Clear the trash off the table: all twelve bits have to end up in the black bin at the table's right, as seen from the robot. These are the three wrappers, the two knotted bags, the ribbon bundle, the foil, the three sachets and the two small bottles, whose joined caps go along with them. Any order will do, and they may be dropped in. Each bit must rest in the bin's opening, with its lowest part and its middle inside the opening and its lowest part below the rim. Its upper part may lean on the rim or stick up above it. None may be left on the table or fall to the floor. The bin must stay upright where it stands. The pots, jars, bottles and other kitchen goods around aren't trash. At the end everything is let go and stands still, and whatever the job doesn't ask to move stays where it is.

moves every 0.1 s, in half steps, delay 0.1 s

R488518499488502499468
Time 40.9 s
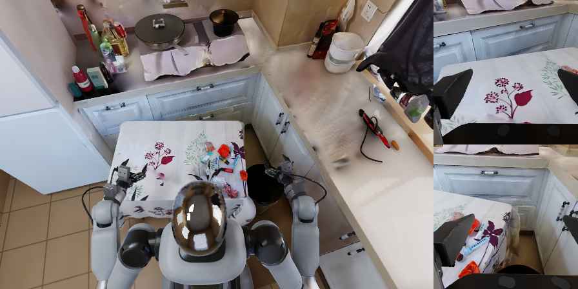C557 R573759397472524593596497529099e591772243 L409765392523525594597500476099e402779238

R474536500478506496469
R450550498468508495478e615412519
R438568495458508495494e687340549
R433598488445508489500e692320610
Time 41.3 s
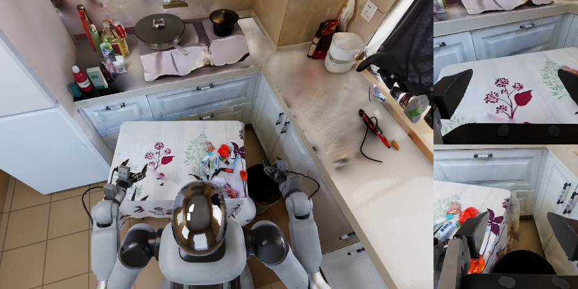C557 R568768398480543588598501521068e605761252 L409765392523525594597500476099e402779238

R433608484443508489500e651358665
R437610485441510489500e621348711
R443604487443510489500e572392721
R463604491445512485500e497532686
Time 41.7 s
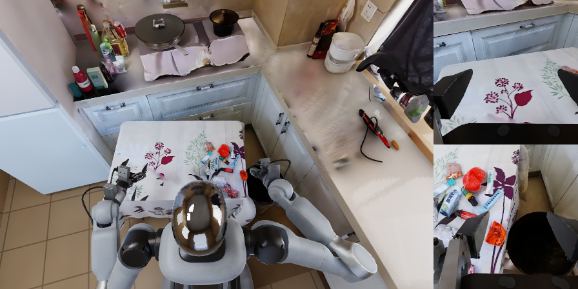C557 R555786396487572568599504515068e627741280 L409765392523525594597500476099e402779238

R460610493439514487500e461584685
R442608497437512487500e438594698
R431602504439508487500e422580696
R443570511459502489500e438542645
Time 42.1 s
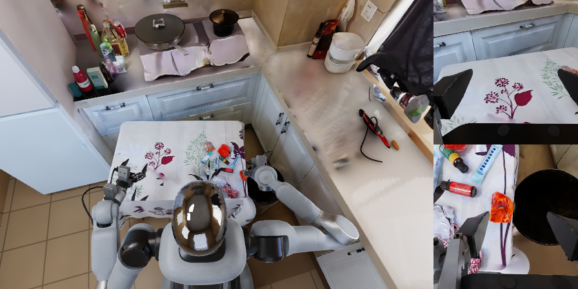C557 R547806393497593537600502502068e623749305 L409765392523525594597500476099e402779238

R468534517484500495500
R494516505
R498508500
hold
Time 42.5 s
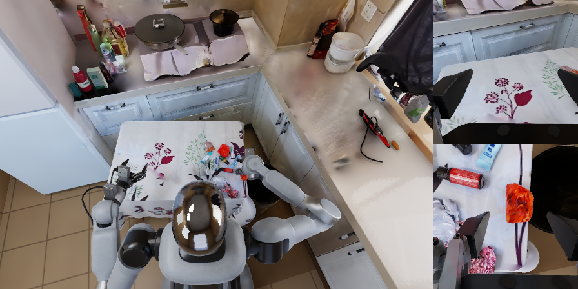C557 R543810395499595531600500503068e616754320 L409765392523525594597500476099e402779238

hold
R502522506
R503542512
R503556512e502494504
R501560514e503488508
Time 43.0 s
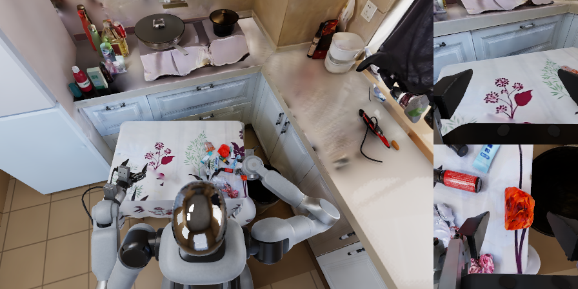C557 R543817398498595531600501503068e616755320 L409765392523525594597500476099e402779238

R507546511
R503532506
R500516504e507478513
R500508500e511466517
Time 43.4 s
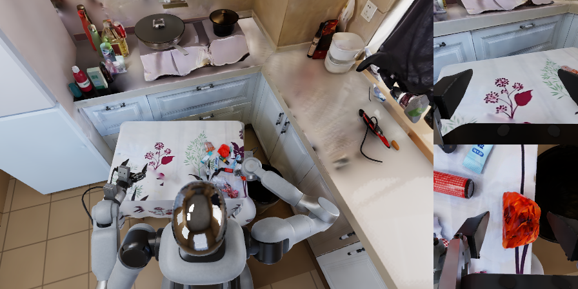C557 R543823399499595530600501502068e616753321 L409765392523525594597500476099e402779238

R506502500500500498460
R502504500500500500460
R502502500500500500460e505482508
R504502500500502498461e505482508
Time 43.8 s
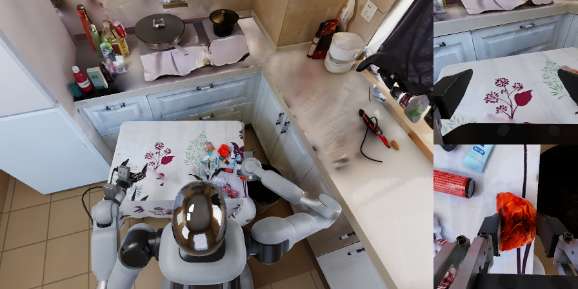C557 R543823400499595531600500502037e617749323 L409765392523525594597500476099e402779238

R502502500500500500464
R498502498500500500464
R500500500500500500464
hold
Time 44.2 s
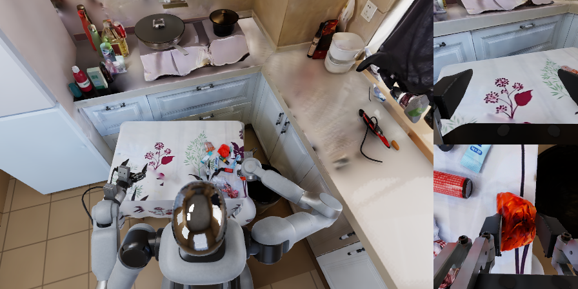C557 R544824400500595531600500502036e618748323 L409765392523525594597500476099e402779238

hold
hold
hold
hold
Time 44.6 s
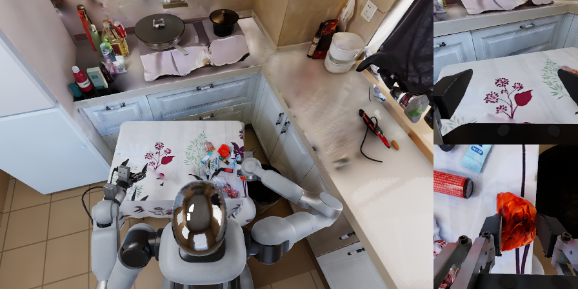C557 R544824400499595531600500502036e618747324 L409765392523525594597500476099e402779238

R504474500
R508450503
R543438516506486500490
R574442522508472501490e561356465
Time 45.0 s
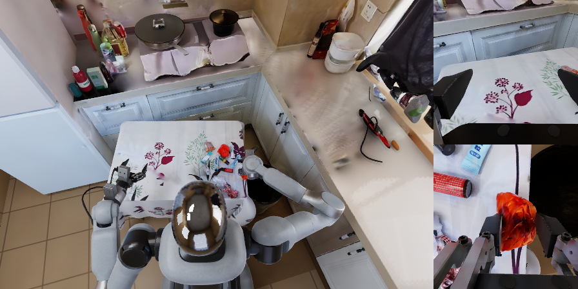C557 R549815401496595531600501509036e622736322 L409765392523525594597500476099e402779238

R606474525508470499490e559300467
R623504518506466498490e539310461
R646530510504464498490e528348450
R658540507504464498490e523404436
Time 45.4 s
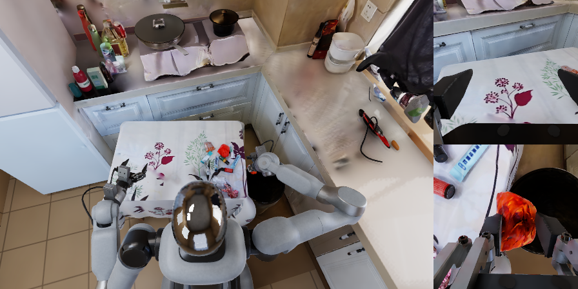C557 R560814406490593535596501526036e628717317 L409765392523525594597500476099e402779238

R637540499500472498490e517448443
R605534493498482498490e511478463
R550518496498494498536
R512504501500500500536
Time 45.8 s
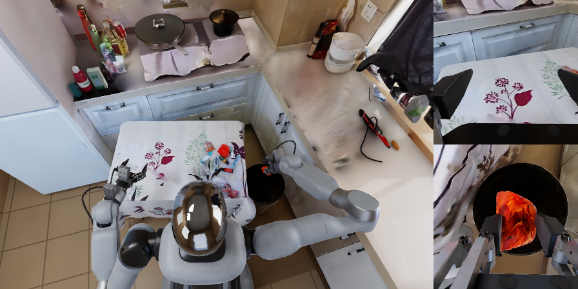C557 R580820405485593534592500540040e631708310 L409765392523525594597500476099e402779238

R502500502500500500531
R500500502500500500513
hold
hold
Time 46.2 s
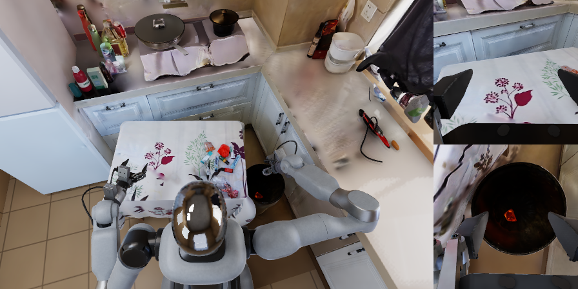C557 R580820406485593534592500540071e631708310 L409765392523525594597500476099e402779238

hold
hold
hold
hold
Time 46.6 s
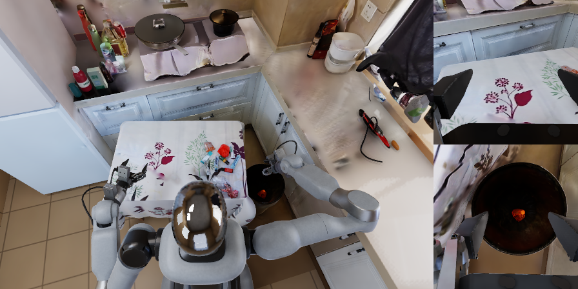C557 R580820406485593534592500540071e631708310 L409765392523525594597500476099e402779238

hold
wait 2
R477490484500494498500
R454480468498490498500
R414468445498480500500
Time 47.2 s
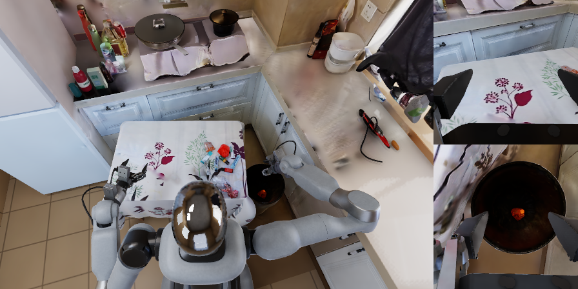C557 R577818403485593533591499542071e631706310 L409765392523525594597500476099e402779238

R393464429496476500500
R380466416496474500500
R382470416496472498500
R381480414494474500500e478458546
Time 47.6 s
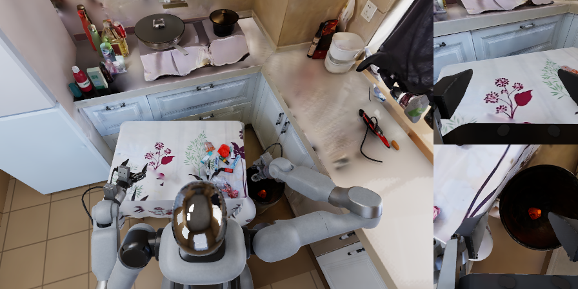C557 R555811389482594528583499556071e628699314 L409765392523525594597500476099e402779238

R380484418496474498500
R386498420496474498500
R388506425496474500500
R420512445496482500500
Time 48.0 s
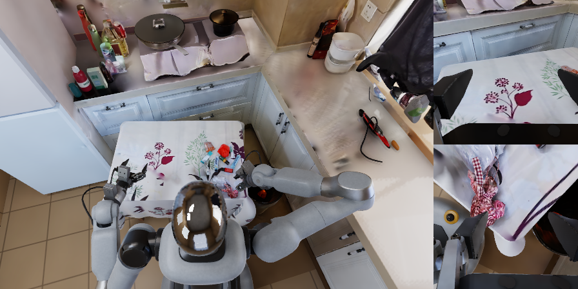C557 R533810375479595523572499569071e621691327 L409765392523525594597500476099e402779238

R445512463498490500500e451468564
R473508484e467472537
R495504488
R498500494
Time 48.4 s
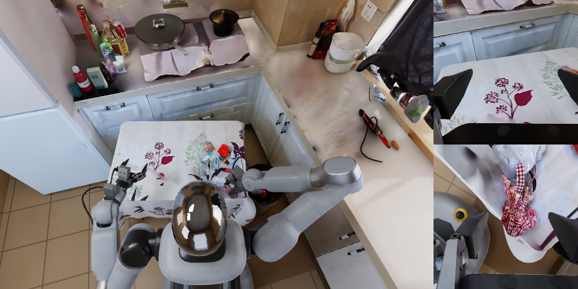C557 R527812371478595522570500572071e615688337 L409765392523525594597500476099e402779238

R498498494
R497498494
R497500494
R498500496
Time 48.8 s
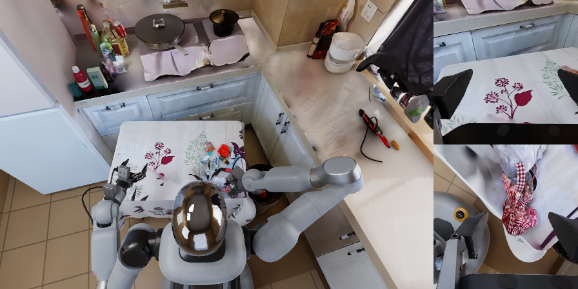C557 R526812371478595522570499572071e615688337 L409765392523525594597500476099e402779238

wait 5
R498520504
R495540508
R495552514
R492556519e462512551
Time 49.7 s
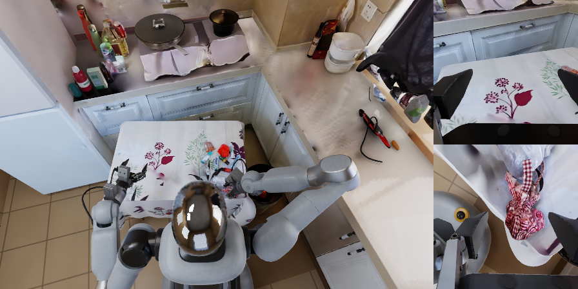C557 R525818371478595521569500572071e612690341 L409765392523525594597500476099e402779238

R495542518e465504541
R501530512
R501516510
R501508510
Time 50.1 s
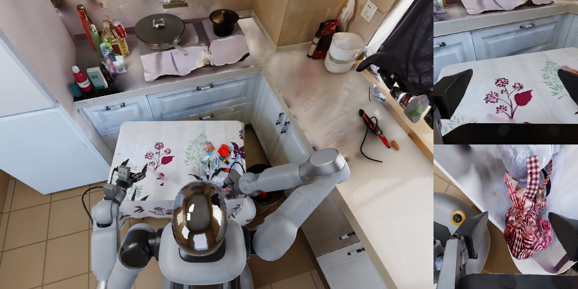C557 R524825372478595521569500572071e607692347 L409765392523525594597500476099e402779238

R501502510502500500460
R501500508502500500460
R502500506500500500460e492490505
R502500506500502500460e490490505
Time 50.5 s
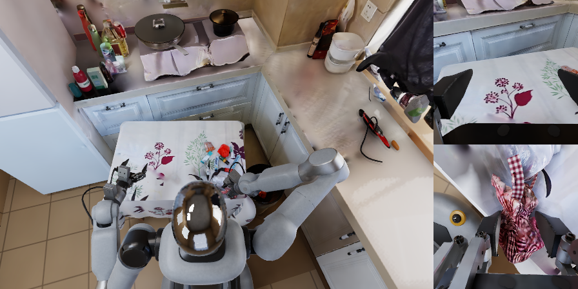C557 R523825373477595521569501572030e607692348 L409765392523525594597500476099e402779238

R503500506500502498470
R504502504500500500477
R500500502500500500477
R502500500500500500477
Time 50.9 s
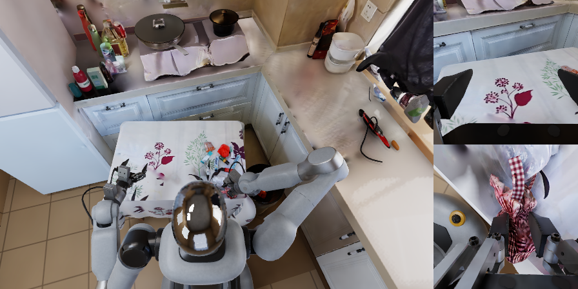C557 R524825373478595521569500572023e606691348 L409765392523525594597500476099e402779238

hold
hold
hold
hold
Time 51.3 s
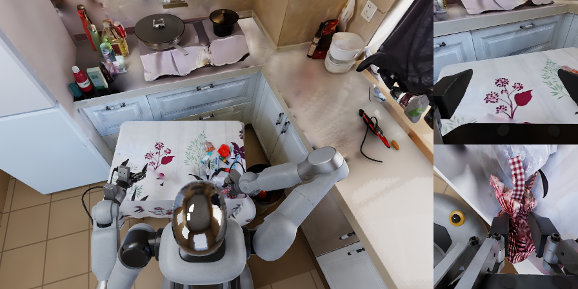C557 R524825373478595521569500572023e607689347 L409765392523525594597500476099e402779238

R498472500
R498444500
R503406508502506502490
R511382517502512502490
R536404549504518502490
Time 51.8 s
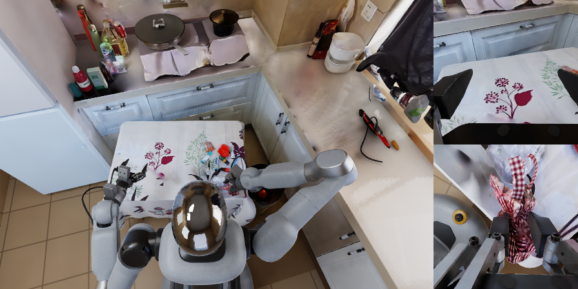C557 R526809375479595521573500568023e611683339 L409765392523525594597500476099e402779238

R562434575506520502490
R591476588504526502490e522480450
R601500591506528502490e511484469
R612526581504526498490
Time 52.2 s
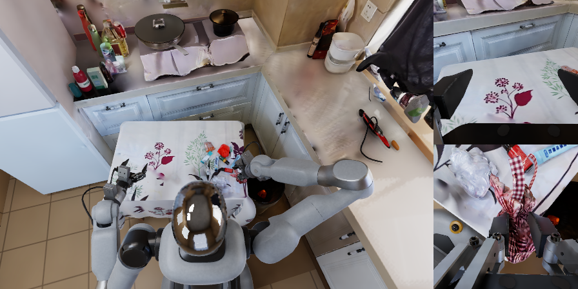C557 R541801391481594528583500556023e617679328 L409765392523525594597500476099e402779238

R610536573502526500490
R611548563502528502490
R614556558504528500490
R609562543502524500490e503520506
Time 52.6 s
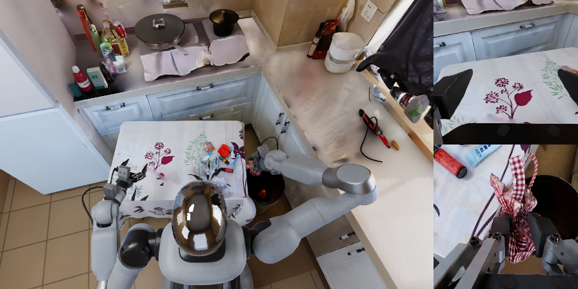C557 R563810404486593533592500540023e620683325 L409765392523525594597500476099e402779238

R603560537502524500490e501518510
R580546525500518498490
R551532512500512500490
R526516506500506502540
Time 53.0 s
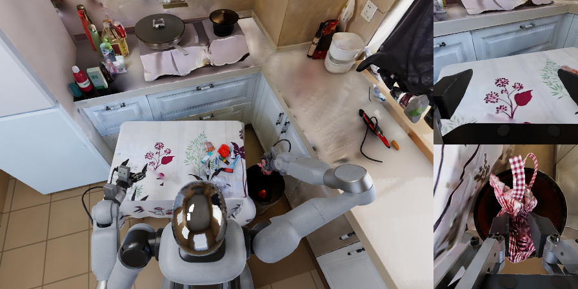C557 R578819410490593536596500529023e621687326 L409765392523525594597500476099e402779238

R514510501500502500540
R506504500500500500540
R502502498500500500540e496492506
R504500500500500500533e496492506
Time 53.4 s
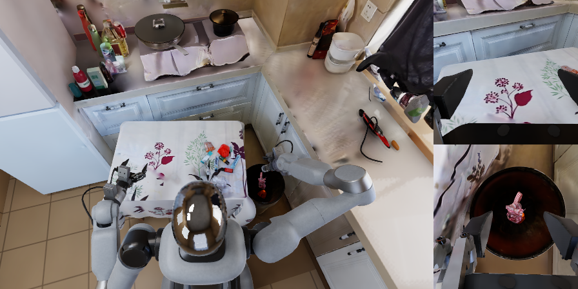C557 R580820410489593536596500528073e621687326 L409765392523525594597500476099e402779238

R502500500500500500521
R502500500500502500508
hold
hold
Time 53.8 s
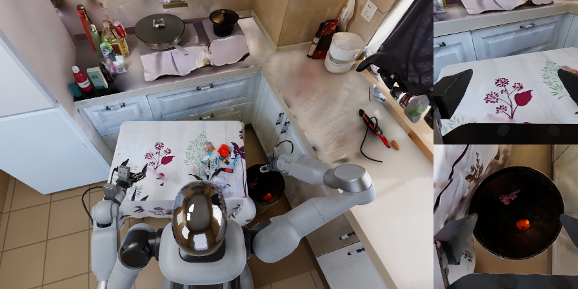C557 R580820410490593536596500528093e620686328 L409765392523525594597500476099e402779238

hold
R475490510498506500500
R452480518498510500500
R415468531500514500500
R395466534498520500500
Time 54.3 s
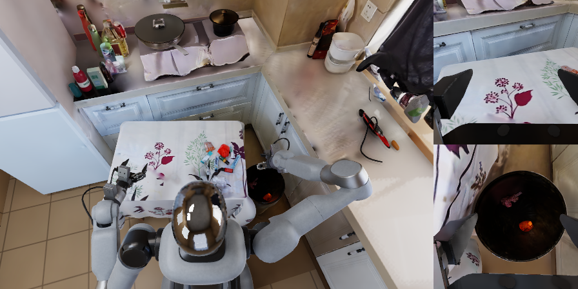C557 R570816415495593535599500516093e613684336 L409765392523525594597500476099e402779238

R378466538496520502500
R380470538496520502500
R386476543498522500500e438518571
R388478547500524498500e440534569
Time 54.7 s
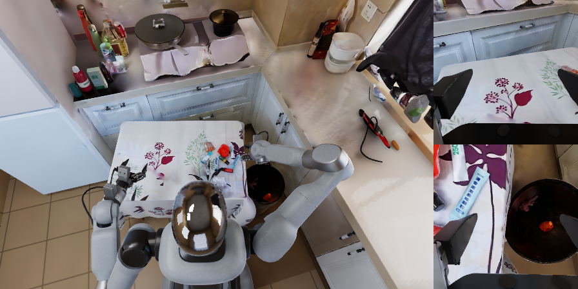C557 R549811421500594533600500501093e601683349 L409765392523525594597500476099e402779238

R382486546498524500500
R379488550498522502500
R393498553500522500500e431566563
R403506552500522500500e443594554
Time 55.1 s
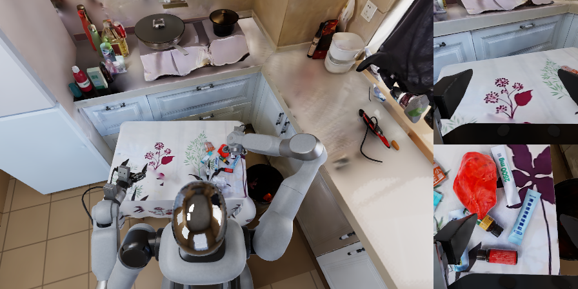C557 R526809431506595531599499483093e586690362 L409765392523525594597500476099e402779238

R425516536498516504500
R448512526500508502500
R485506515e491536509
R496502504e508530501
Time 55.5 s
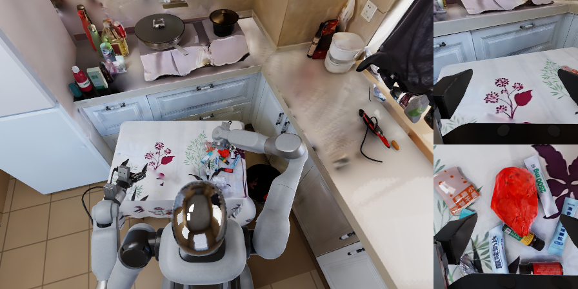C557 R515811436508595530597499477093e579700368 L409765392523525594597500476099e402779238

hold
hold
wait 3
R503518512
R504538522
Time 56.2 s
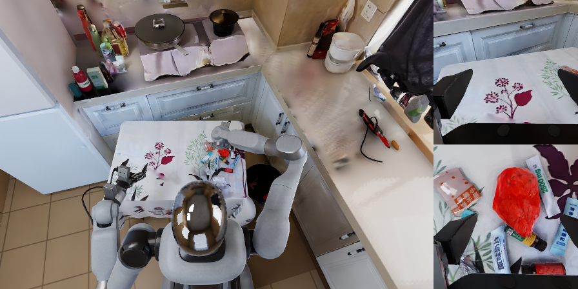C557 R515812437508595530597500476093e579706369 L409765392523525594597500476099e402779238

R506550523e502568502
R508554519e508582499
R501542508
R500526506
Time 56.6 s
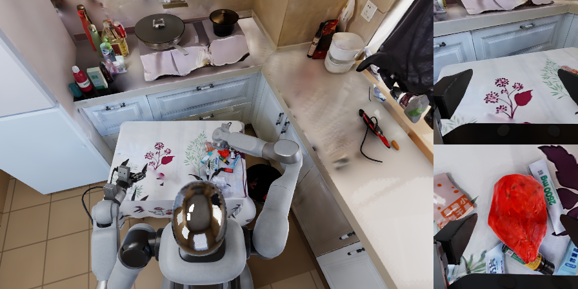C557 R517823441508595530597499476093e579717369 L409765392523525594597500476099e402779238

R498510506e506538495
R498506502e511540493
R496502500498500504460
R498500502500500502460
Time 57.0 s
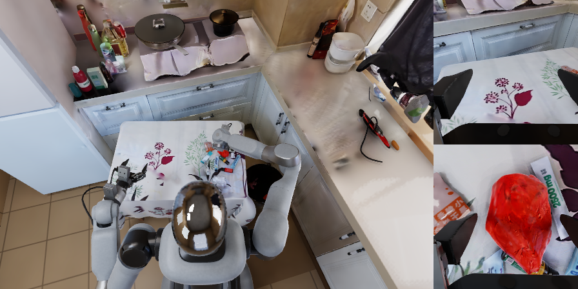C557 R516824441508595530597500477074e580721368 L409765392523525594597500476099e402779238

R500498502500502500460
R500500500500500500460e504516496
R498500500500500500460e504516496
R498502498500500502460
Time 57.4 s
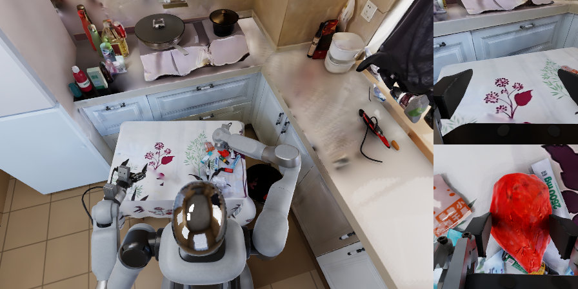C557 R516824441508595530597500476059e580722368 L409765392523525594597500476099e402779238

R500500500500500500460
hold
hold
hold
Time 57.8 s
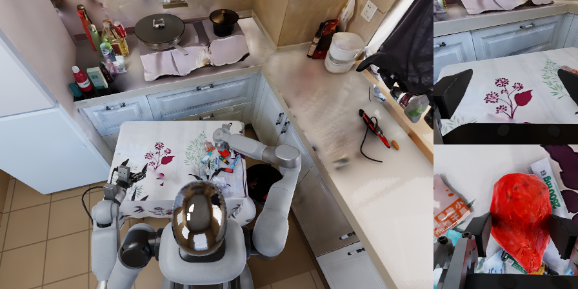C557 R516824441508595530597500476059e580723368 L409765392523525594597500476099e402779238

hold
hold
hold
R500470498
R504442496
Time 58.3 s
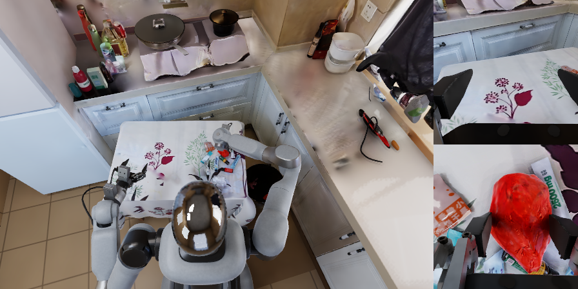C557 R517823441508595529597499476059e583722366 L409765392523525594597500476099e402779238

R538426477502498502490e563486471
R574428454502496502490e601490446
R599460438504496500490
R602484434504492500490
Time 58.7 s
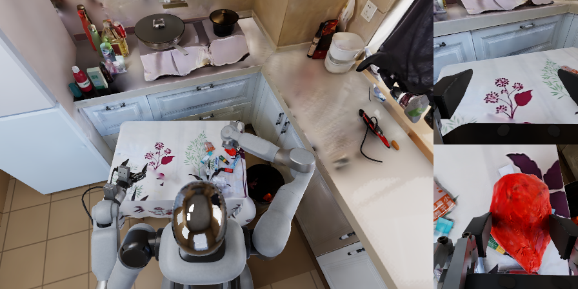C557 R531809434508595532597500477059e597720358 L409765392523525594597500476099e402779238

R608508431502492500490
R616516437504494500490
R613526441502494500490e585514395
R617532445502494498490e573514394
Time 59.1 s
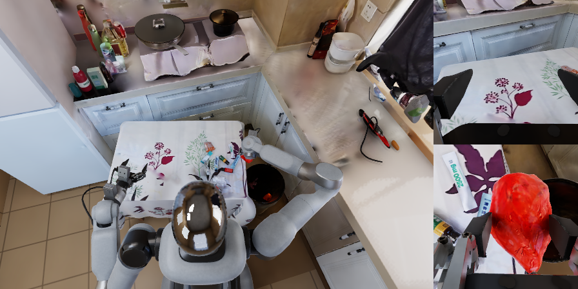C557 R556812423507594535598500482059e616718339 L409765392523525594597500476099e402779238

R608534455502494500490
R606534461502494500490
R579530470
R552522480
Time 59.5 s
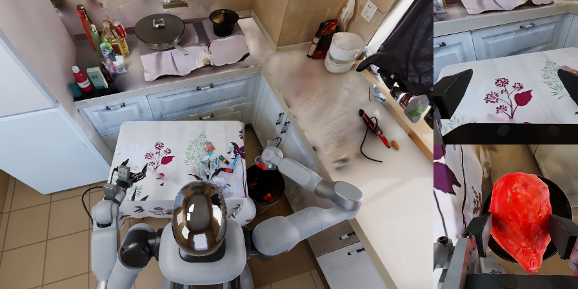C557 R577818415506593537599499485059e626719323 L409765392523525594597500476099e402779238

R521512494500500502532
R516508497500502500532
R506504498500500500527
R504502498500500500509
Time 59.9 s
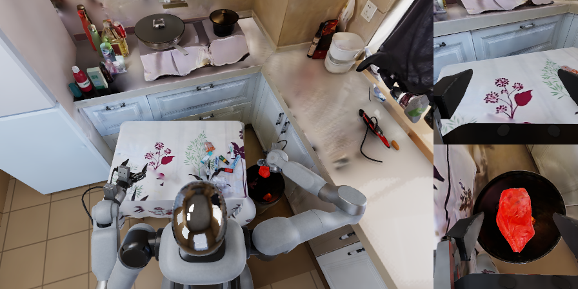C557 R579820415505593537599500486088e628719319 L409765392523525594597500476098e402779238

R506504498
R504504498
R504502498
hold
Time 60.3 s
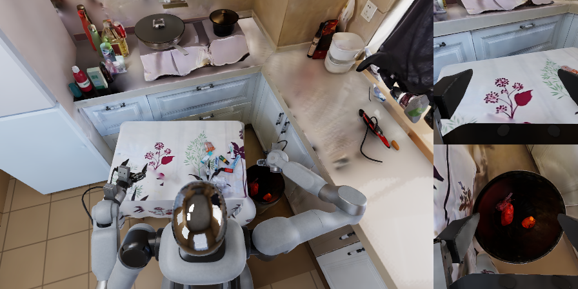C557 R580820415505593537599500486089e628719319 L409765392523525594597500476098e402779238

hold
hold
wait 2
R472494500500500500460
R446486500498498500460
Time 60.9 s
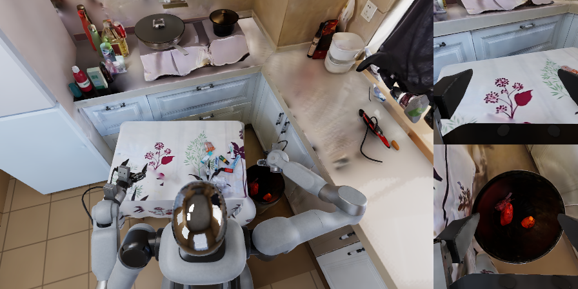C557 R580820414506593536599499484079e627719321 L409765392523525594597500476098e402779238

R396476499498492502470
R371470501498492502489
R358470498498492502500
R362472499498492502500
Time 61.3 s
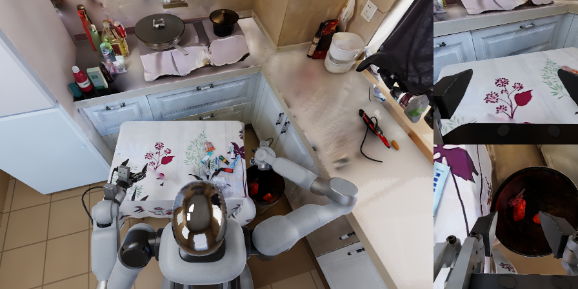C557 R558816414505594534599499487050e621721332 L409765392523525594597500476098e402779238

R364476497498492502500
R366480497500492502500e436528575
R364486497498492502500e428532576
R362492497496494502500
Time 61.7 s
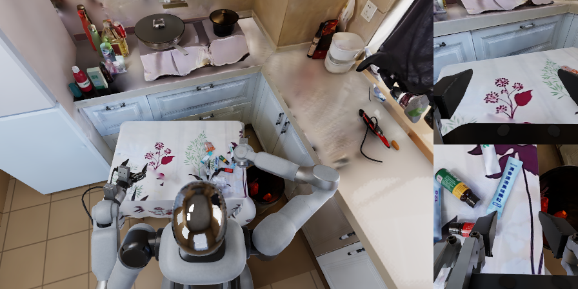C557 R527812413503595532600499493050e605725350 L409765392523525594597500476099e402779238

R373500506498496502500
R383508506498496502500
R419514505
R447512506
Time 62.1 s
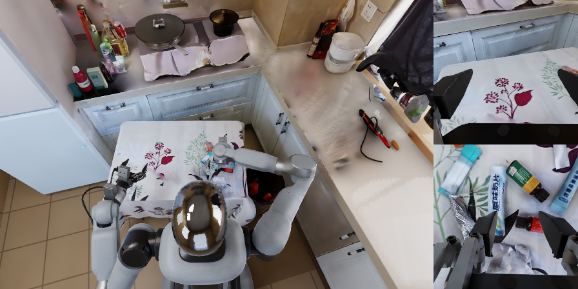C557 R507813414501595531600500495050e593727360 L409765392523525594597500476099e402779238

R480508504e479492514
R492502501e491488507
hold
hold
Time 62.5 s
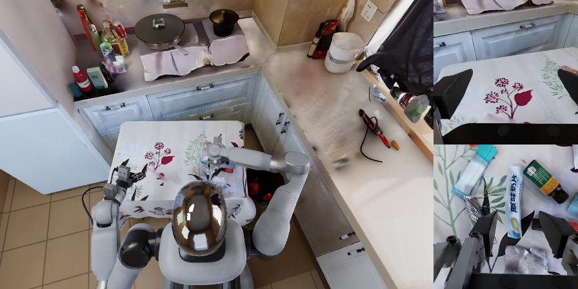C557 R505814415502595531600500495050e589728363 L409765392523525594597500476098e402779238

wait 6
R500518506
R499534512
R505548514
R505550516
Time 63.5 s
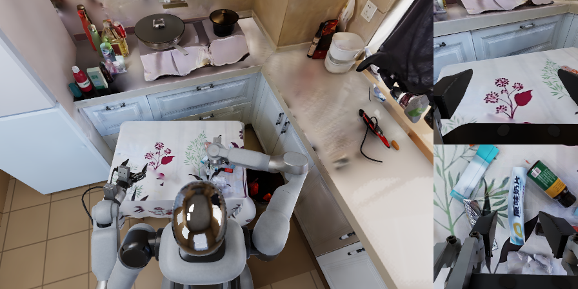C557 R504820417501595531600501495050e587729363 L409765392523525594597500476098e402779238

R505540510e490502505
R503526506e492494505
R504512504
R502504504
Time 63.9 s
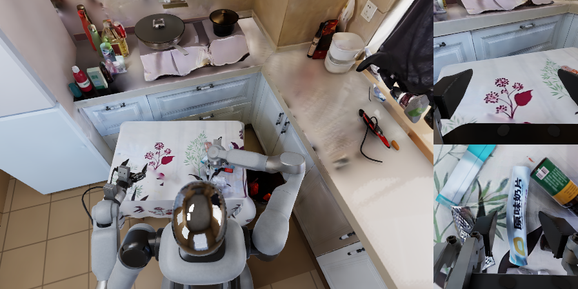C557 R505825418502595531600500495050e586730364 L409765392523525594597500476098e402779238

R502502502500498500460
R500502500500498500460
R502500502500500500462
R504500502500500500479e498490504
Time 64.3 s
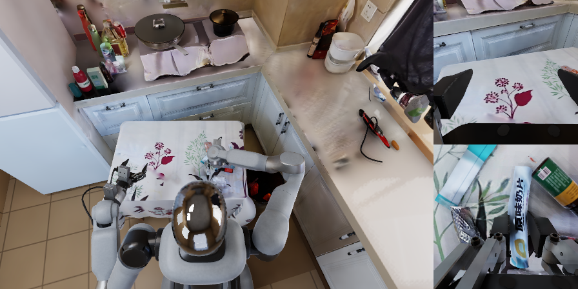C557 R505826418501595530600500495021e586730364 L409765392523525594597500476098e402779238

R504500502500500500479e498490504
R502500500500500498480
hold
hold
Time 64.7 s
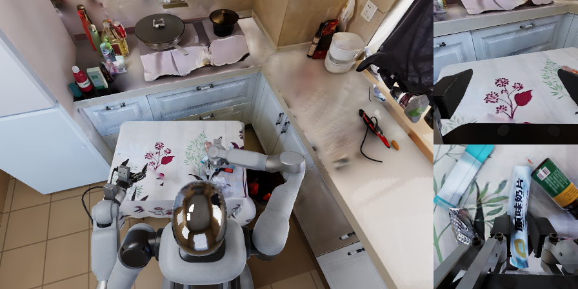C557 R505826419502595531600500495021e586729364 L409765392523525594597500476098e402779238

hold
hold
hold
hold
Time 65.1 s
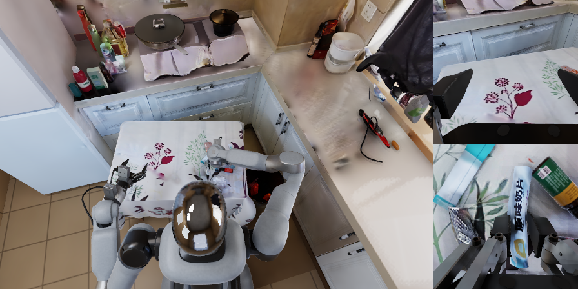C557 R505826418502595530600500495021e586728364 L409765392523525594597500476098e402779238

R504472500
R508446499
R538420497502502500490
R565414491504504502490
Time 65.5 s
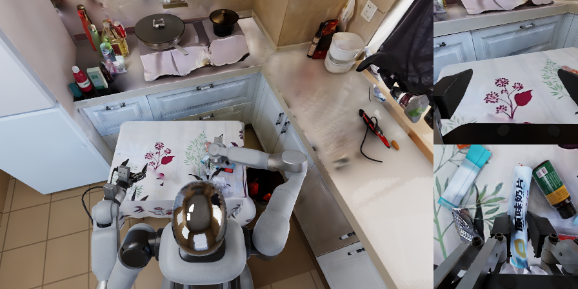C557 R509817418502595530600499494021e591724362 L409765392523525594597500476098e402779238

R595436490504506500490
R608462485504506500490
R616488481502508500490
R618500482504508500490
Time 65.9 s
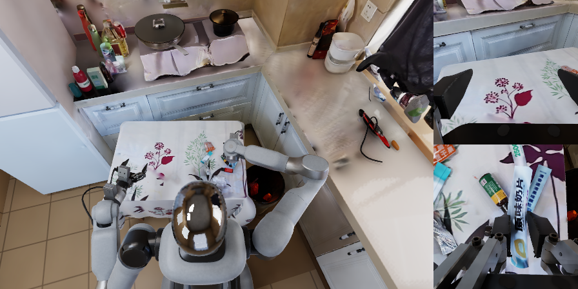C557 R532808417504595532599500487020e607719350 L409765392523525594597500476098e402779238

R618514482504508498490e571510418
R618520482502510498490e563514417
R614526483502510500490
R615528489504508500490
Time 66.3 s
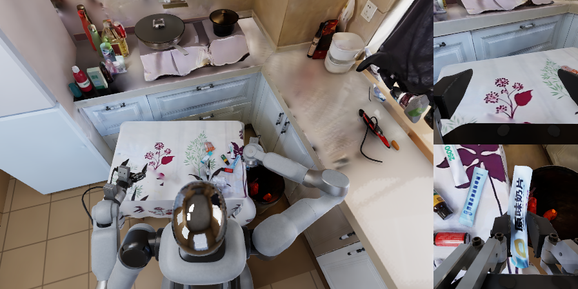C557 R557812415507593535598500480020e620719334 L409765392523525594597500476098e402779238

R609536487502508500490
R605540487500510498490
R581530493500508498490
R555522494e510510471
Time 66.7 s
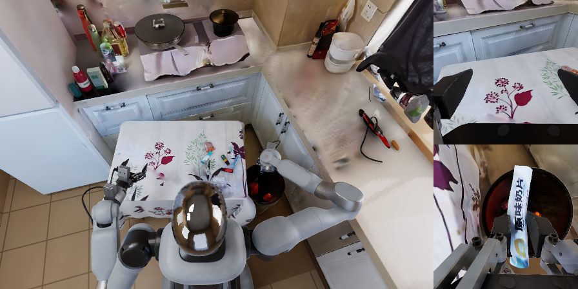C557 R577818413509593536597500475020e626719322 L409765392523525594597500476098e402779238

R526512498500502500526e505510484
R512506499500502500526
R502500502502500500521
R502498502502500498506
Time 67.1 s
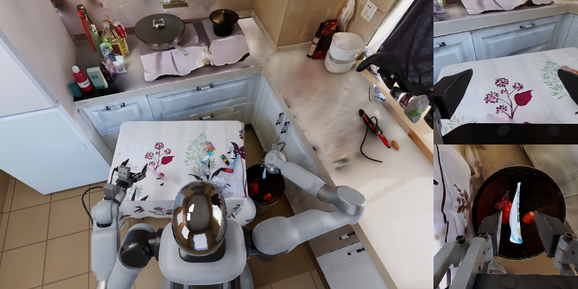C557 R580820413509593536597500474044e628720319 L409765392523525594597500476098e402779238

hold
hold
hold
hold
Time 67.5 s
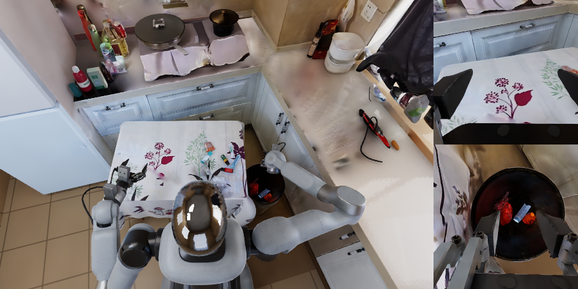C557 R580820413510593536596500474044e627720320 L409765392523525594597500476098e402779238

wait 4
R479492510498494500500
R456484522498490502500
R424474542498482502500
R412470551496478500500
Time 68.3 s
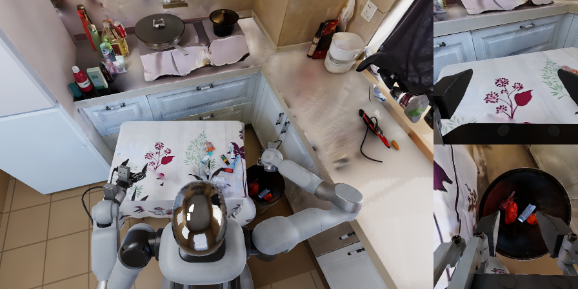C557 R571818416507593535598499482044e624721326 L409765392523525594597500476098e402779238

R397468556498476502500
R401472556498478500500
R403482556496478500500
R401486560496476500500
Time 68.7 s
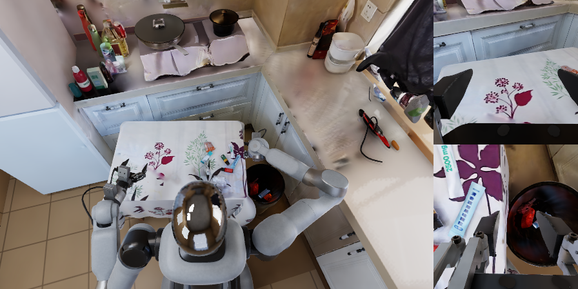C557 R549812426500594533600499501044e614722341 L409765392523525594597500476098e402779238

R409498559496478500500
R413506557498480502500
R444512546498488500500
R469514532e459474537
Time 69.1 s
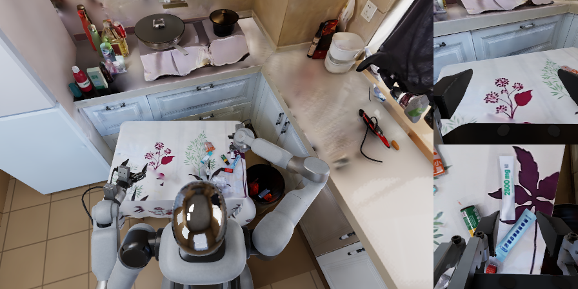C557 R530813436495595531599500517044e603722354 L409765392523525594597500476098e402779238

R495510518e480476518
R505506508
R508502503
R504502502
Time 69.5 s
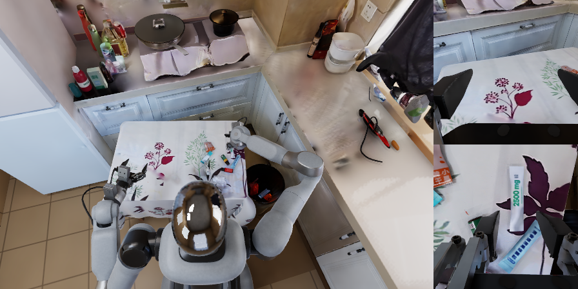C557 R529814438495595530599500516044e599720358 L409765392523525594597500476098e402779238

hold
hold
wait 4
R499518508
R497536516
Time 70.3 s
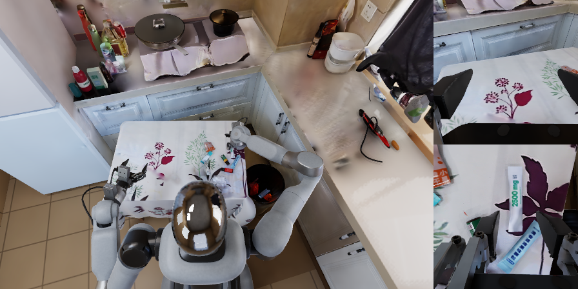C557 R529815439495595531599500516044e598720358 L409765392523525594597500476098e402779238

R501552516
R503556516e474494518
R503542512e478480518
R509526509
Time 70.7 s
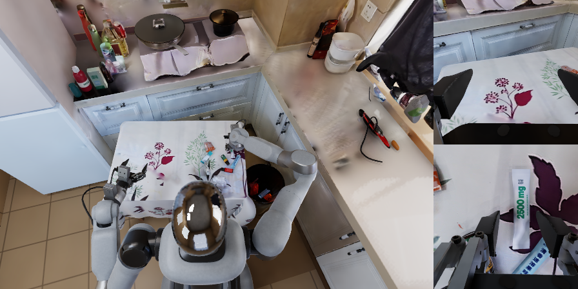C557 R528825442495595530599500516044e594721361 L409765392523525594597500476098e402779238

R505512506
R502506502
R502504500500498500460e491468509
R502502500500498500460e487460511
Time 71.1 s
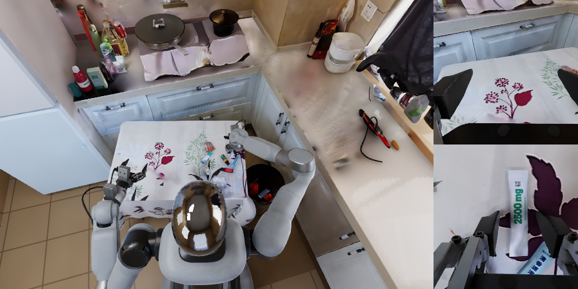C557 R527826443494595530599501516033e592719362 L409765392523525594597500476098e402779238

R508500501500500498467
R502502498500500500480
R500502498500500500481
R500502500500500500481
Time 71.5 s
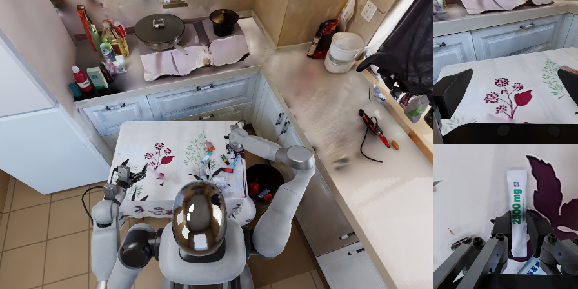C557 R528826443495595530599500516019e591716363 L409765392523525594597500476098e402779238

hold
hold
hold
hold
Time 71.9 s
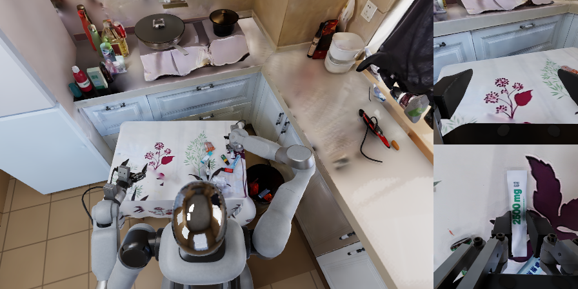C557 R528826443495595530599500516019e591715363 L409765392523525594597500476098e402779238

hold
hold
R502472494
R507442493
R541434465504506500490
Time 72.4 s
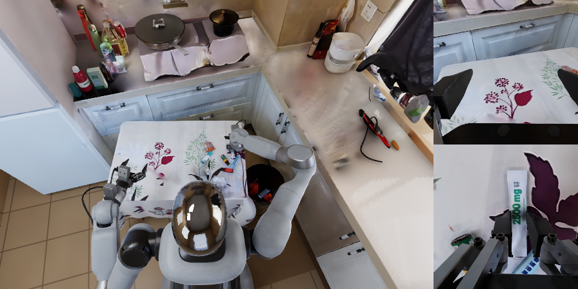C557 R531820441496595530599499515019e597712358 L409765392523525594597500476098e402779238

R574444434506514502490
R595474414504518502490e595470420
R597492416504518500490e585482415
R607504422504518498490
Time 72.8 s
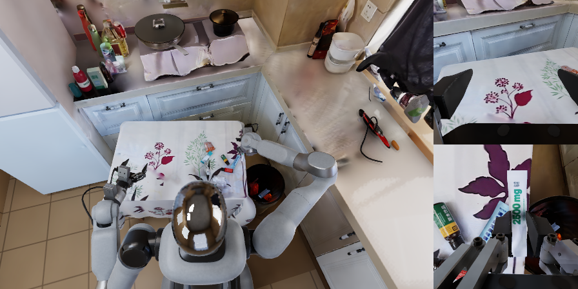C557 R553816426501594534600499500019e612708344 L409765392523525594597500476098e402779238

R612510433504518500490
R609512447504518500490
R606514459506518500490
R576508474504512500490
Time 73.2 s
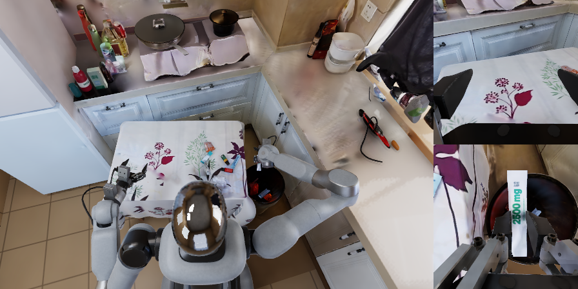C557 R573819417505593536599500488019e623709330 L409765392523525594597500476098e402779238

R549506484502508500490
R518500497502502500527e510510479
R508500499502500500527e505508488
R500496504502500500523
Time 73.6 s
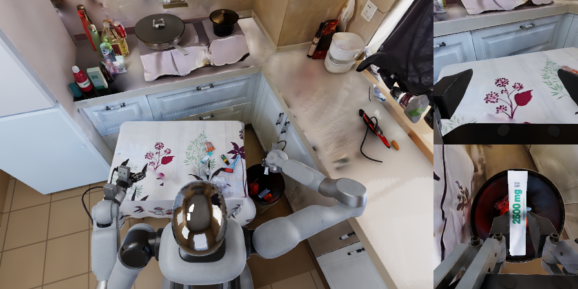C557 R580821414506593536599500485038e626710323 L409765392523525594597500476098e402779238

R500494504502500500507
R500494504
R500494504
R500494504
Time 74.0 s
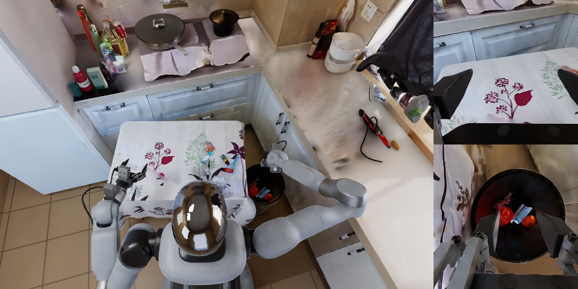C557 R580821414506593536599500484044e626711323 L409765392523525594597500476098e402779238

R498496504
R498496502
R498496502
hold
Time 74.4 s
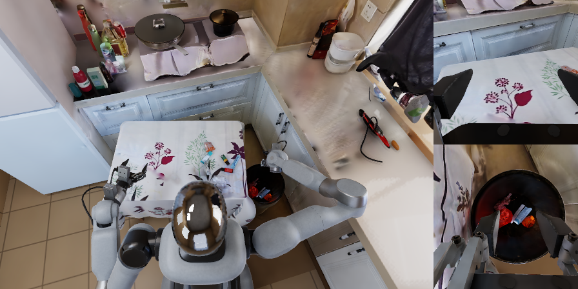C557 R580820415506593537599500484044e626710323 L409765392523525594597500476098e402779238

hold
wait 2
R474490504498506500500
R447480506498512502500
R403468512498514504500
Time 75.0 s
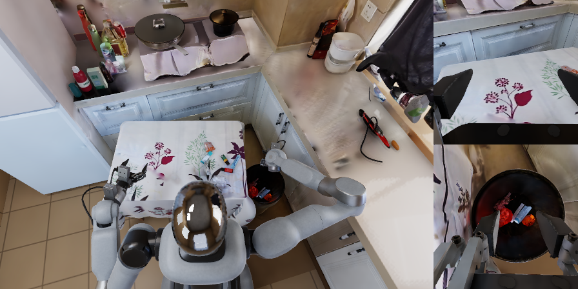C557 R575818415508593535598500479044e623710328 L409765392523525594597500476098e402779238

R383466508496520502500
R366468513496520502500
R369474511496520502500e430530591
R380492516496520502500e427548582
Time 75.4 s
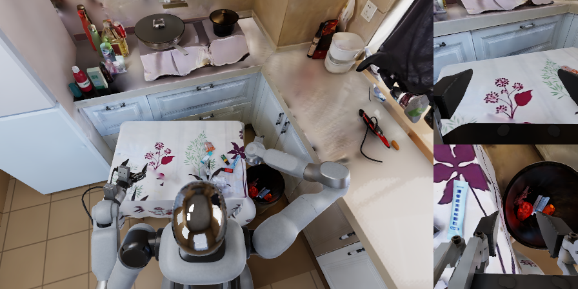C557 R551812417513594531593499464044e612711345 L409765392523525594597500476098e402779238

R382506518496520506500
R420514518496514502500
R455518516498508500500
R485514509500506500500e483522513
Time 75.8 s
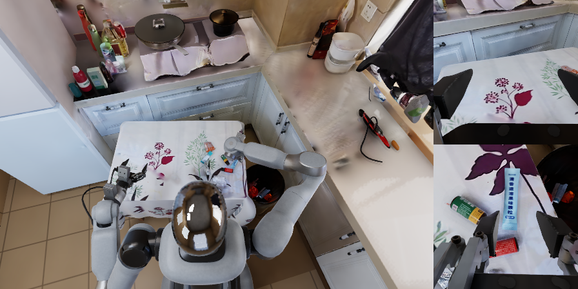C557 R533813420514595528589500455044e600717357 L409765392523525594597500476098e402779238

R496506504e496518502
R502502502
R504502502
R504502502
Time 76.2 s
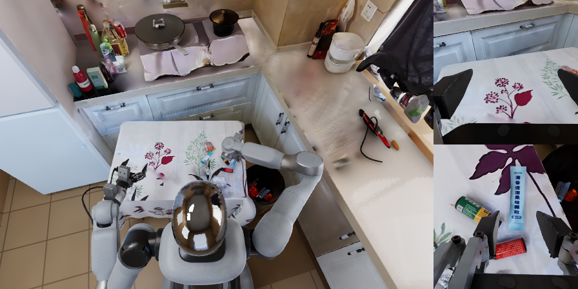C557 R532814420514595528589500454044e599719358 L409765392523525594597500476098e402779238

R504502502
R504502502
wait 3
R504518504
R505536508
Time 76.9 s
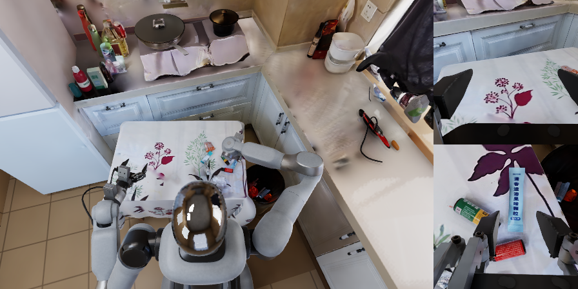C557 R532815421514595528589501454044e598720358 L409765392523525594597500476098e402779238

R509552509
R509556511
R507542507e494534500
R504528504e496530498
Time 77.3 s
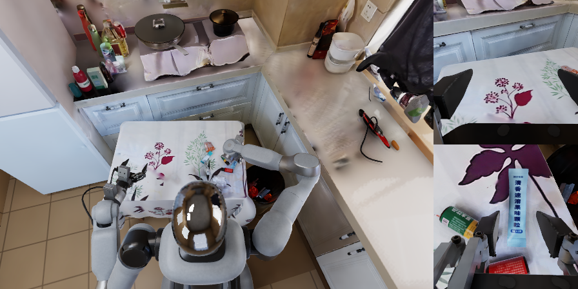C557 R535825423514595528589500454044e598723358 L409765392523525594597500476098e402779238

R498512502
R498504504
R496500502500500500460
R496500502500500500460
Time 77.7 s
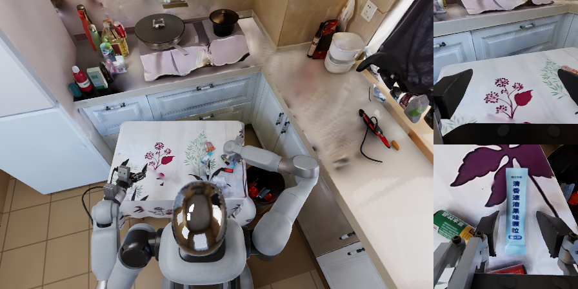C557 R535826423514595527589500454026e597726358 L409765392523525594597500476098e402779238

R498500500500500500467
R498500500500500500481
R498500500500500500481
R498500500500500500481
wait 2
R504478498
R508454497
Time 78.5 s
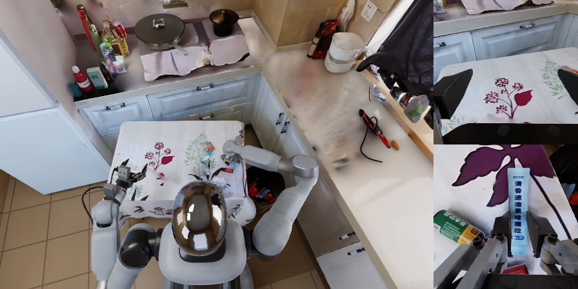C557 R535825423515595527588499453020e600725356 L409765392523525594597500476098e402779238

R539440487502486502490
R568442476504472500490
R595470468504468498490
R593494464504464500490e587496397
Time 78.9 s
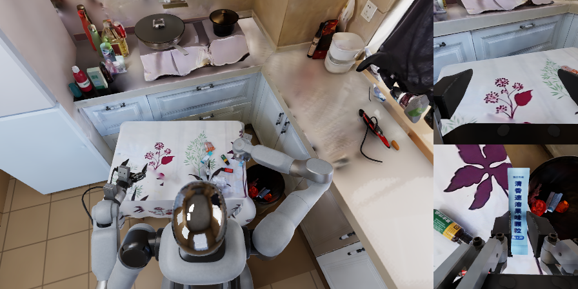C557 R548815421510594532595501468020e611720345 L409765392523525594597500476098e402779238

R603510464502464498490e579502390
R599514468502466500490
R592516475504468500490
R594522476502470498490
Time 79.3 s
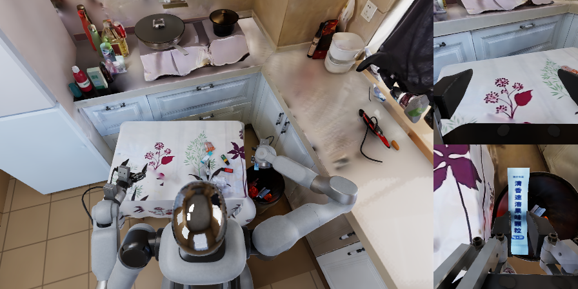C557 R569817416502593537600500494020e625718326 L409765392523525594597500476098e402779238

R568520479500478500490
R551514488500488500490
R525510494500494500530
R512508495498500500530
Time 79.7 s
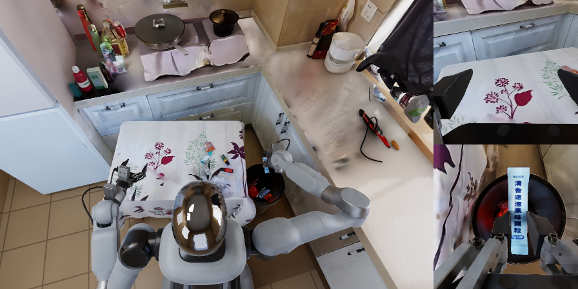C557 R580819414498593538600500506023e629717316 L409765392523525594597500476098e402779238

R502506496498500500525
R502504496498500500508
R500504496
R500502496
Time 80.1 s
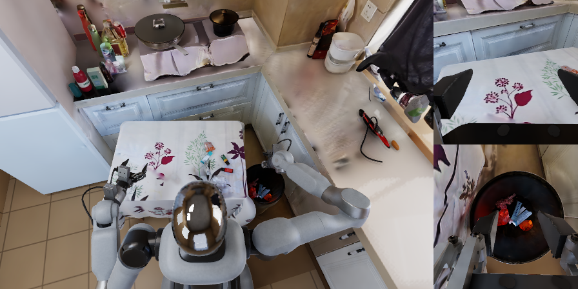C557 R580820414498593537600500506048e629717315 L409765392523525594597500476098e402779238

R498502496
hold
hold
hold
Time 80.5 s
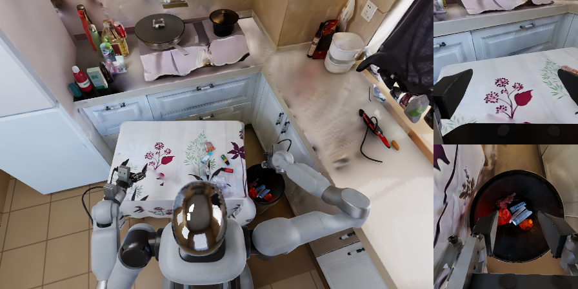C557 R580820414498593537600500506048e629717316 L409765392523525594597500476098e402779238

hold
R474492504500494500500
R447484508500486500500
R405474514498476500500
R380466520498470500500
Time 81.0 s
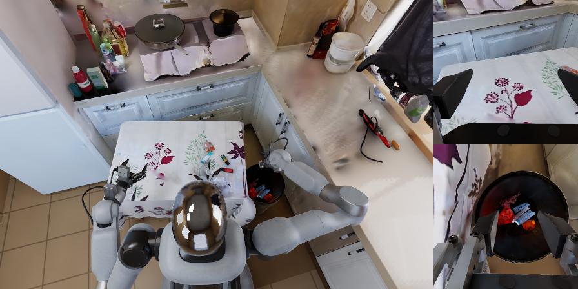C557 R571818414496594535599499514048e626715322 L409765392523525594597500476098e402779238

R366464523498466500500
R376474516496466498500e444434596
R382484516496468498500
R388488523498470496500
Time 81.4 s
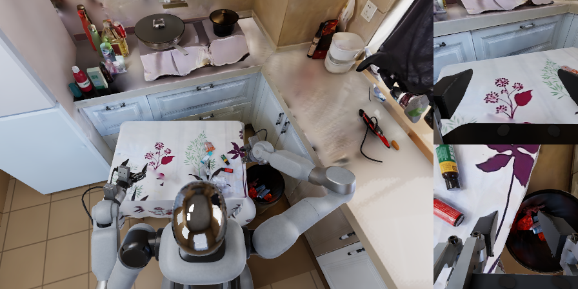C557 R540812419487594530591500541048e613706342 L409765392523525594597500476098e402779238

R390500523496472498500e417454587
R394508525496472498500e411460581
R432514524498484498500
R460514519500492498500
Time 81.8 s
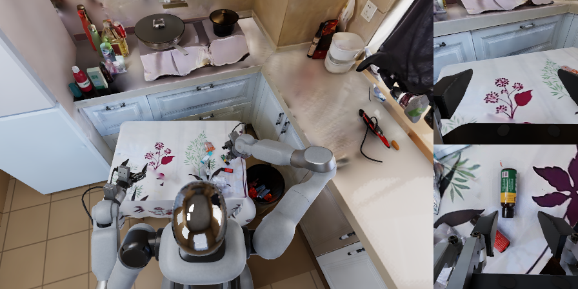C557 R521814422483595525583500555048e601700355 L409765392523525594597500476098e402779238

R485510511e474486518
R494502505e485484509
R505500506
R504500504
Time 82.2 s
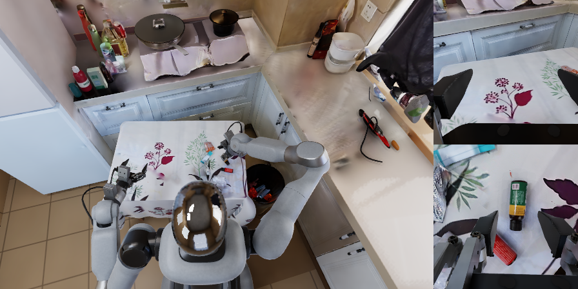C557 R519814423483595525583500556048e597699358 L409765392523525594597500476098e402779238

hold
hold
R500516504
R498534506502496500500
R496548506
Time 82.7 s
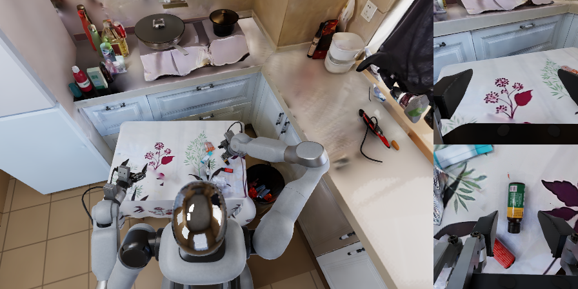C557 R519819424482595526582500557048e594699360 L409765392523525594597500476098e402779238

R493552509e460496525
R495538510e456480524
R503524508
R503512506
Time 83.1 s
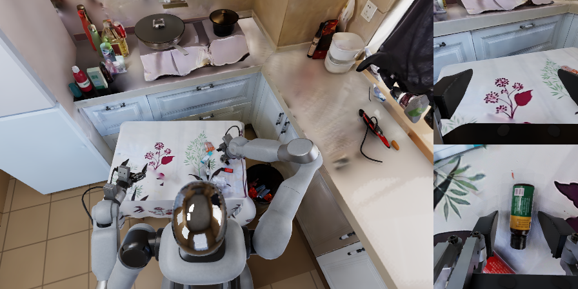C557 R518825426483595526582500558048e589699363 L409765392523525594597500476098e402779238

R498506500e477478508
R498502500498500500460e471468510
R504500502500500498460
R504500502500500500463
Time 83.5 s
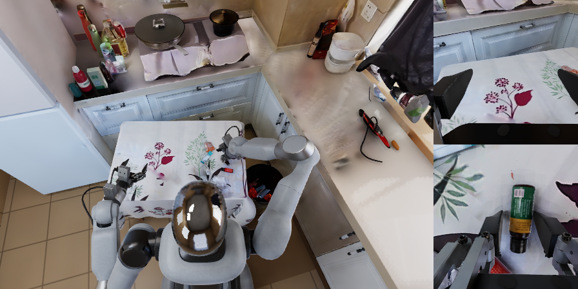C557 R517826426483595525582500557023e586696364 L409765392523525594597500476098e402779238

R502502498500500500477e494492502
R498500498500500500477e490490503
R500502498500500500477
hold
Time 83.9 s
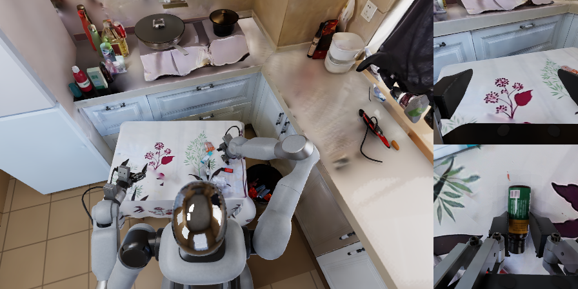C557 R518826426483595526582500557023e586695364 L409765392523525594597500476098e402779238

hold
R506476495
R513452493
R547442486502494502490
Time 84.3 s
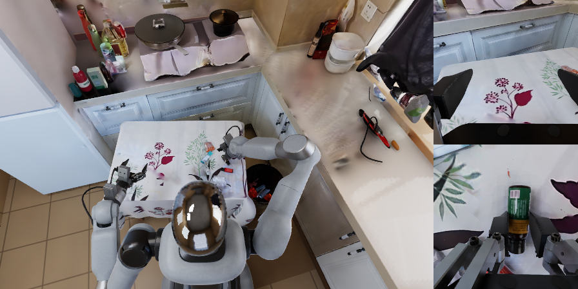C557 R519821425483595525582500557023e589692361 L409765392523525594597500476098e402779238

R581448473502486502490e559442443
R609474463500484500490e563450437
R611490465502480502490
R617504465502482502490
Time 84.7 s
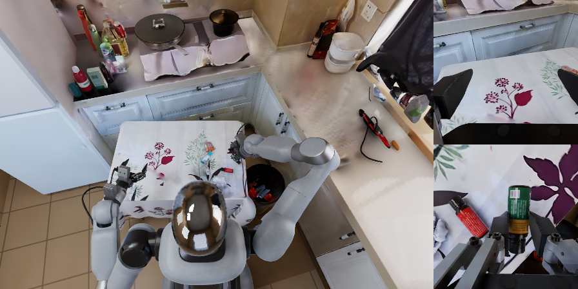C557 R538815419478595524573500568023e600684351 L409765392523525594597500476098e402779238

R615508471502482502490
R612512475502480504490
R618514482504482502490
R619516490504486502490
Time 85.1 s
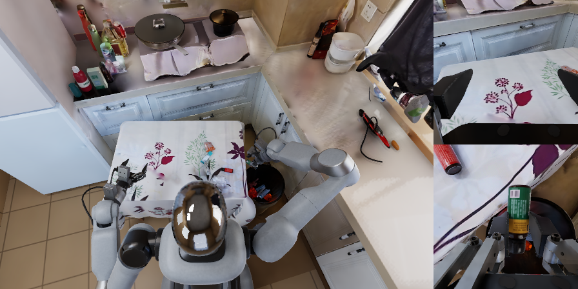C557 R561817413472594521561501579023e612685339 L409765392523525594597500476098e402779238

R611516493504486502490
R586512501504490500490
R560508503502494500490e520518482
R530502504502496500526e513516487
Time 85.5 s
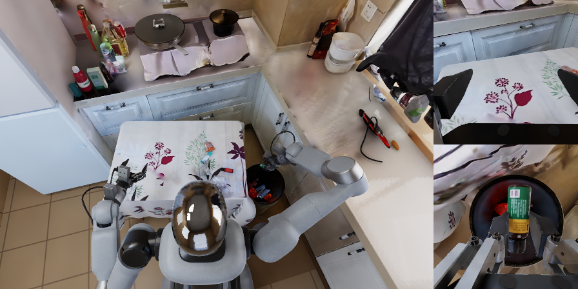C557 R578820411469593519554501584023e617687333 L409765392523525594597500476098e402779238

R513502507502502500526
R501498508502500500522
R502498506502500500507
R502496506
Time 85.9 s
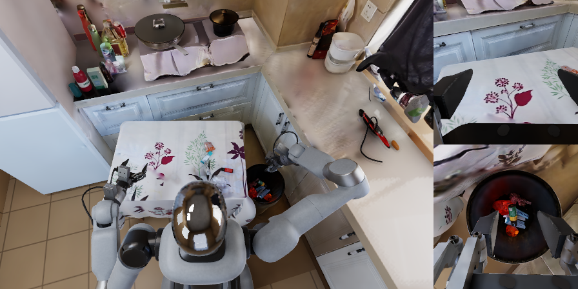C557 R579821411469593520554500584048e618688332 L409765392523525594597500476098e402779238

R502496506
R502496506
R502496506
R502498504
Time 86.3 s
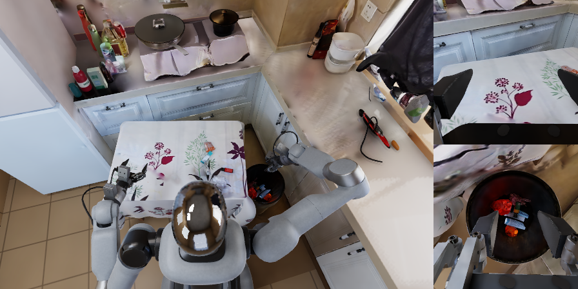C557 R579821411469593520554500584048e618688332 L409765392523525594597500476098e402779238

hold
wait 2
R478490498498496500500
R454480496498490498500
R414466493498482498500
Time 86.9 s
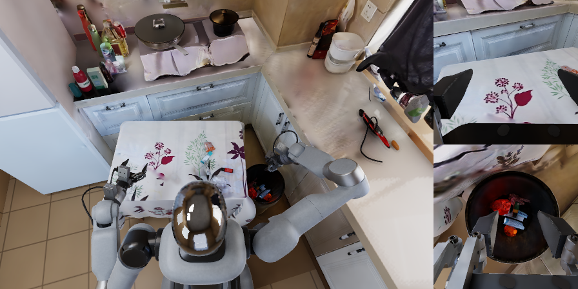C557 R576819412469593519552499585048e617687334 L409765392523525594597500476098e402779238

R391464485498476498500
R379466484498474498500e478486524
R379472482496476498500e475494530
R375480480496476498500
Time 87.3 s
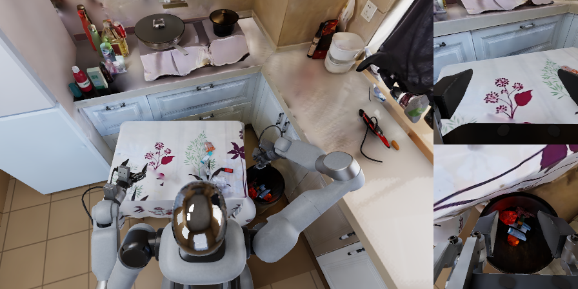C557 R555811411469594514538499593048e610683339 L409765392523525594597500476098e402779238

R377486480498474498500
R385502481496476498500
R391512481496478496500
R423516486498486498500e461512541
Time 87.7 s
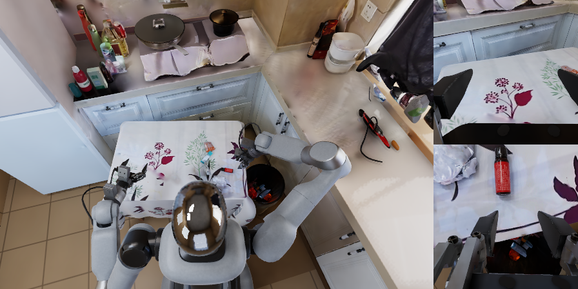C557 R530811408470595507521499598048e601682349 L409765392523525594597500476098e402779238

R450516492498492500500e478514526
R479514492
R492504497
hold
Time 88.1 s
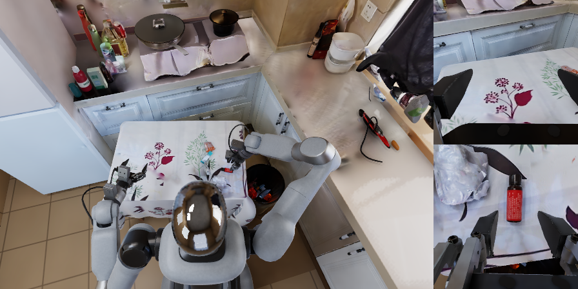C557 R525812407470595506518500598048e597683354 L409765392523525594597500476098e402779238

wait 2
R494522500
R488542499
R482554497
R480556500
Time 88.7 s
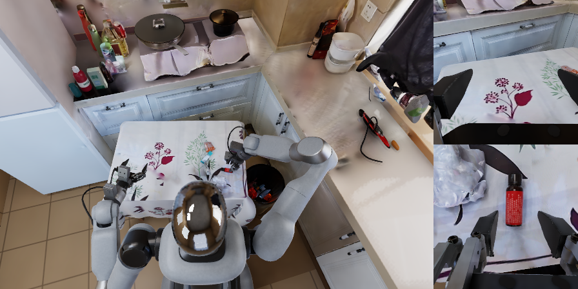C557 R524819408470595506518500598048e595686356 L409765392523525594597500476098e402779238

R484542501
R490528499
R494512502
R494506500
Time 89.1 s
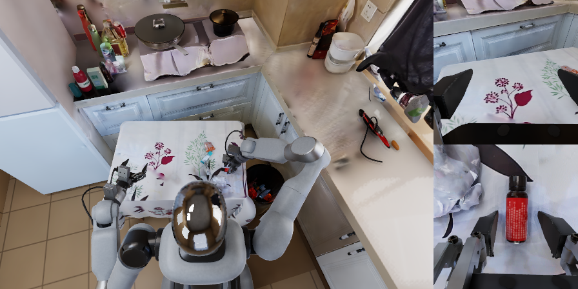C557 R522826408470595506518500598048e592691359 L409765392523525594597500476098e402779238

R496502502500500500460
R496502500500500500460
R496500500500500500463
R496500498500500500477
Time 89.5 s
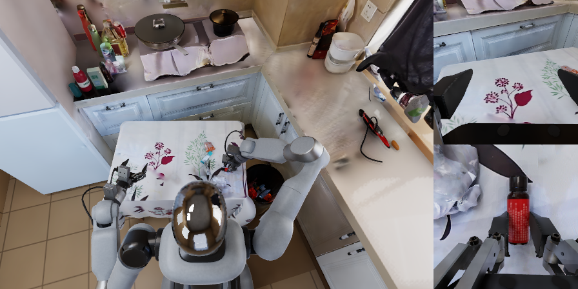C557 R521826408470595506519499598023e592691360 L409765392523525594597500476098e402779238

R498500498500500502477
R496500496498500502477
R498500496
hold
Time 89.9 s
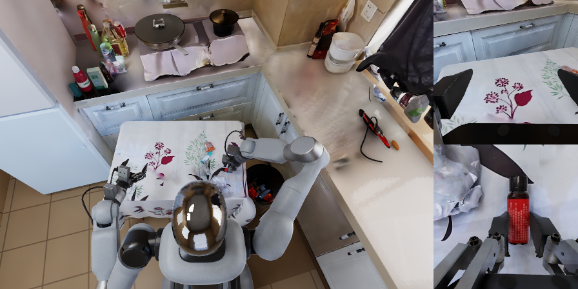C557 R521826408470595505519500598023e593690359 L409765392523525594597500476098e402779238

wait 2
R508474501
R516446499
R562442499502510500490
R603454492502520502490
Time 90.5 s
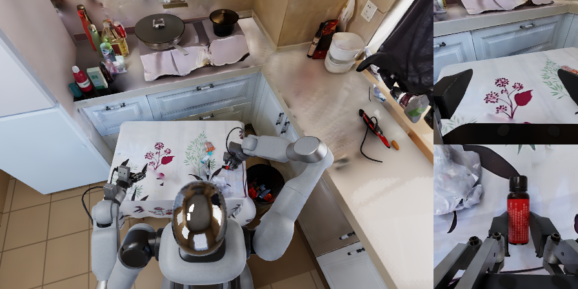C557 R526817409469595507521499598023e598687354 L409765392523525594597500476098e402779238

R629482489500526504490
R629500489500526504490
R631514489500526504490e581534416
R629518493502526504490e575542416
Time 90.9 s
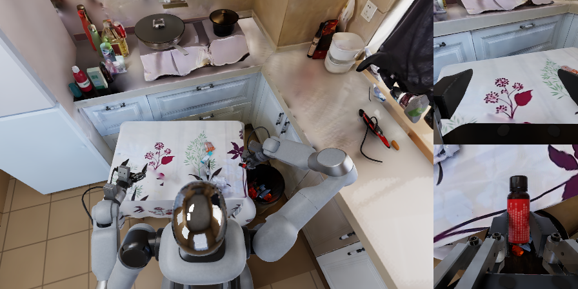C557 R553815408469594514539500592023e613687338 L409765392523525594597500476098e402779238

R622520500502528504490
R618520502502526504490
R588518501502520502490
R562514499500514500490
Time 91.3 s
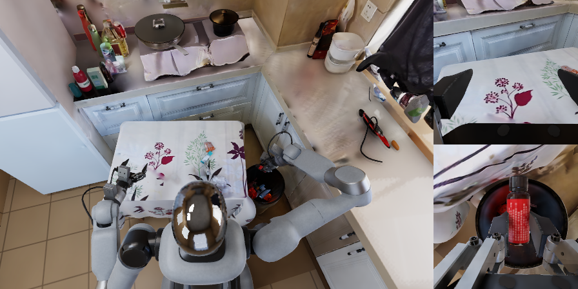C557 R576820408469593520555500583023e623693326 L409765392523525594597500476098e402779238

R528506500500504500540
R514504501500502500540e507512491
R504504498500500500540e505510492
R502502498500500500540
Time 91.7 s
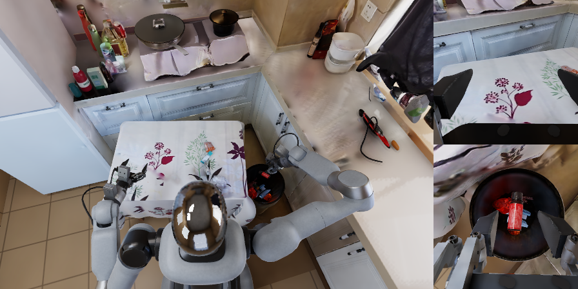C557 R579820408470593521557500582061e624695324 L409765392523525594597500476098e402779238

R502500500500500500530
R502500500500500500518
R502500500500500500506
hold
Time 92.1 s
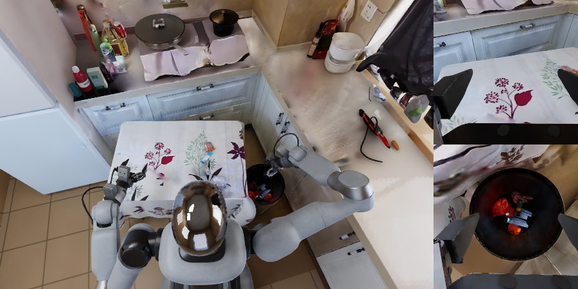C557 R579820408470593521557500582091e625696324 L409765392523525594597500476098e402779238

hold
hold
hold
R477492492500504500500
R451482484500508500500
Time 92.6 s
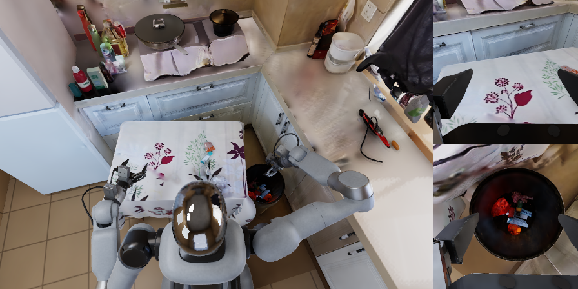C557 R580820408471593522559499581091e625695323 L409765392523525594597500476098e402779238

R406472468498512500500
R383466458498516500500
R368466449498514502500
R370470447496516500500
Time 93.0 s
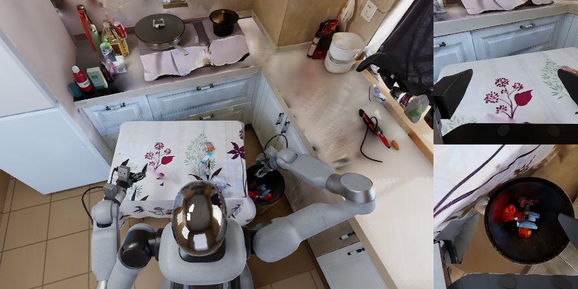C557 R561814402475594525570499572091e624695323 L409765392523525594597500476098e402779238

R370478447496514500500
R370480447496512500500e461476565
R374488445496514498500e443468584
R376492450498514498500
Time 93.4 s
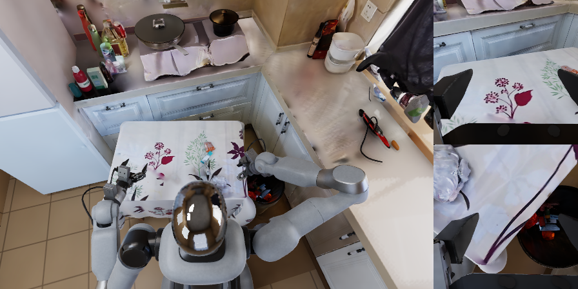C557 R536810394480594527580500560091e617692334 L409765392523525594597500476098e402779238

R382504450496512498500
R387512455496512498500
R416514467496506498500
R446514475498500500500
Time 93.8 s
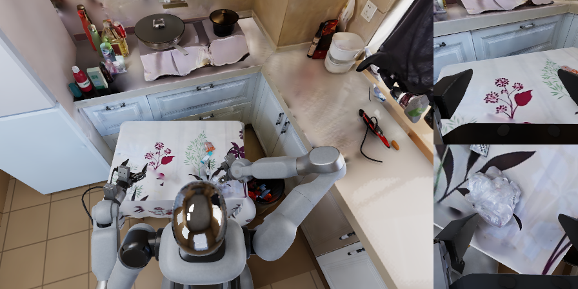C557 R515812387484595526585500552091e604690350 L409765392523525594597500476098e402779238

R477508490
R493504491
R498502496
R498502494
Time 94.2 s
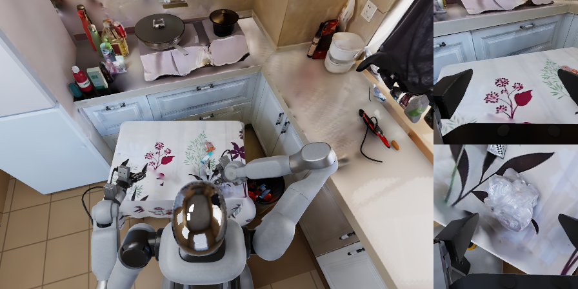C557 R512813386484595527586500552091e599692355 L409765392523525594597500476098e402779238

R498500496
R498500496
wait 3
R496518500
R490538501
R491552509
R495556516
R501544516
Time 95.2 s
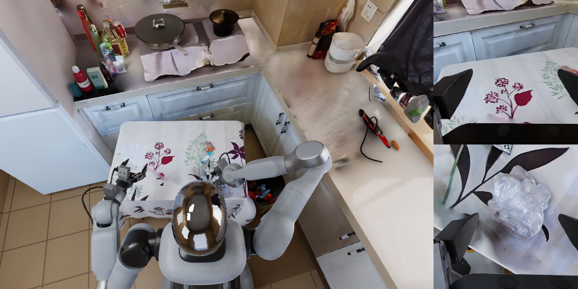C557 R509821386483595526585500552091e596696358 L409765392523525594597500476098e402779238

R503530512e497528508
R501516510e502520502
R502506506
R503502508500502500460
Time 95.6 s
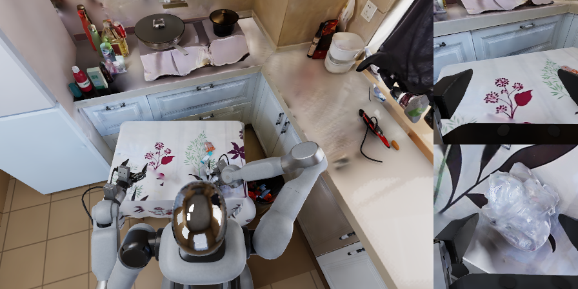C557 R509825387484595526585500552091e595700360 L409765392523525594597500476098e402779238

R503502506500502500460
R503500506500502500460
R504500504500500500460
R504502504500500500460
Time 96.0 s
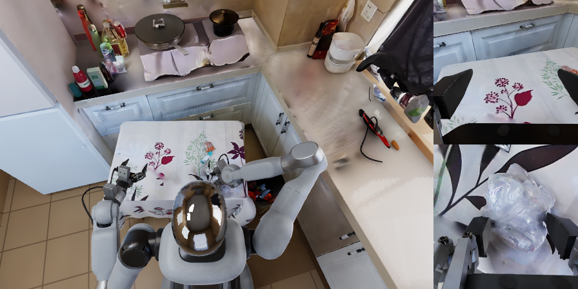C557 R509825388484595526585501552058e595700360 L409765392523525594597500476098e402779238

R504502504500500498460
R504502502500500498460
hold
hold
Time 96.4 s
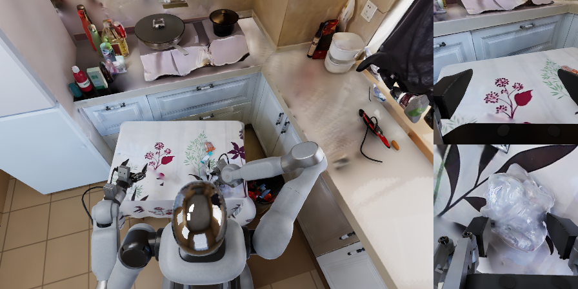C557 R509825388484595526585500552058e596699358 L409765392523525594597500476098e402779238

hold
R512476505
R521450510
R556440529502502502490
R589448539504502504490
R616470548504504502490e588492409
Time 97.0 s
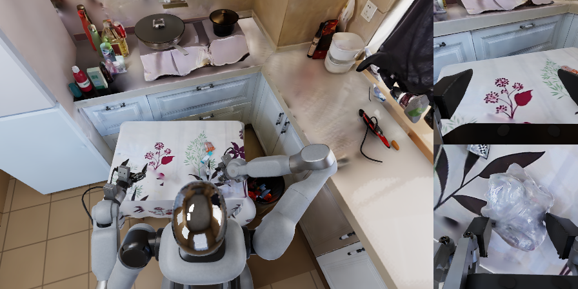C557 R522816394484595527586500551057e605695350 L409765392523525594597500476098e402779238

R618488548504504502490
R624498552506506502490
R626504549504506502490
R627510545504506502490
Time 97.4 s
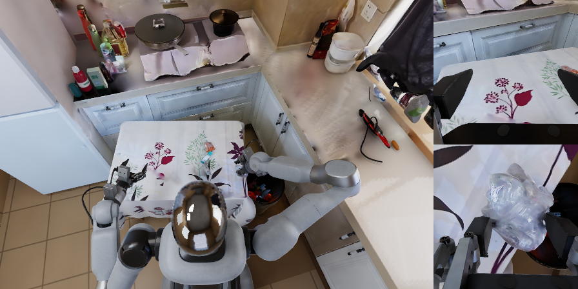C557 R547815403483594529587500550056e619696333 L409765392523525594597500476098e402779238

R629514547504506502490e529502446
R623518538504506502490e519498459
R621516538506506500490
R588514523
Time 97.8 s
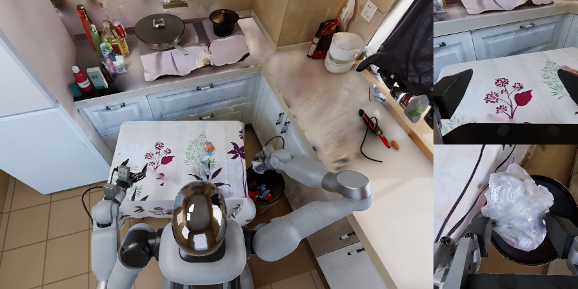C557 R574820410483593532588500547056e625697323 L409765392523525594597500476098e402779238

R559508519
R523502510502502502531
R509500507502502500531
R500498502502500500526e491478513
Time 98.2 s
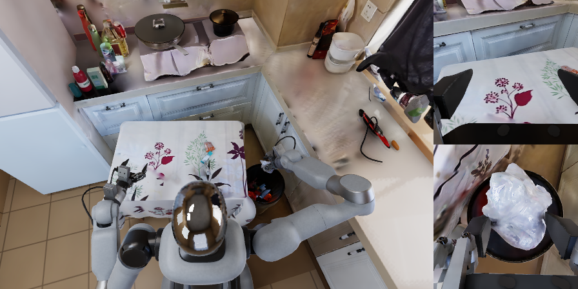C557 R580821412483593533589500546077e626697322 L409765392523525594597500476098e402779238

R496498504502500500509e491478513
R498498502
R494498500
R494498500
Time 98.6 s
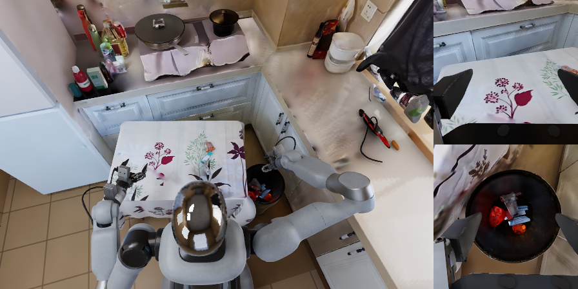C557 R580821412484593533589499545085e625695323 L409765392523525594597500476098e402779238

R494496502
R494496502
R494498502
hold
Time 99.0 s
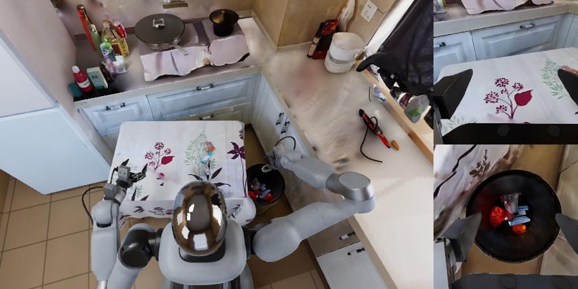C557 R580821412484593533589499546085e625695323 L409765392523525594597500476098e402779238

hold
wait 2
R473494510500500500491
R448488520500500500491
R409480533500500502494
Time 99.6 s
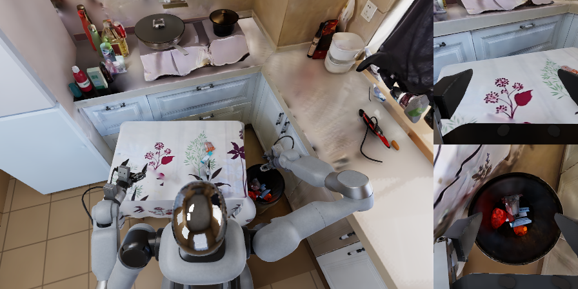C557 R572819416483593534590500545078e620693330 L409765392523525594597500476098e402779238

R388478539
R374478542500500500500e437476587
R376480542e429480584
R378484544502500498500
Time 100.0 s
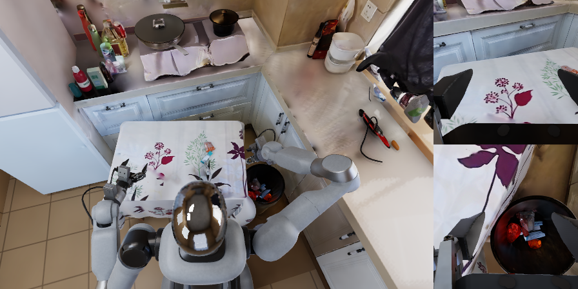C557 R550815422483593533590501544078e610691343 L409765392523525594597500476098e402779238

R381484550
R381486550502502500500
R383488555
R383494557502504500500
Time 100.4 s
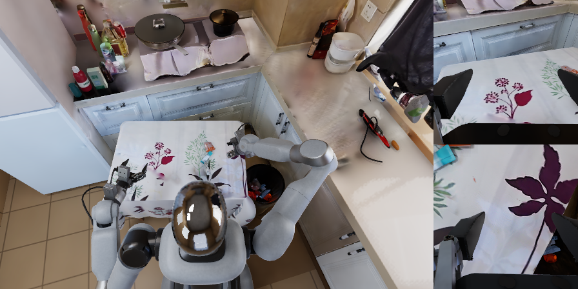C557 R524813431484593534590500543078e593690358 L409765392523525594597500476098e402779238

R383496557
R389502557
R397508558502504500500
R430510546
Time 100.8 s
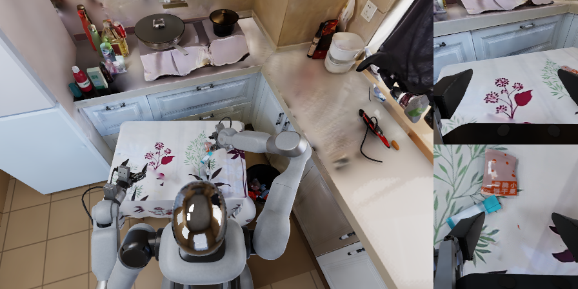C557 R500813441484593534591500541078e576694368 L409765392523525594597500476098e402779238

R457508535
R488506521
R499502510
R505500508
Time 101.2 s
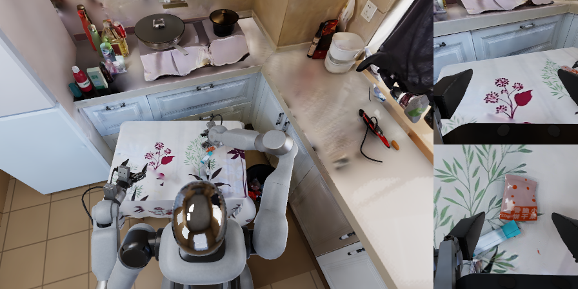C557 R494815444484592535591500541078e568697371 L409765392523525594597500476098e402779238

R505498506
R505498506
R504500504
R502500504
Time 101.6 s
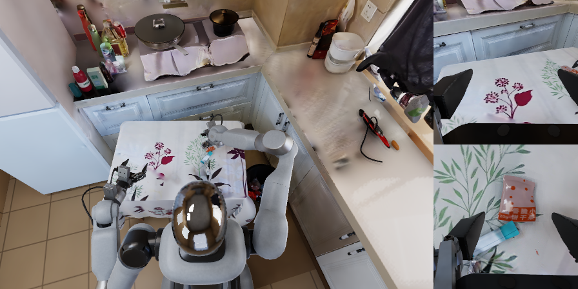C557 R494815445485592535592500540078e568697372 L409765392523525594597500476098e402779238

hold
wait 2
R496518506
R491536513
R490548519
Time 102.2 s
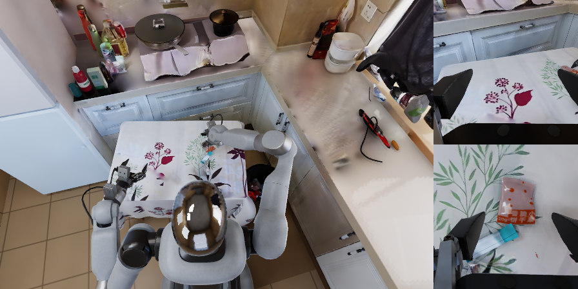C557 R493818446484592535591500540078e566700372 L409765392523525594597500476098e402779238

R494552524
R499540518
R499526512
R499512508
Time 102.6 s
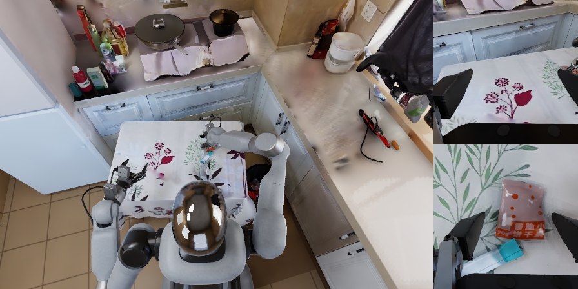C557 R492826449484592535592500540078e562705374 L409765392523525594597500476098e402779238

R502506504
R502502502502500500460
R502502502502500500460
R502502500500500500460
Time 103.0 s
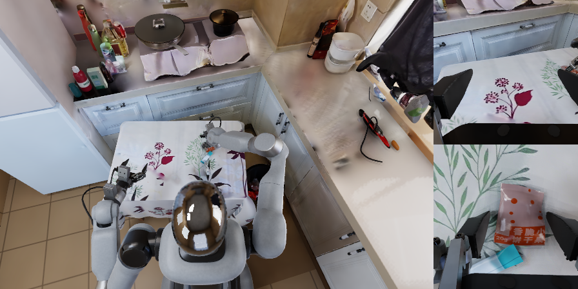C557 R492826450484592536592500540050e561706374 L409765392523525594597500476098e402779238

R502502498500500500460
R500502498500500500460
R500502498500500500460
hold
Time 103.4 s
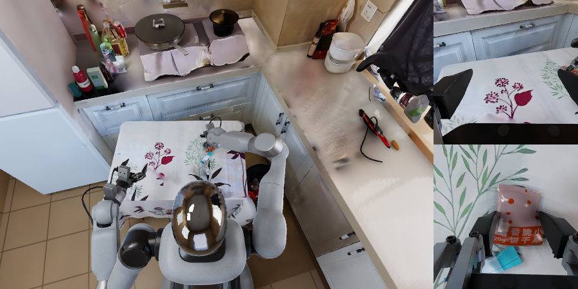C557 R492826450484592536592500540050e562705374 L409765392523525594597500476098e402779238

hold
R504476496
R510450495
R550442478
R584450459
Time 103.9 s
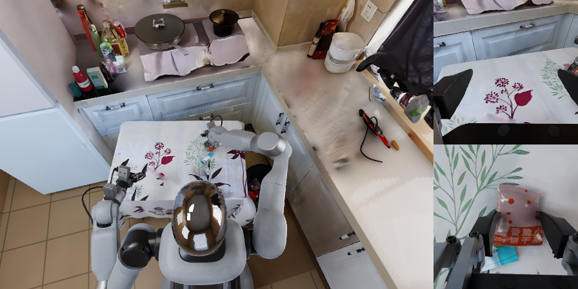C557 R496819448484592536592500540050e568701371 L409765392523525594597500476098e402779238

R609472445498502498490
R607484441
R607494443e601484446
R609498445498502502490e599490440
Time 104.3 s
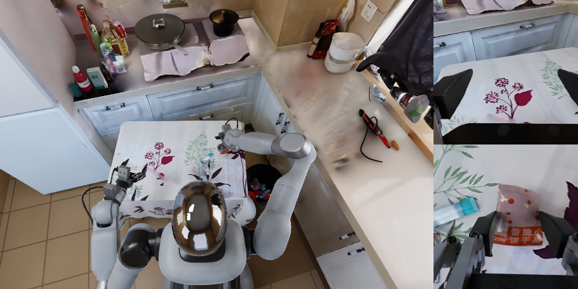C557 R521815438486592536592499539050e588694362 L409765392523525594597500476098e402779238

R607500443498504502490
R609500447
R609504449500502500490
R612506451498504500490
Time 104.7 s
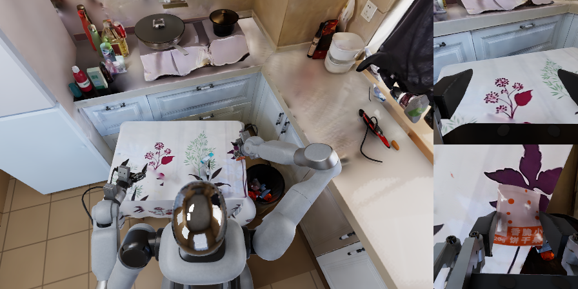C557 R544816427486592536593499537050e606693348 L409765392523525594597500476098e402779238

R612508453
R614510457500504500490
R610512461
R603514462498504500490
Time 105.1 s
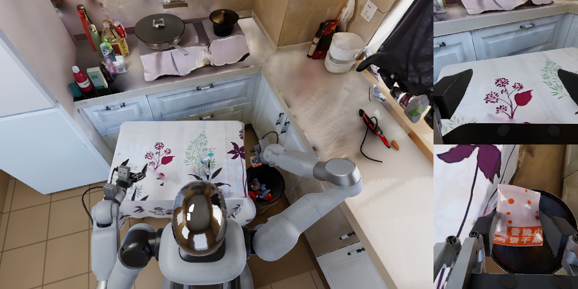C557 R568819418487593535594500535050e619694333 L409765392523525594597500476098e402779238

R576510478
R553504490
R528498502502502500523
R518500505502504500523e491480507
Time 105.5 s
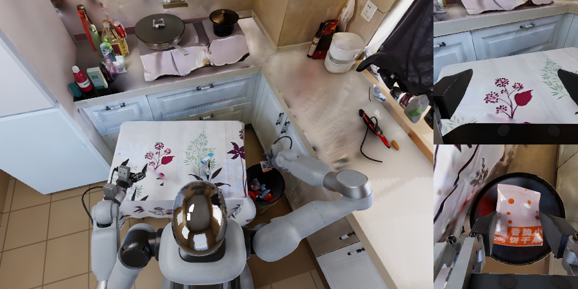C557 R579821413487593534594500534052e624695325 L409765392523525594597500476098e402779238

R507498507500502500519e489478513
R508498505500500498506
R505498506
R503498506
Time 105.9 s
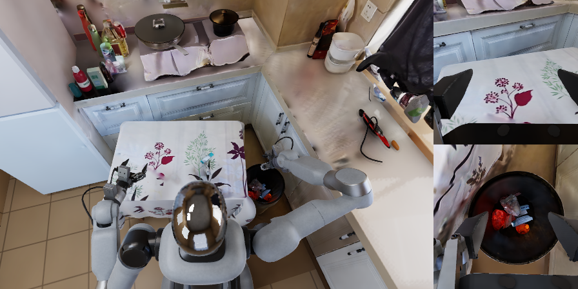C557 R579821414487593535594500534071e623693326 L409765392523525594597500476098e402779238

R504498504
R504498504
R504498504
R502498504
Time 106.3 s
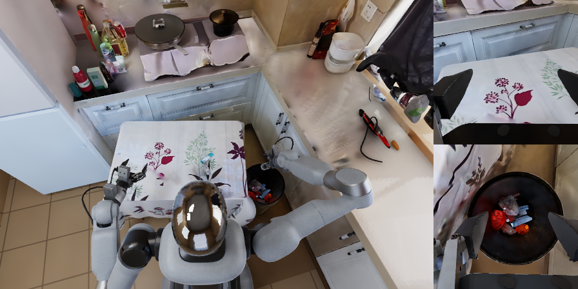C557 R579821414488593535594500533071e623693326 L409765392523525594597500476098e402779238

hold
hold
hold
R474492498500500500473
R446486496498502500473
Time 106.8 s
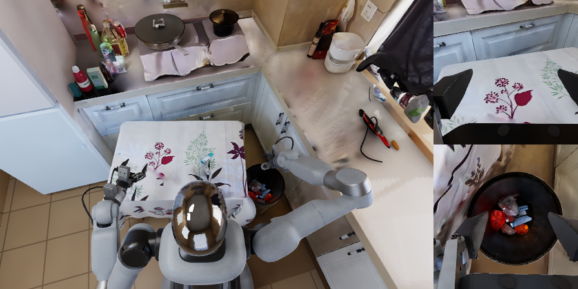C557 R580820415489593536595499532063e622693328 L409765392523525594597500476098e402779238

R397480485496500502481
R373480480496498502495
R360480474496498502500
R362482473
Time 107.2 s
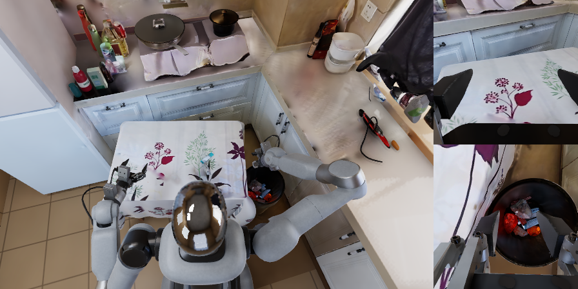C557 R558816413490594534596499529045e615690336 L409765392523525594597500476098e402779238

R362484473496498500500
R366486473
R363488477498498502500
R366492475496500502500e434518565
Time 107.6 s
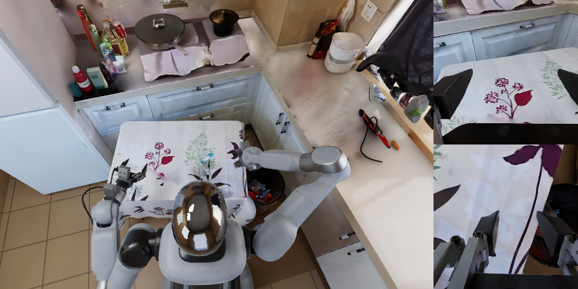C557 R532812410491594533596500528045e602688350 L409765392523525594597500476098e402779238

R368496475e430530565
R363498481496500502500
R375504488
R382510494498502500500e423554554
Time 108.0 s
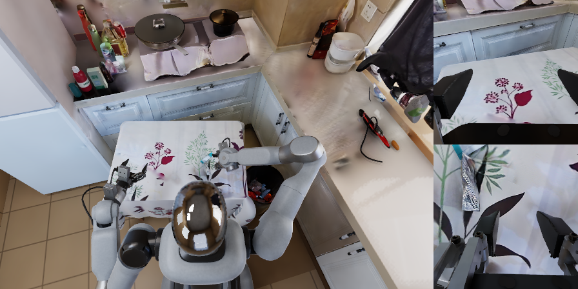C557 R505812406491595530596500528045e587692362 L409765392523525594597500476098e402779238

R418514495e453562536
R440514495
R474508500
R490502499
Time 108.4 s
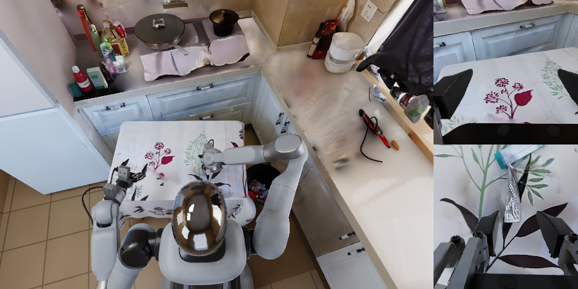C557 R493815405492595530596500527045e578699368 L409765392523525594597500476098e402779238

hold
hold
hold
R496518504
R495536512
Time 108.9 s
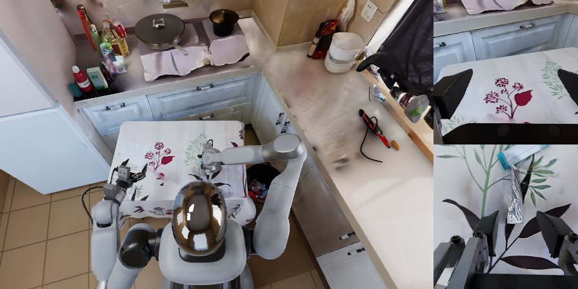C557 R492815406492595530596500526045e577701369 L409765392523525594597500476098e402779238

R497550516
R499554516e498558506
R499542512e504554502
R500528504
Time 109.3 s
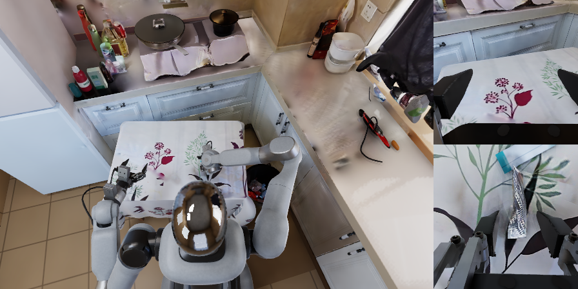C557 R491825408492595529596500527045e575707370 L409765392523525594597500476098e402779238

R500510506
R500506502
R498502502500500500460
R498502500500498500460
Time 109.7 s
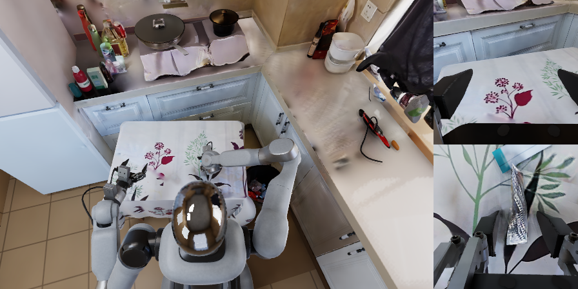C557 R491826409492595530597500526033e576711370 L409765392523525594597500476098e402779238

R498502498500498500467e506512498
R500502498500500500482e506512498
R500500498500500500482
R500500500500500500482
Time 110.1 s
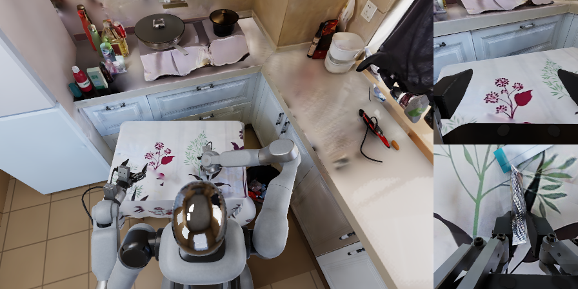C557 R491826409492595530596500527018e577711370 L409765392523525594597500476098e402779238

hold
R514476499
R526450500
R568442504502506500490
R604452503502510500490e605494446
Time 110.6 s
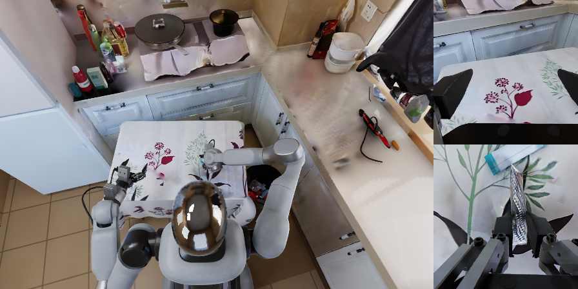C557 R498819410492595530597500525018e584708366 L409765392523525594597500476098e402779238

R630474501502518500490e616512433
R625486498502522502490
R625494496502524500490
R630498501504524500490
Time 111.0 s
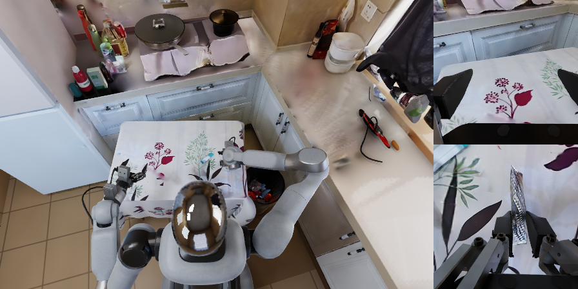C557 R529815411498594533600500507018e606709350 L409765392523525594597500476098e402779238

R632504501504524500490e581526416
R632508501502524500490e573534414
R627512498502524500490
R626512502504524500490
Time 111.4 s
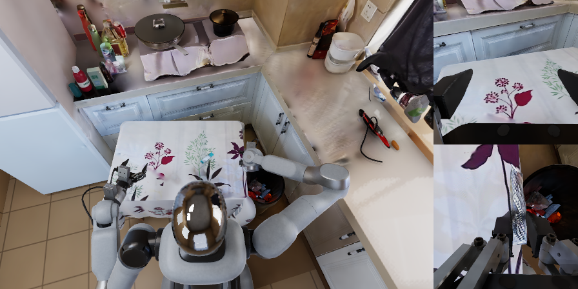C557 R554816412503594535600500491018e619711336 L409765392523525594597500476098e402779238

R624516502504524500490
R626518504502524498490
R592516504502518498490e522518454
R562512503502512498490e515518467
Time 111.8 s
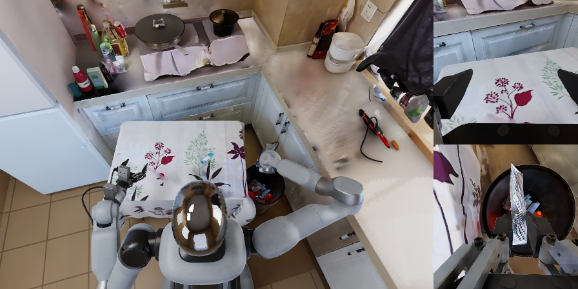C557 R576820412509593536597500476018e626713325 L409765392523525594597500476098e402779238

R528506502500506500530
R516502505500502500530
R506500502500500500524
R506500500500500500508
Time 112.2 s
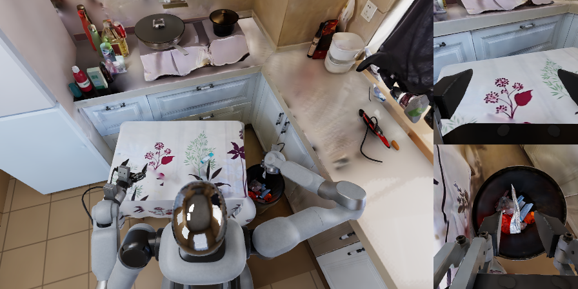C557 R580821412509593536597500474045e627714322 L409765392523525594597500476098e402779238

R504500502
R504498502
R504498502
R504498502
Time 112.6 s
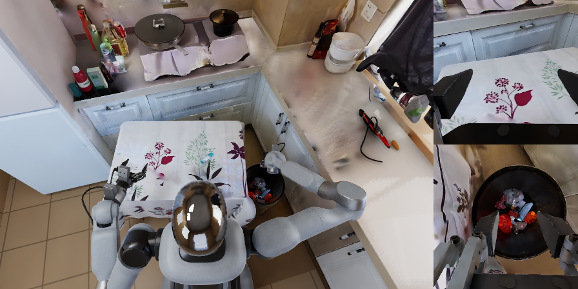C557 R580820412509593536597501474046e627714322 L409765392523525594597500476098e402779238

hold
hold
hold
hold
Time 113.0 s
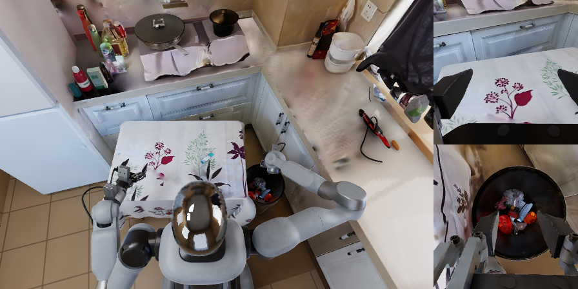C557 R580820412509593536597500474046e626714324 L409765392523525594597500476098e402779238

R472494504500506500500
R443490509500510500500
R392482515498512502500
R366478515498516502500
R354476520500516504500e430532601
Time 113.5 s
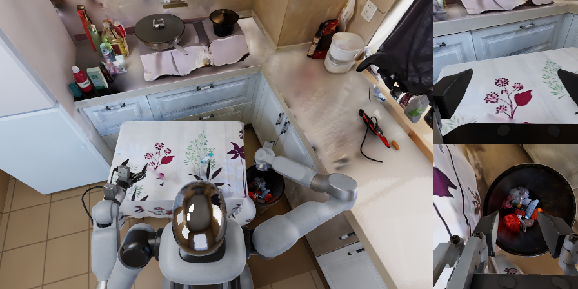C557 R563817415514593533593500462046e618716336 L409765392523525594597500476098e402779238

R360480517498518504500e420538594
R362482519498522504500
R362482521498520502500
R364488521498520502500
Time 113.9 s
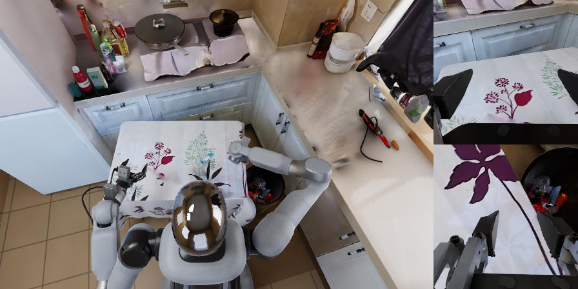C557 R531813419518594529585500447046e597722357 L409765392523525594597500476098e402779238

R366490521498522502500
R368494521498522502500
R367498525498522504500e370528549
R376506524498522504500e370530538
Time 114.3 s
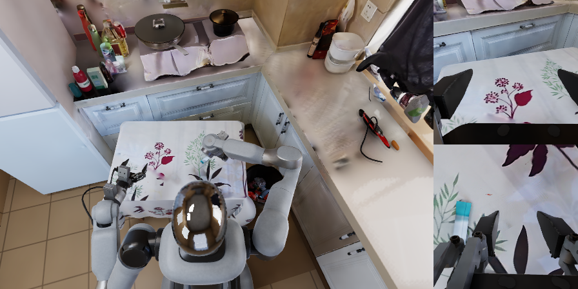C557 R504812423520595524576500435046e572725370 L409765392523525594597500476098e402779238

R382512524498520502500
R416514519498512500500
R447514514498508500500
R481508508
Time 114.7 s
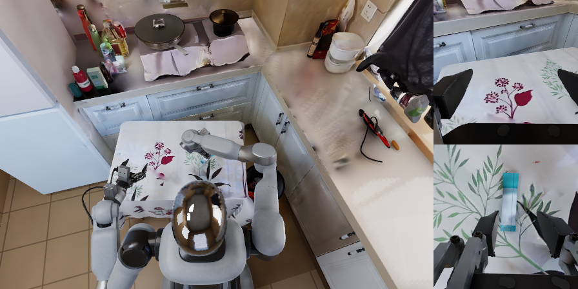C557 R489814426522595522570500429046e555728374 L409765392523525594597500476098e402779238

R492502501
hold
hold
hold
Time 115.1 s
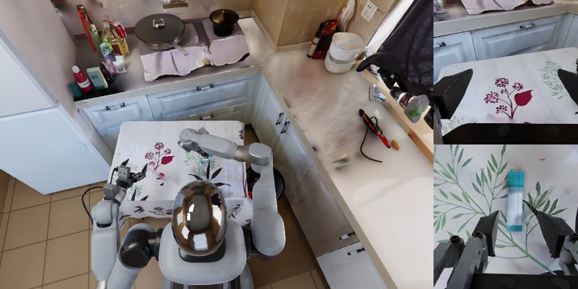C557 R488815427522595521570500428046e553729374 L409765392523525594597500476098e402779238

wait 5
R504518504
R507536511
R513550511
R517554511
R513542509
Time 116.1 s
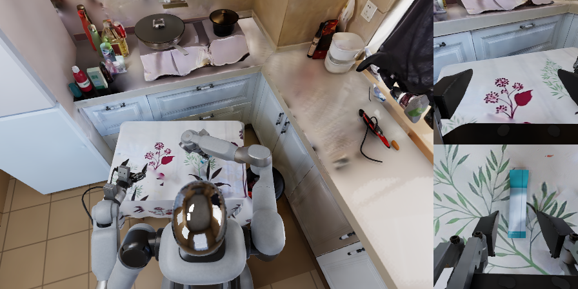C557 R489823429521595521570500428046e552732373 L409765392523525594597500476098e402779238

R509528507
R504512504e502518496
R504506502e502514496
R500504500500500502460
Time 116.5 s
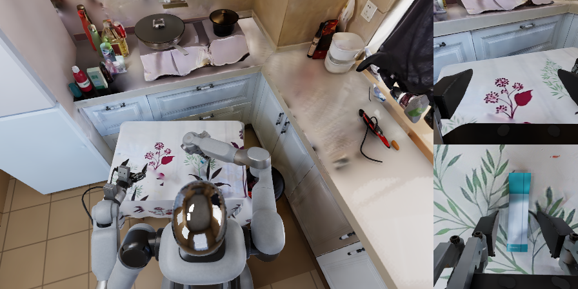C557 R490826429522595521570500428046e552735372 L409765392523525594597500476098e402779238

R502502502500500500460
R504502500500500500465
R502502500500498500479
R502502500500498500479
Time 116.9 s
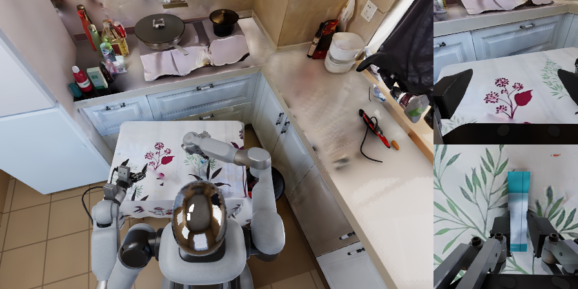C557 R491827430522595521570500428021e553736372 L409765392523525594597500476098e402779238

R500500500500500500480
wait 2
R512476497
R527450494
R569442488
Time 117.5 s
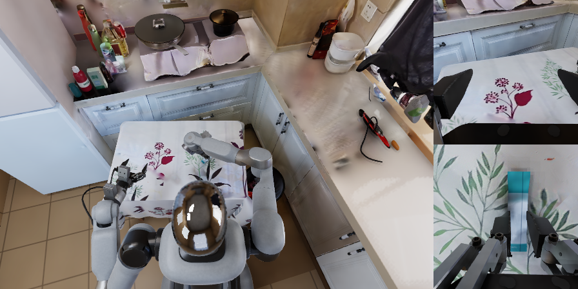C557 R494822429522595521569499428020e559734371 L409765392523525594597500476098e402779238

R606450479502498500490
R629470472502498498490
R623482470504496498490
R627494468
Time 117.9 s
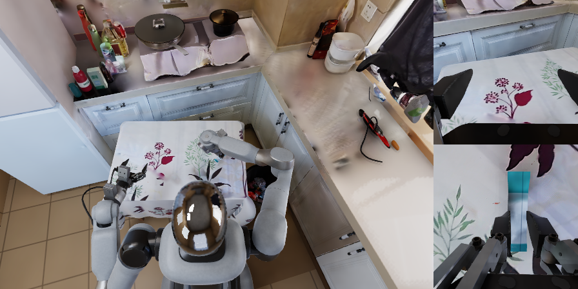C557 R519816425523595523570500428020e580729366 L409765392523525594597500476098e402779238

R629498470502496498490
R629500472
R627504472502496496490
R629508474
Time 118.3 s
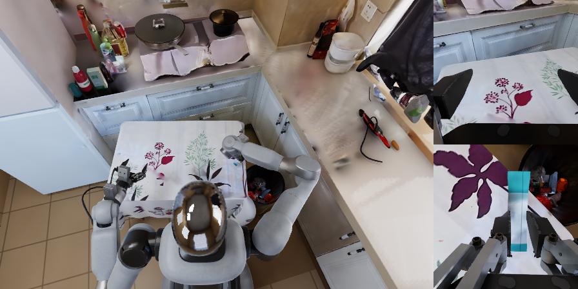C557 R550816419524594525571500430020e605726351 L409765392523525594597500476098e402779238

R629514472
R626516476502498498490
R620516480
R584514483500500498490
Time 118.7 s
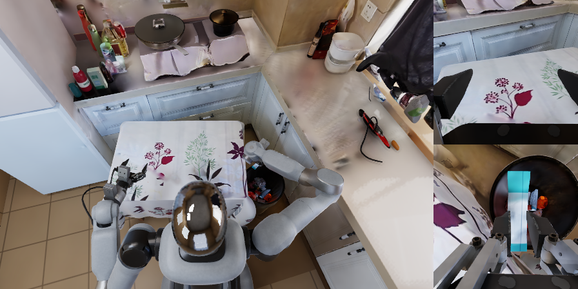C557 R573819416525593527572501431020e617724338 L409765392523525594597500476098e402779238

R557510491
R522508496500498500540
R512504497500500498540
R502502500500500500540
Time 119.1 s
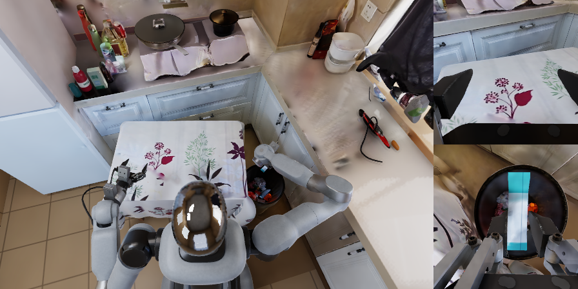C557 R581820414526593527572500431052e621723332 L409765392523525594597500476098e402779238

R500502500500500500540
R498500500500500500539
R500500500500500500527
R500500500500500500512
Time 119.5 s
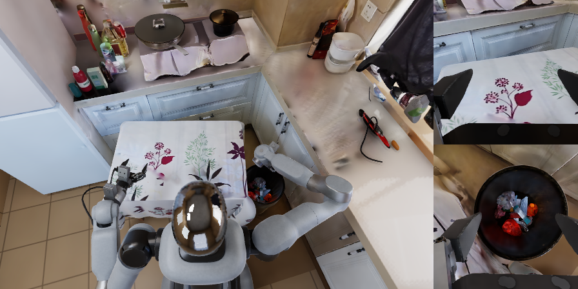C557 R581821414526593527572500431096e621723332 L409765392523525594597500476098e402779238

hold
hold
hold
R499470492
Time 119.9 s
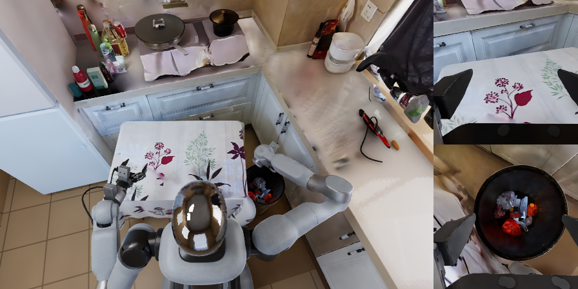C557 R581821414526593527572500431097e622722331 L409765392523525594597500476098e402779238

R497440484
R485412463
R477398444
R476422450
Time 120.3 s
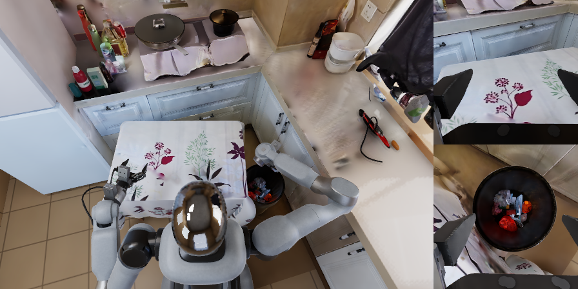C557 R579804405526593526571499430097e625718327 L409765392523525594597500476098e402779238

R479452466
R490480479
R494492496
hold
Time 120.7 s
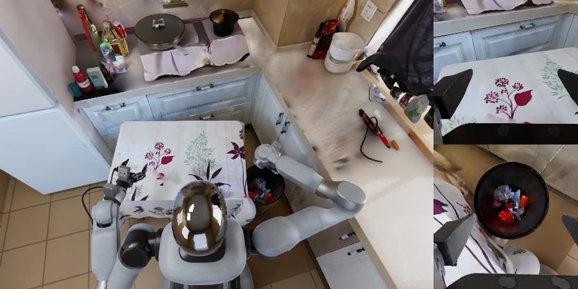C557 R577800402526593527572500431097e626716324 L409765392523525594597500476098e402779238

hold
hold
hold
hold
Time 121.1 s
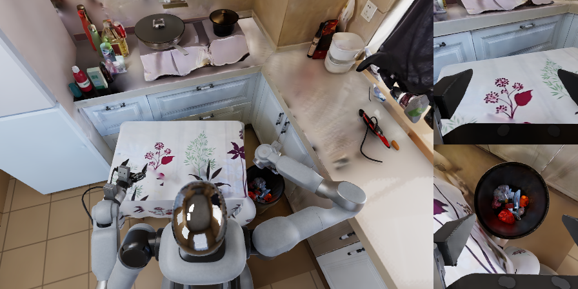C557 R577799402526593527572500431097e626716323 L409765392523525594597500476098e402779238

hold
hold
hold
hold
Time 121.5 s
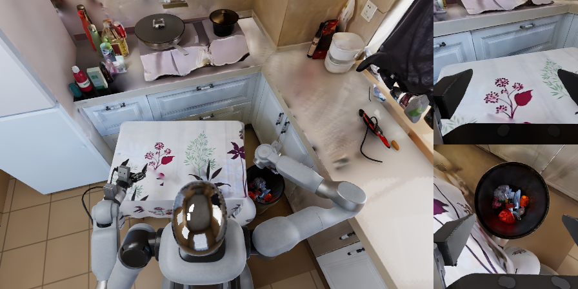C557 R577799402526593527572500431097e626716323 L409765392523525594597500476098e402779238

hold
hold
hold
hold
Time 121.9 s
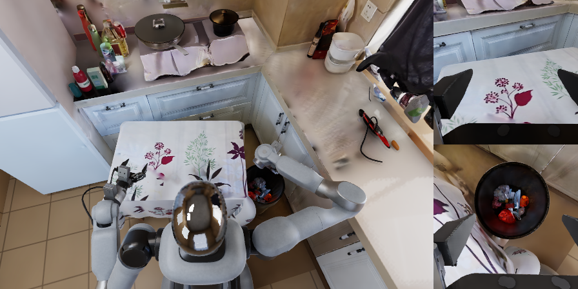C557 R577799402526593527572500431097e626716323 L409765392523525594597500476098e402779238

done
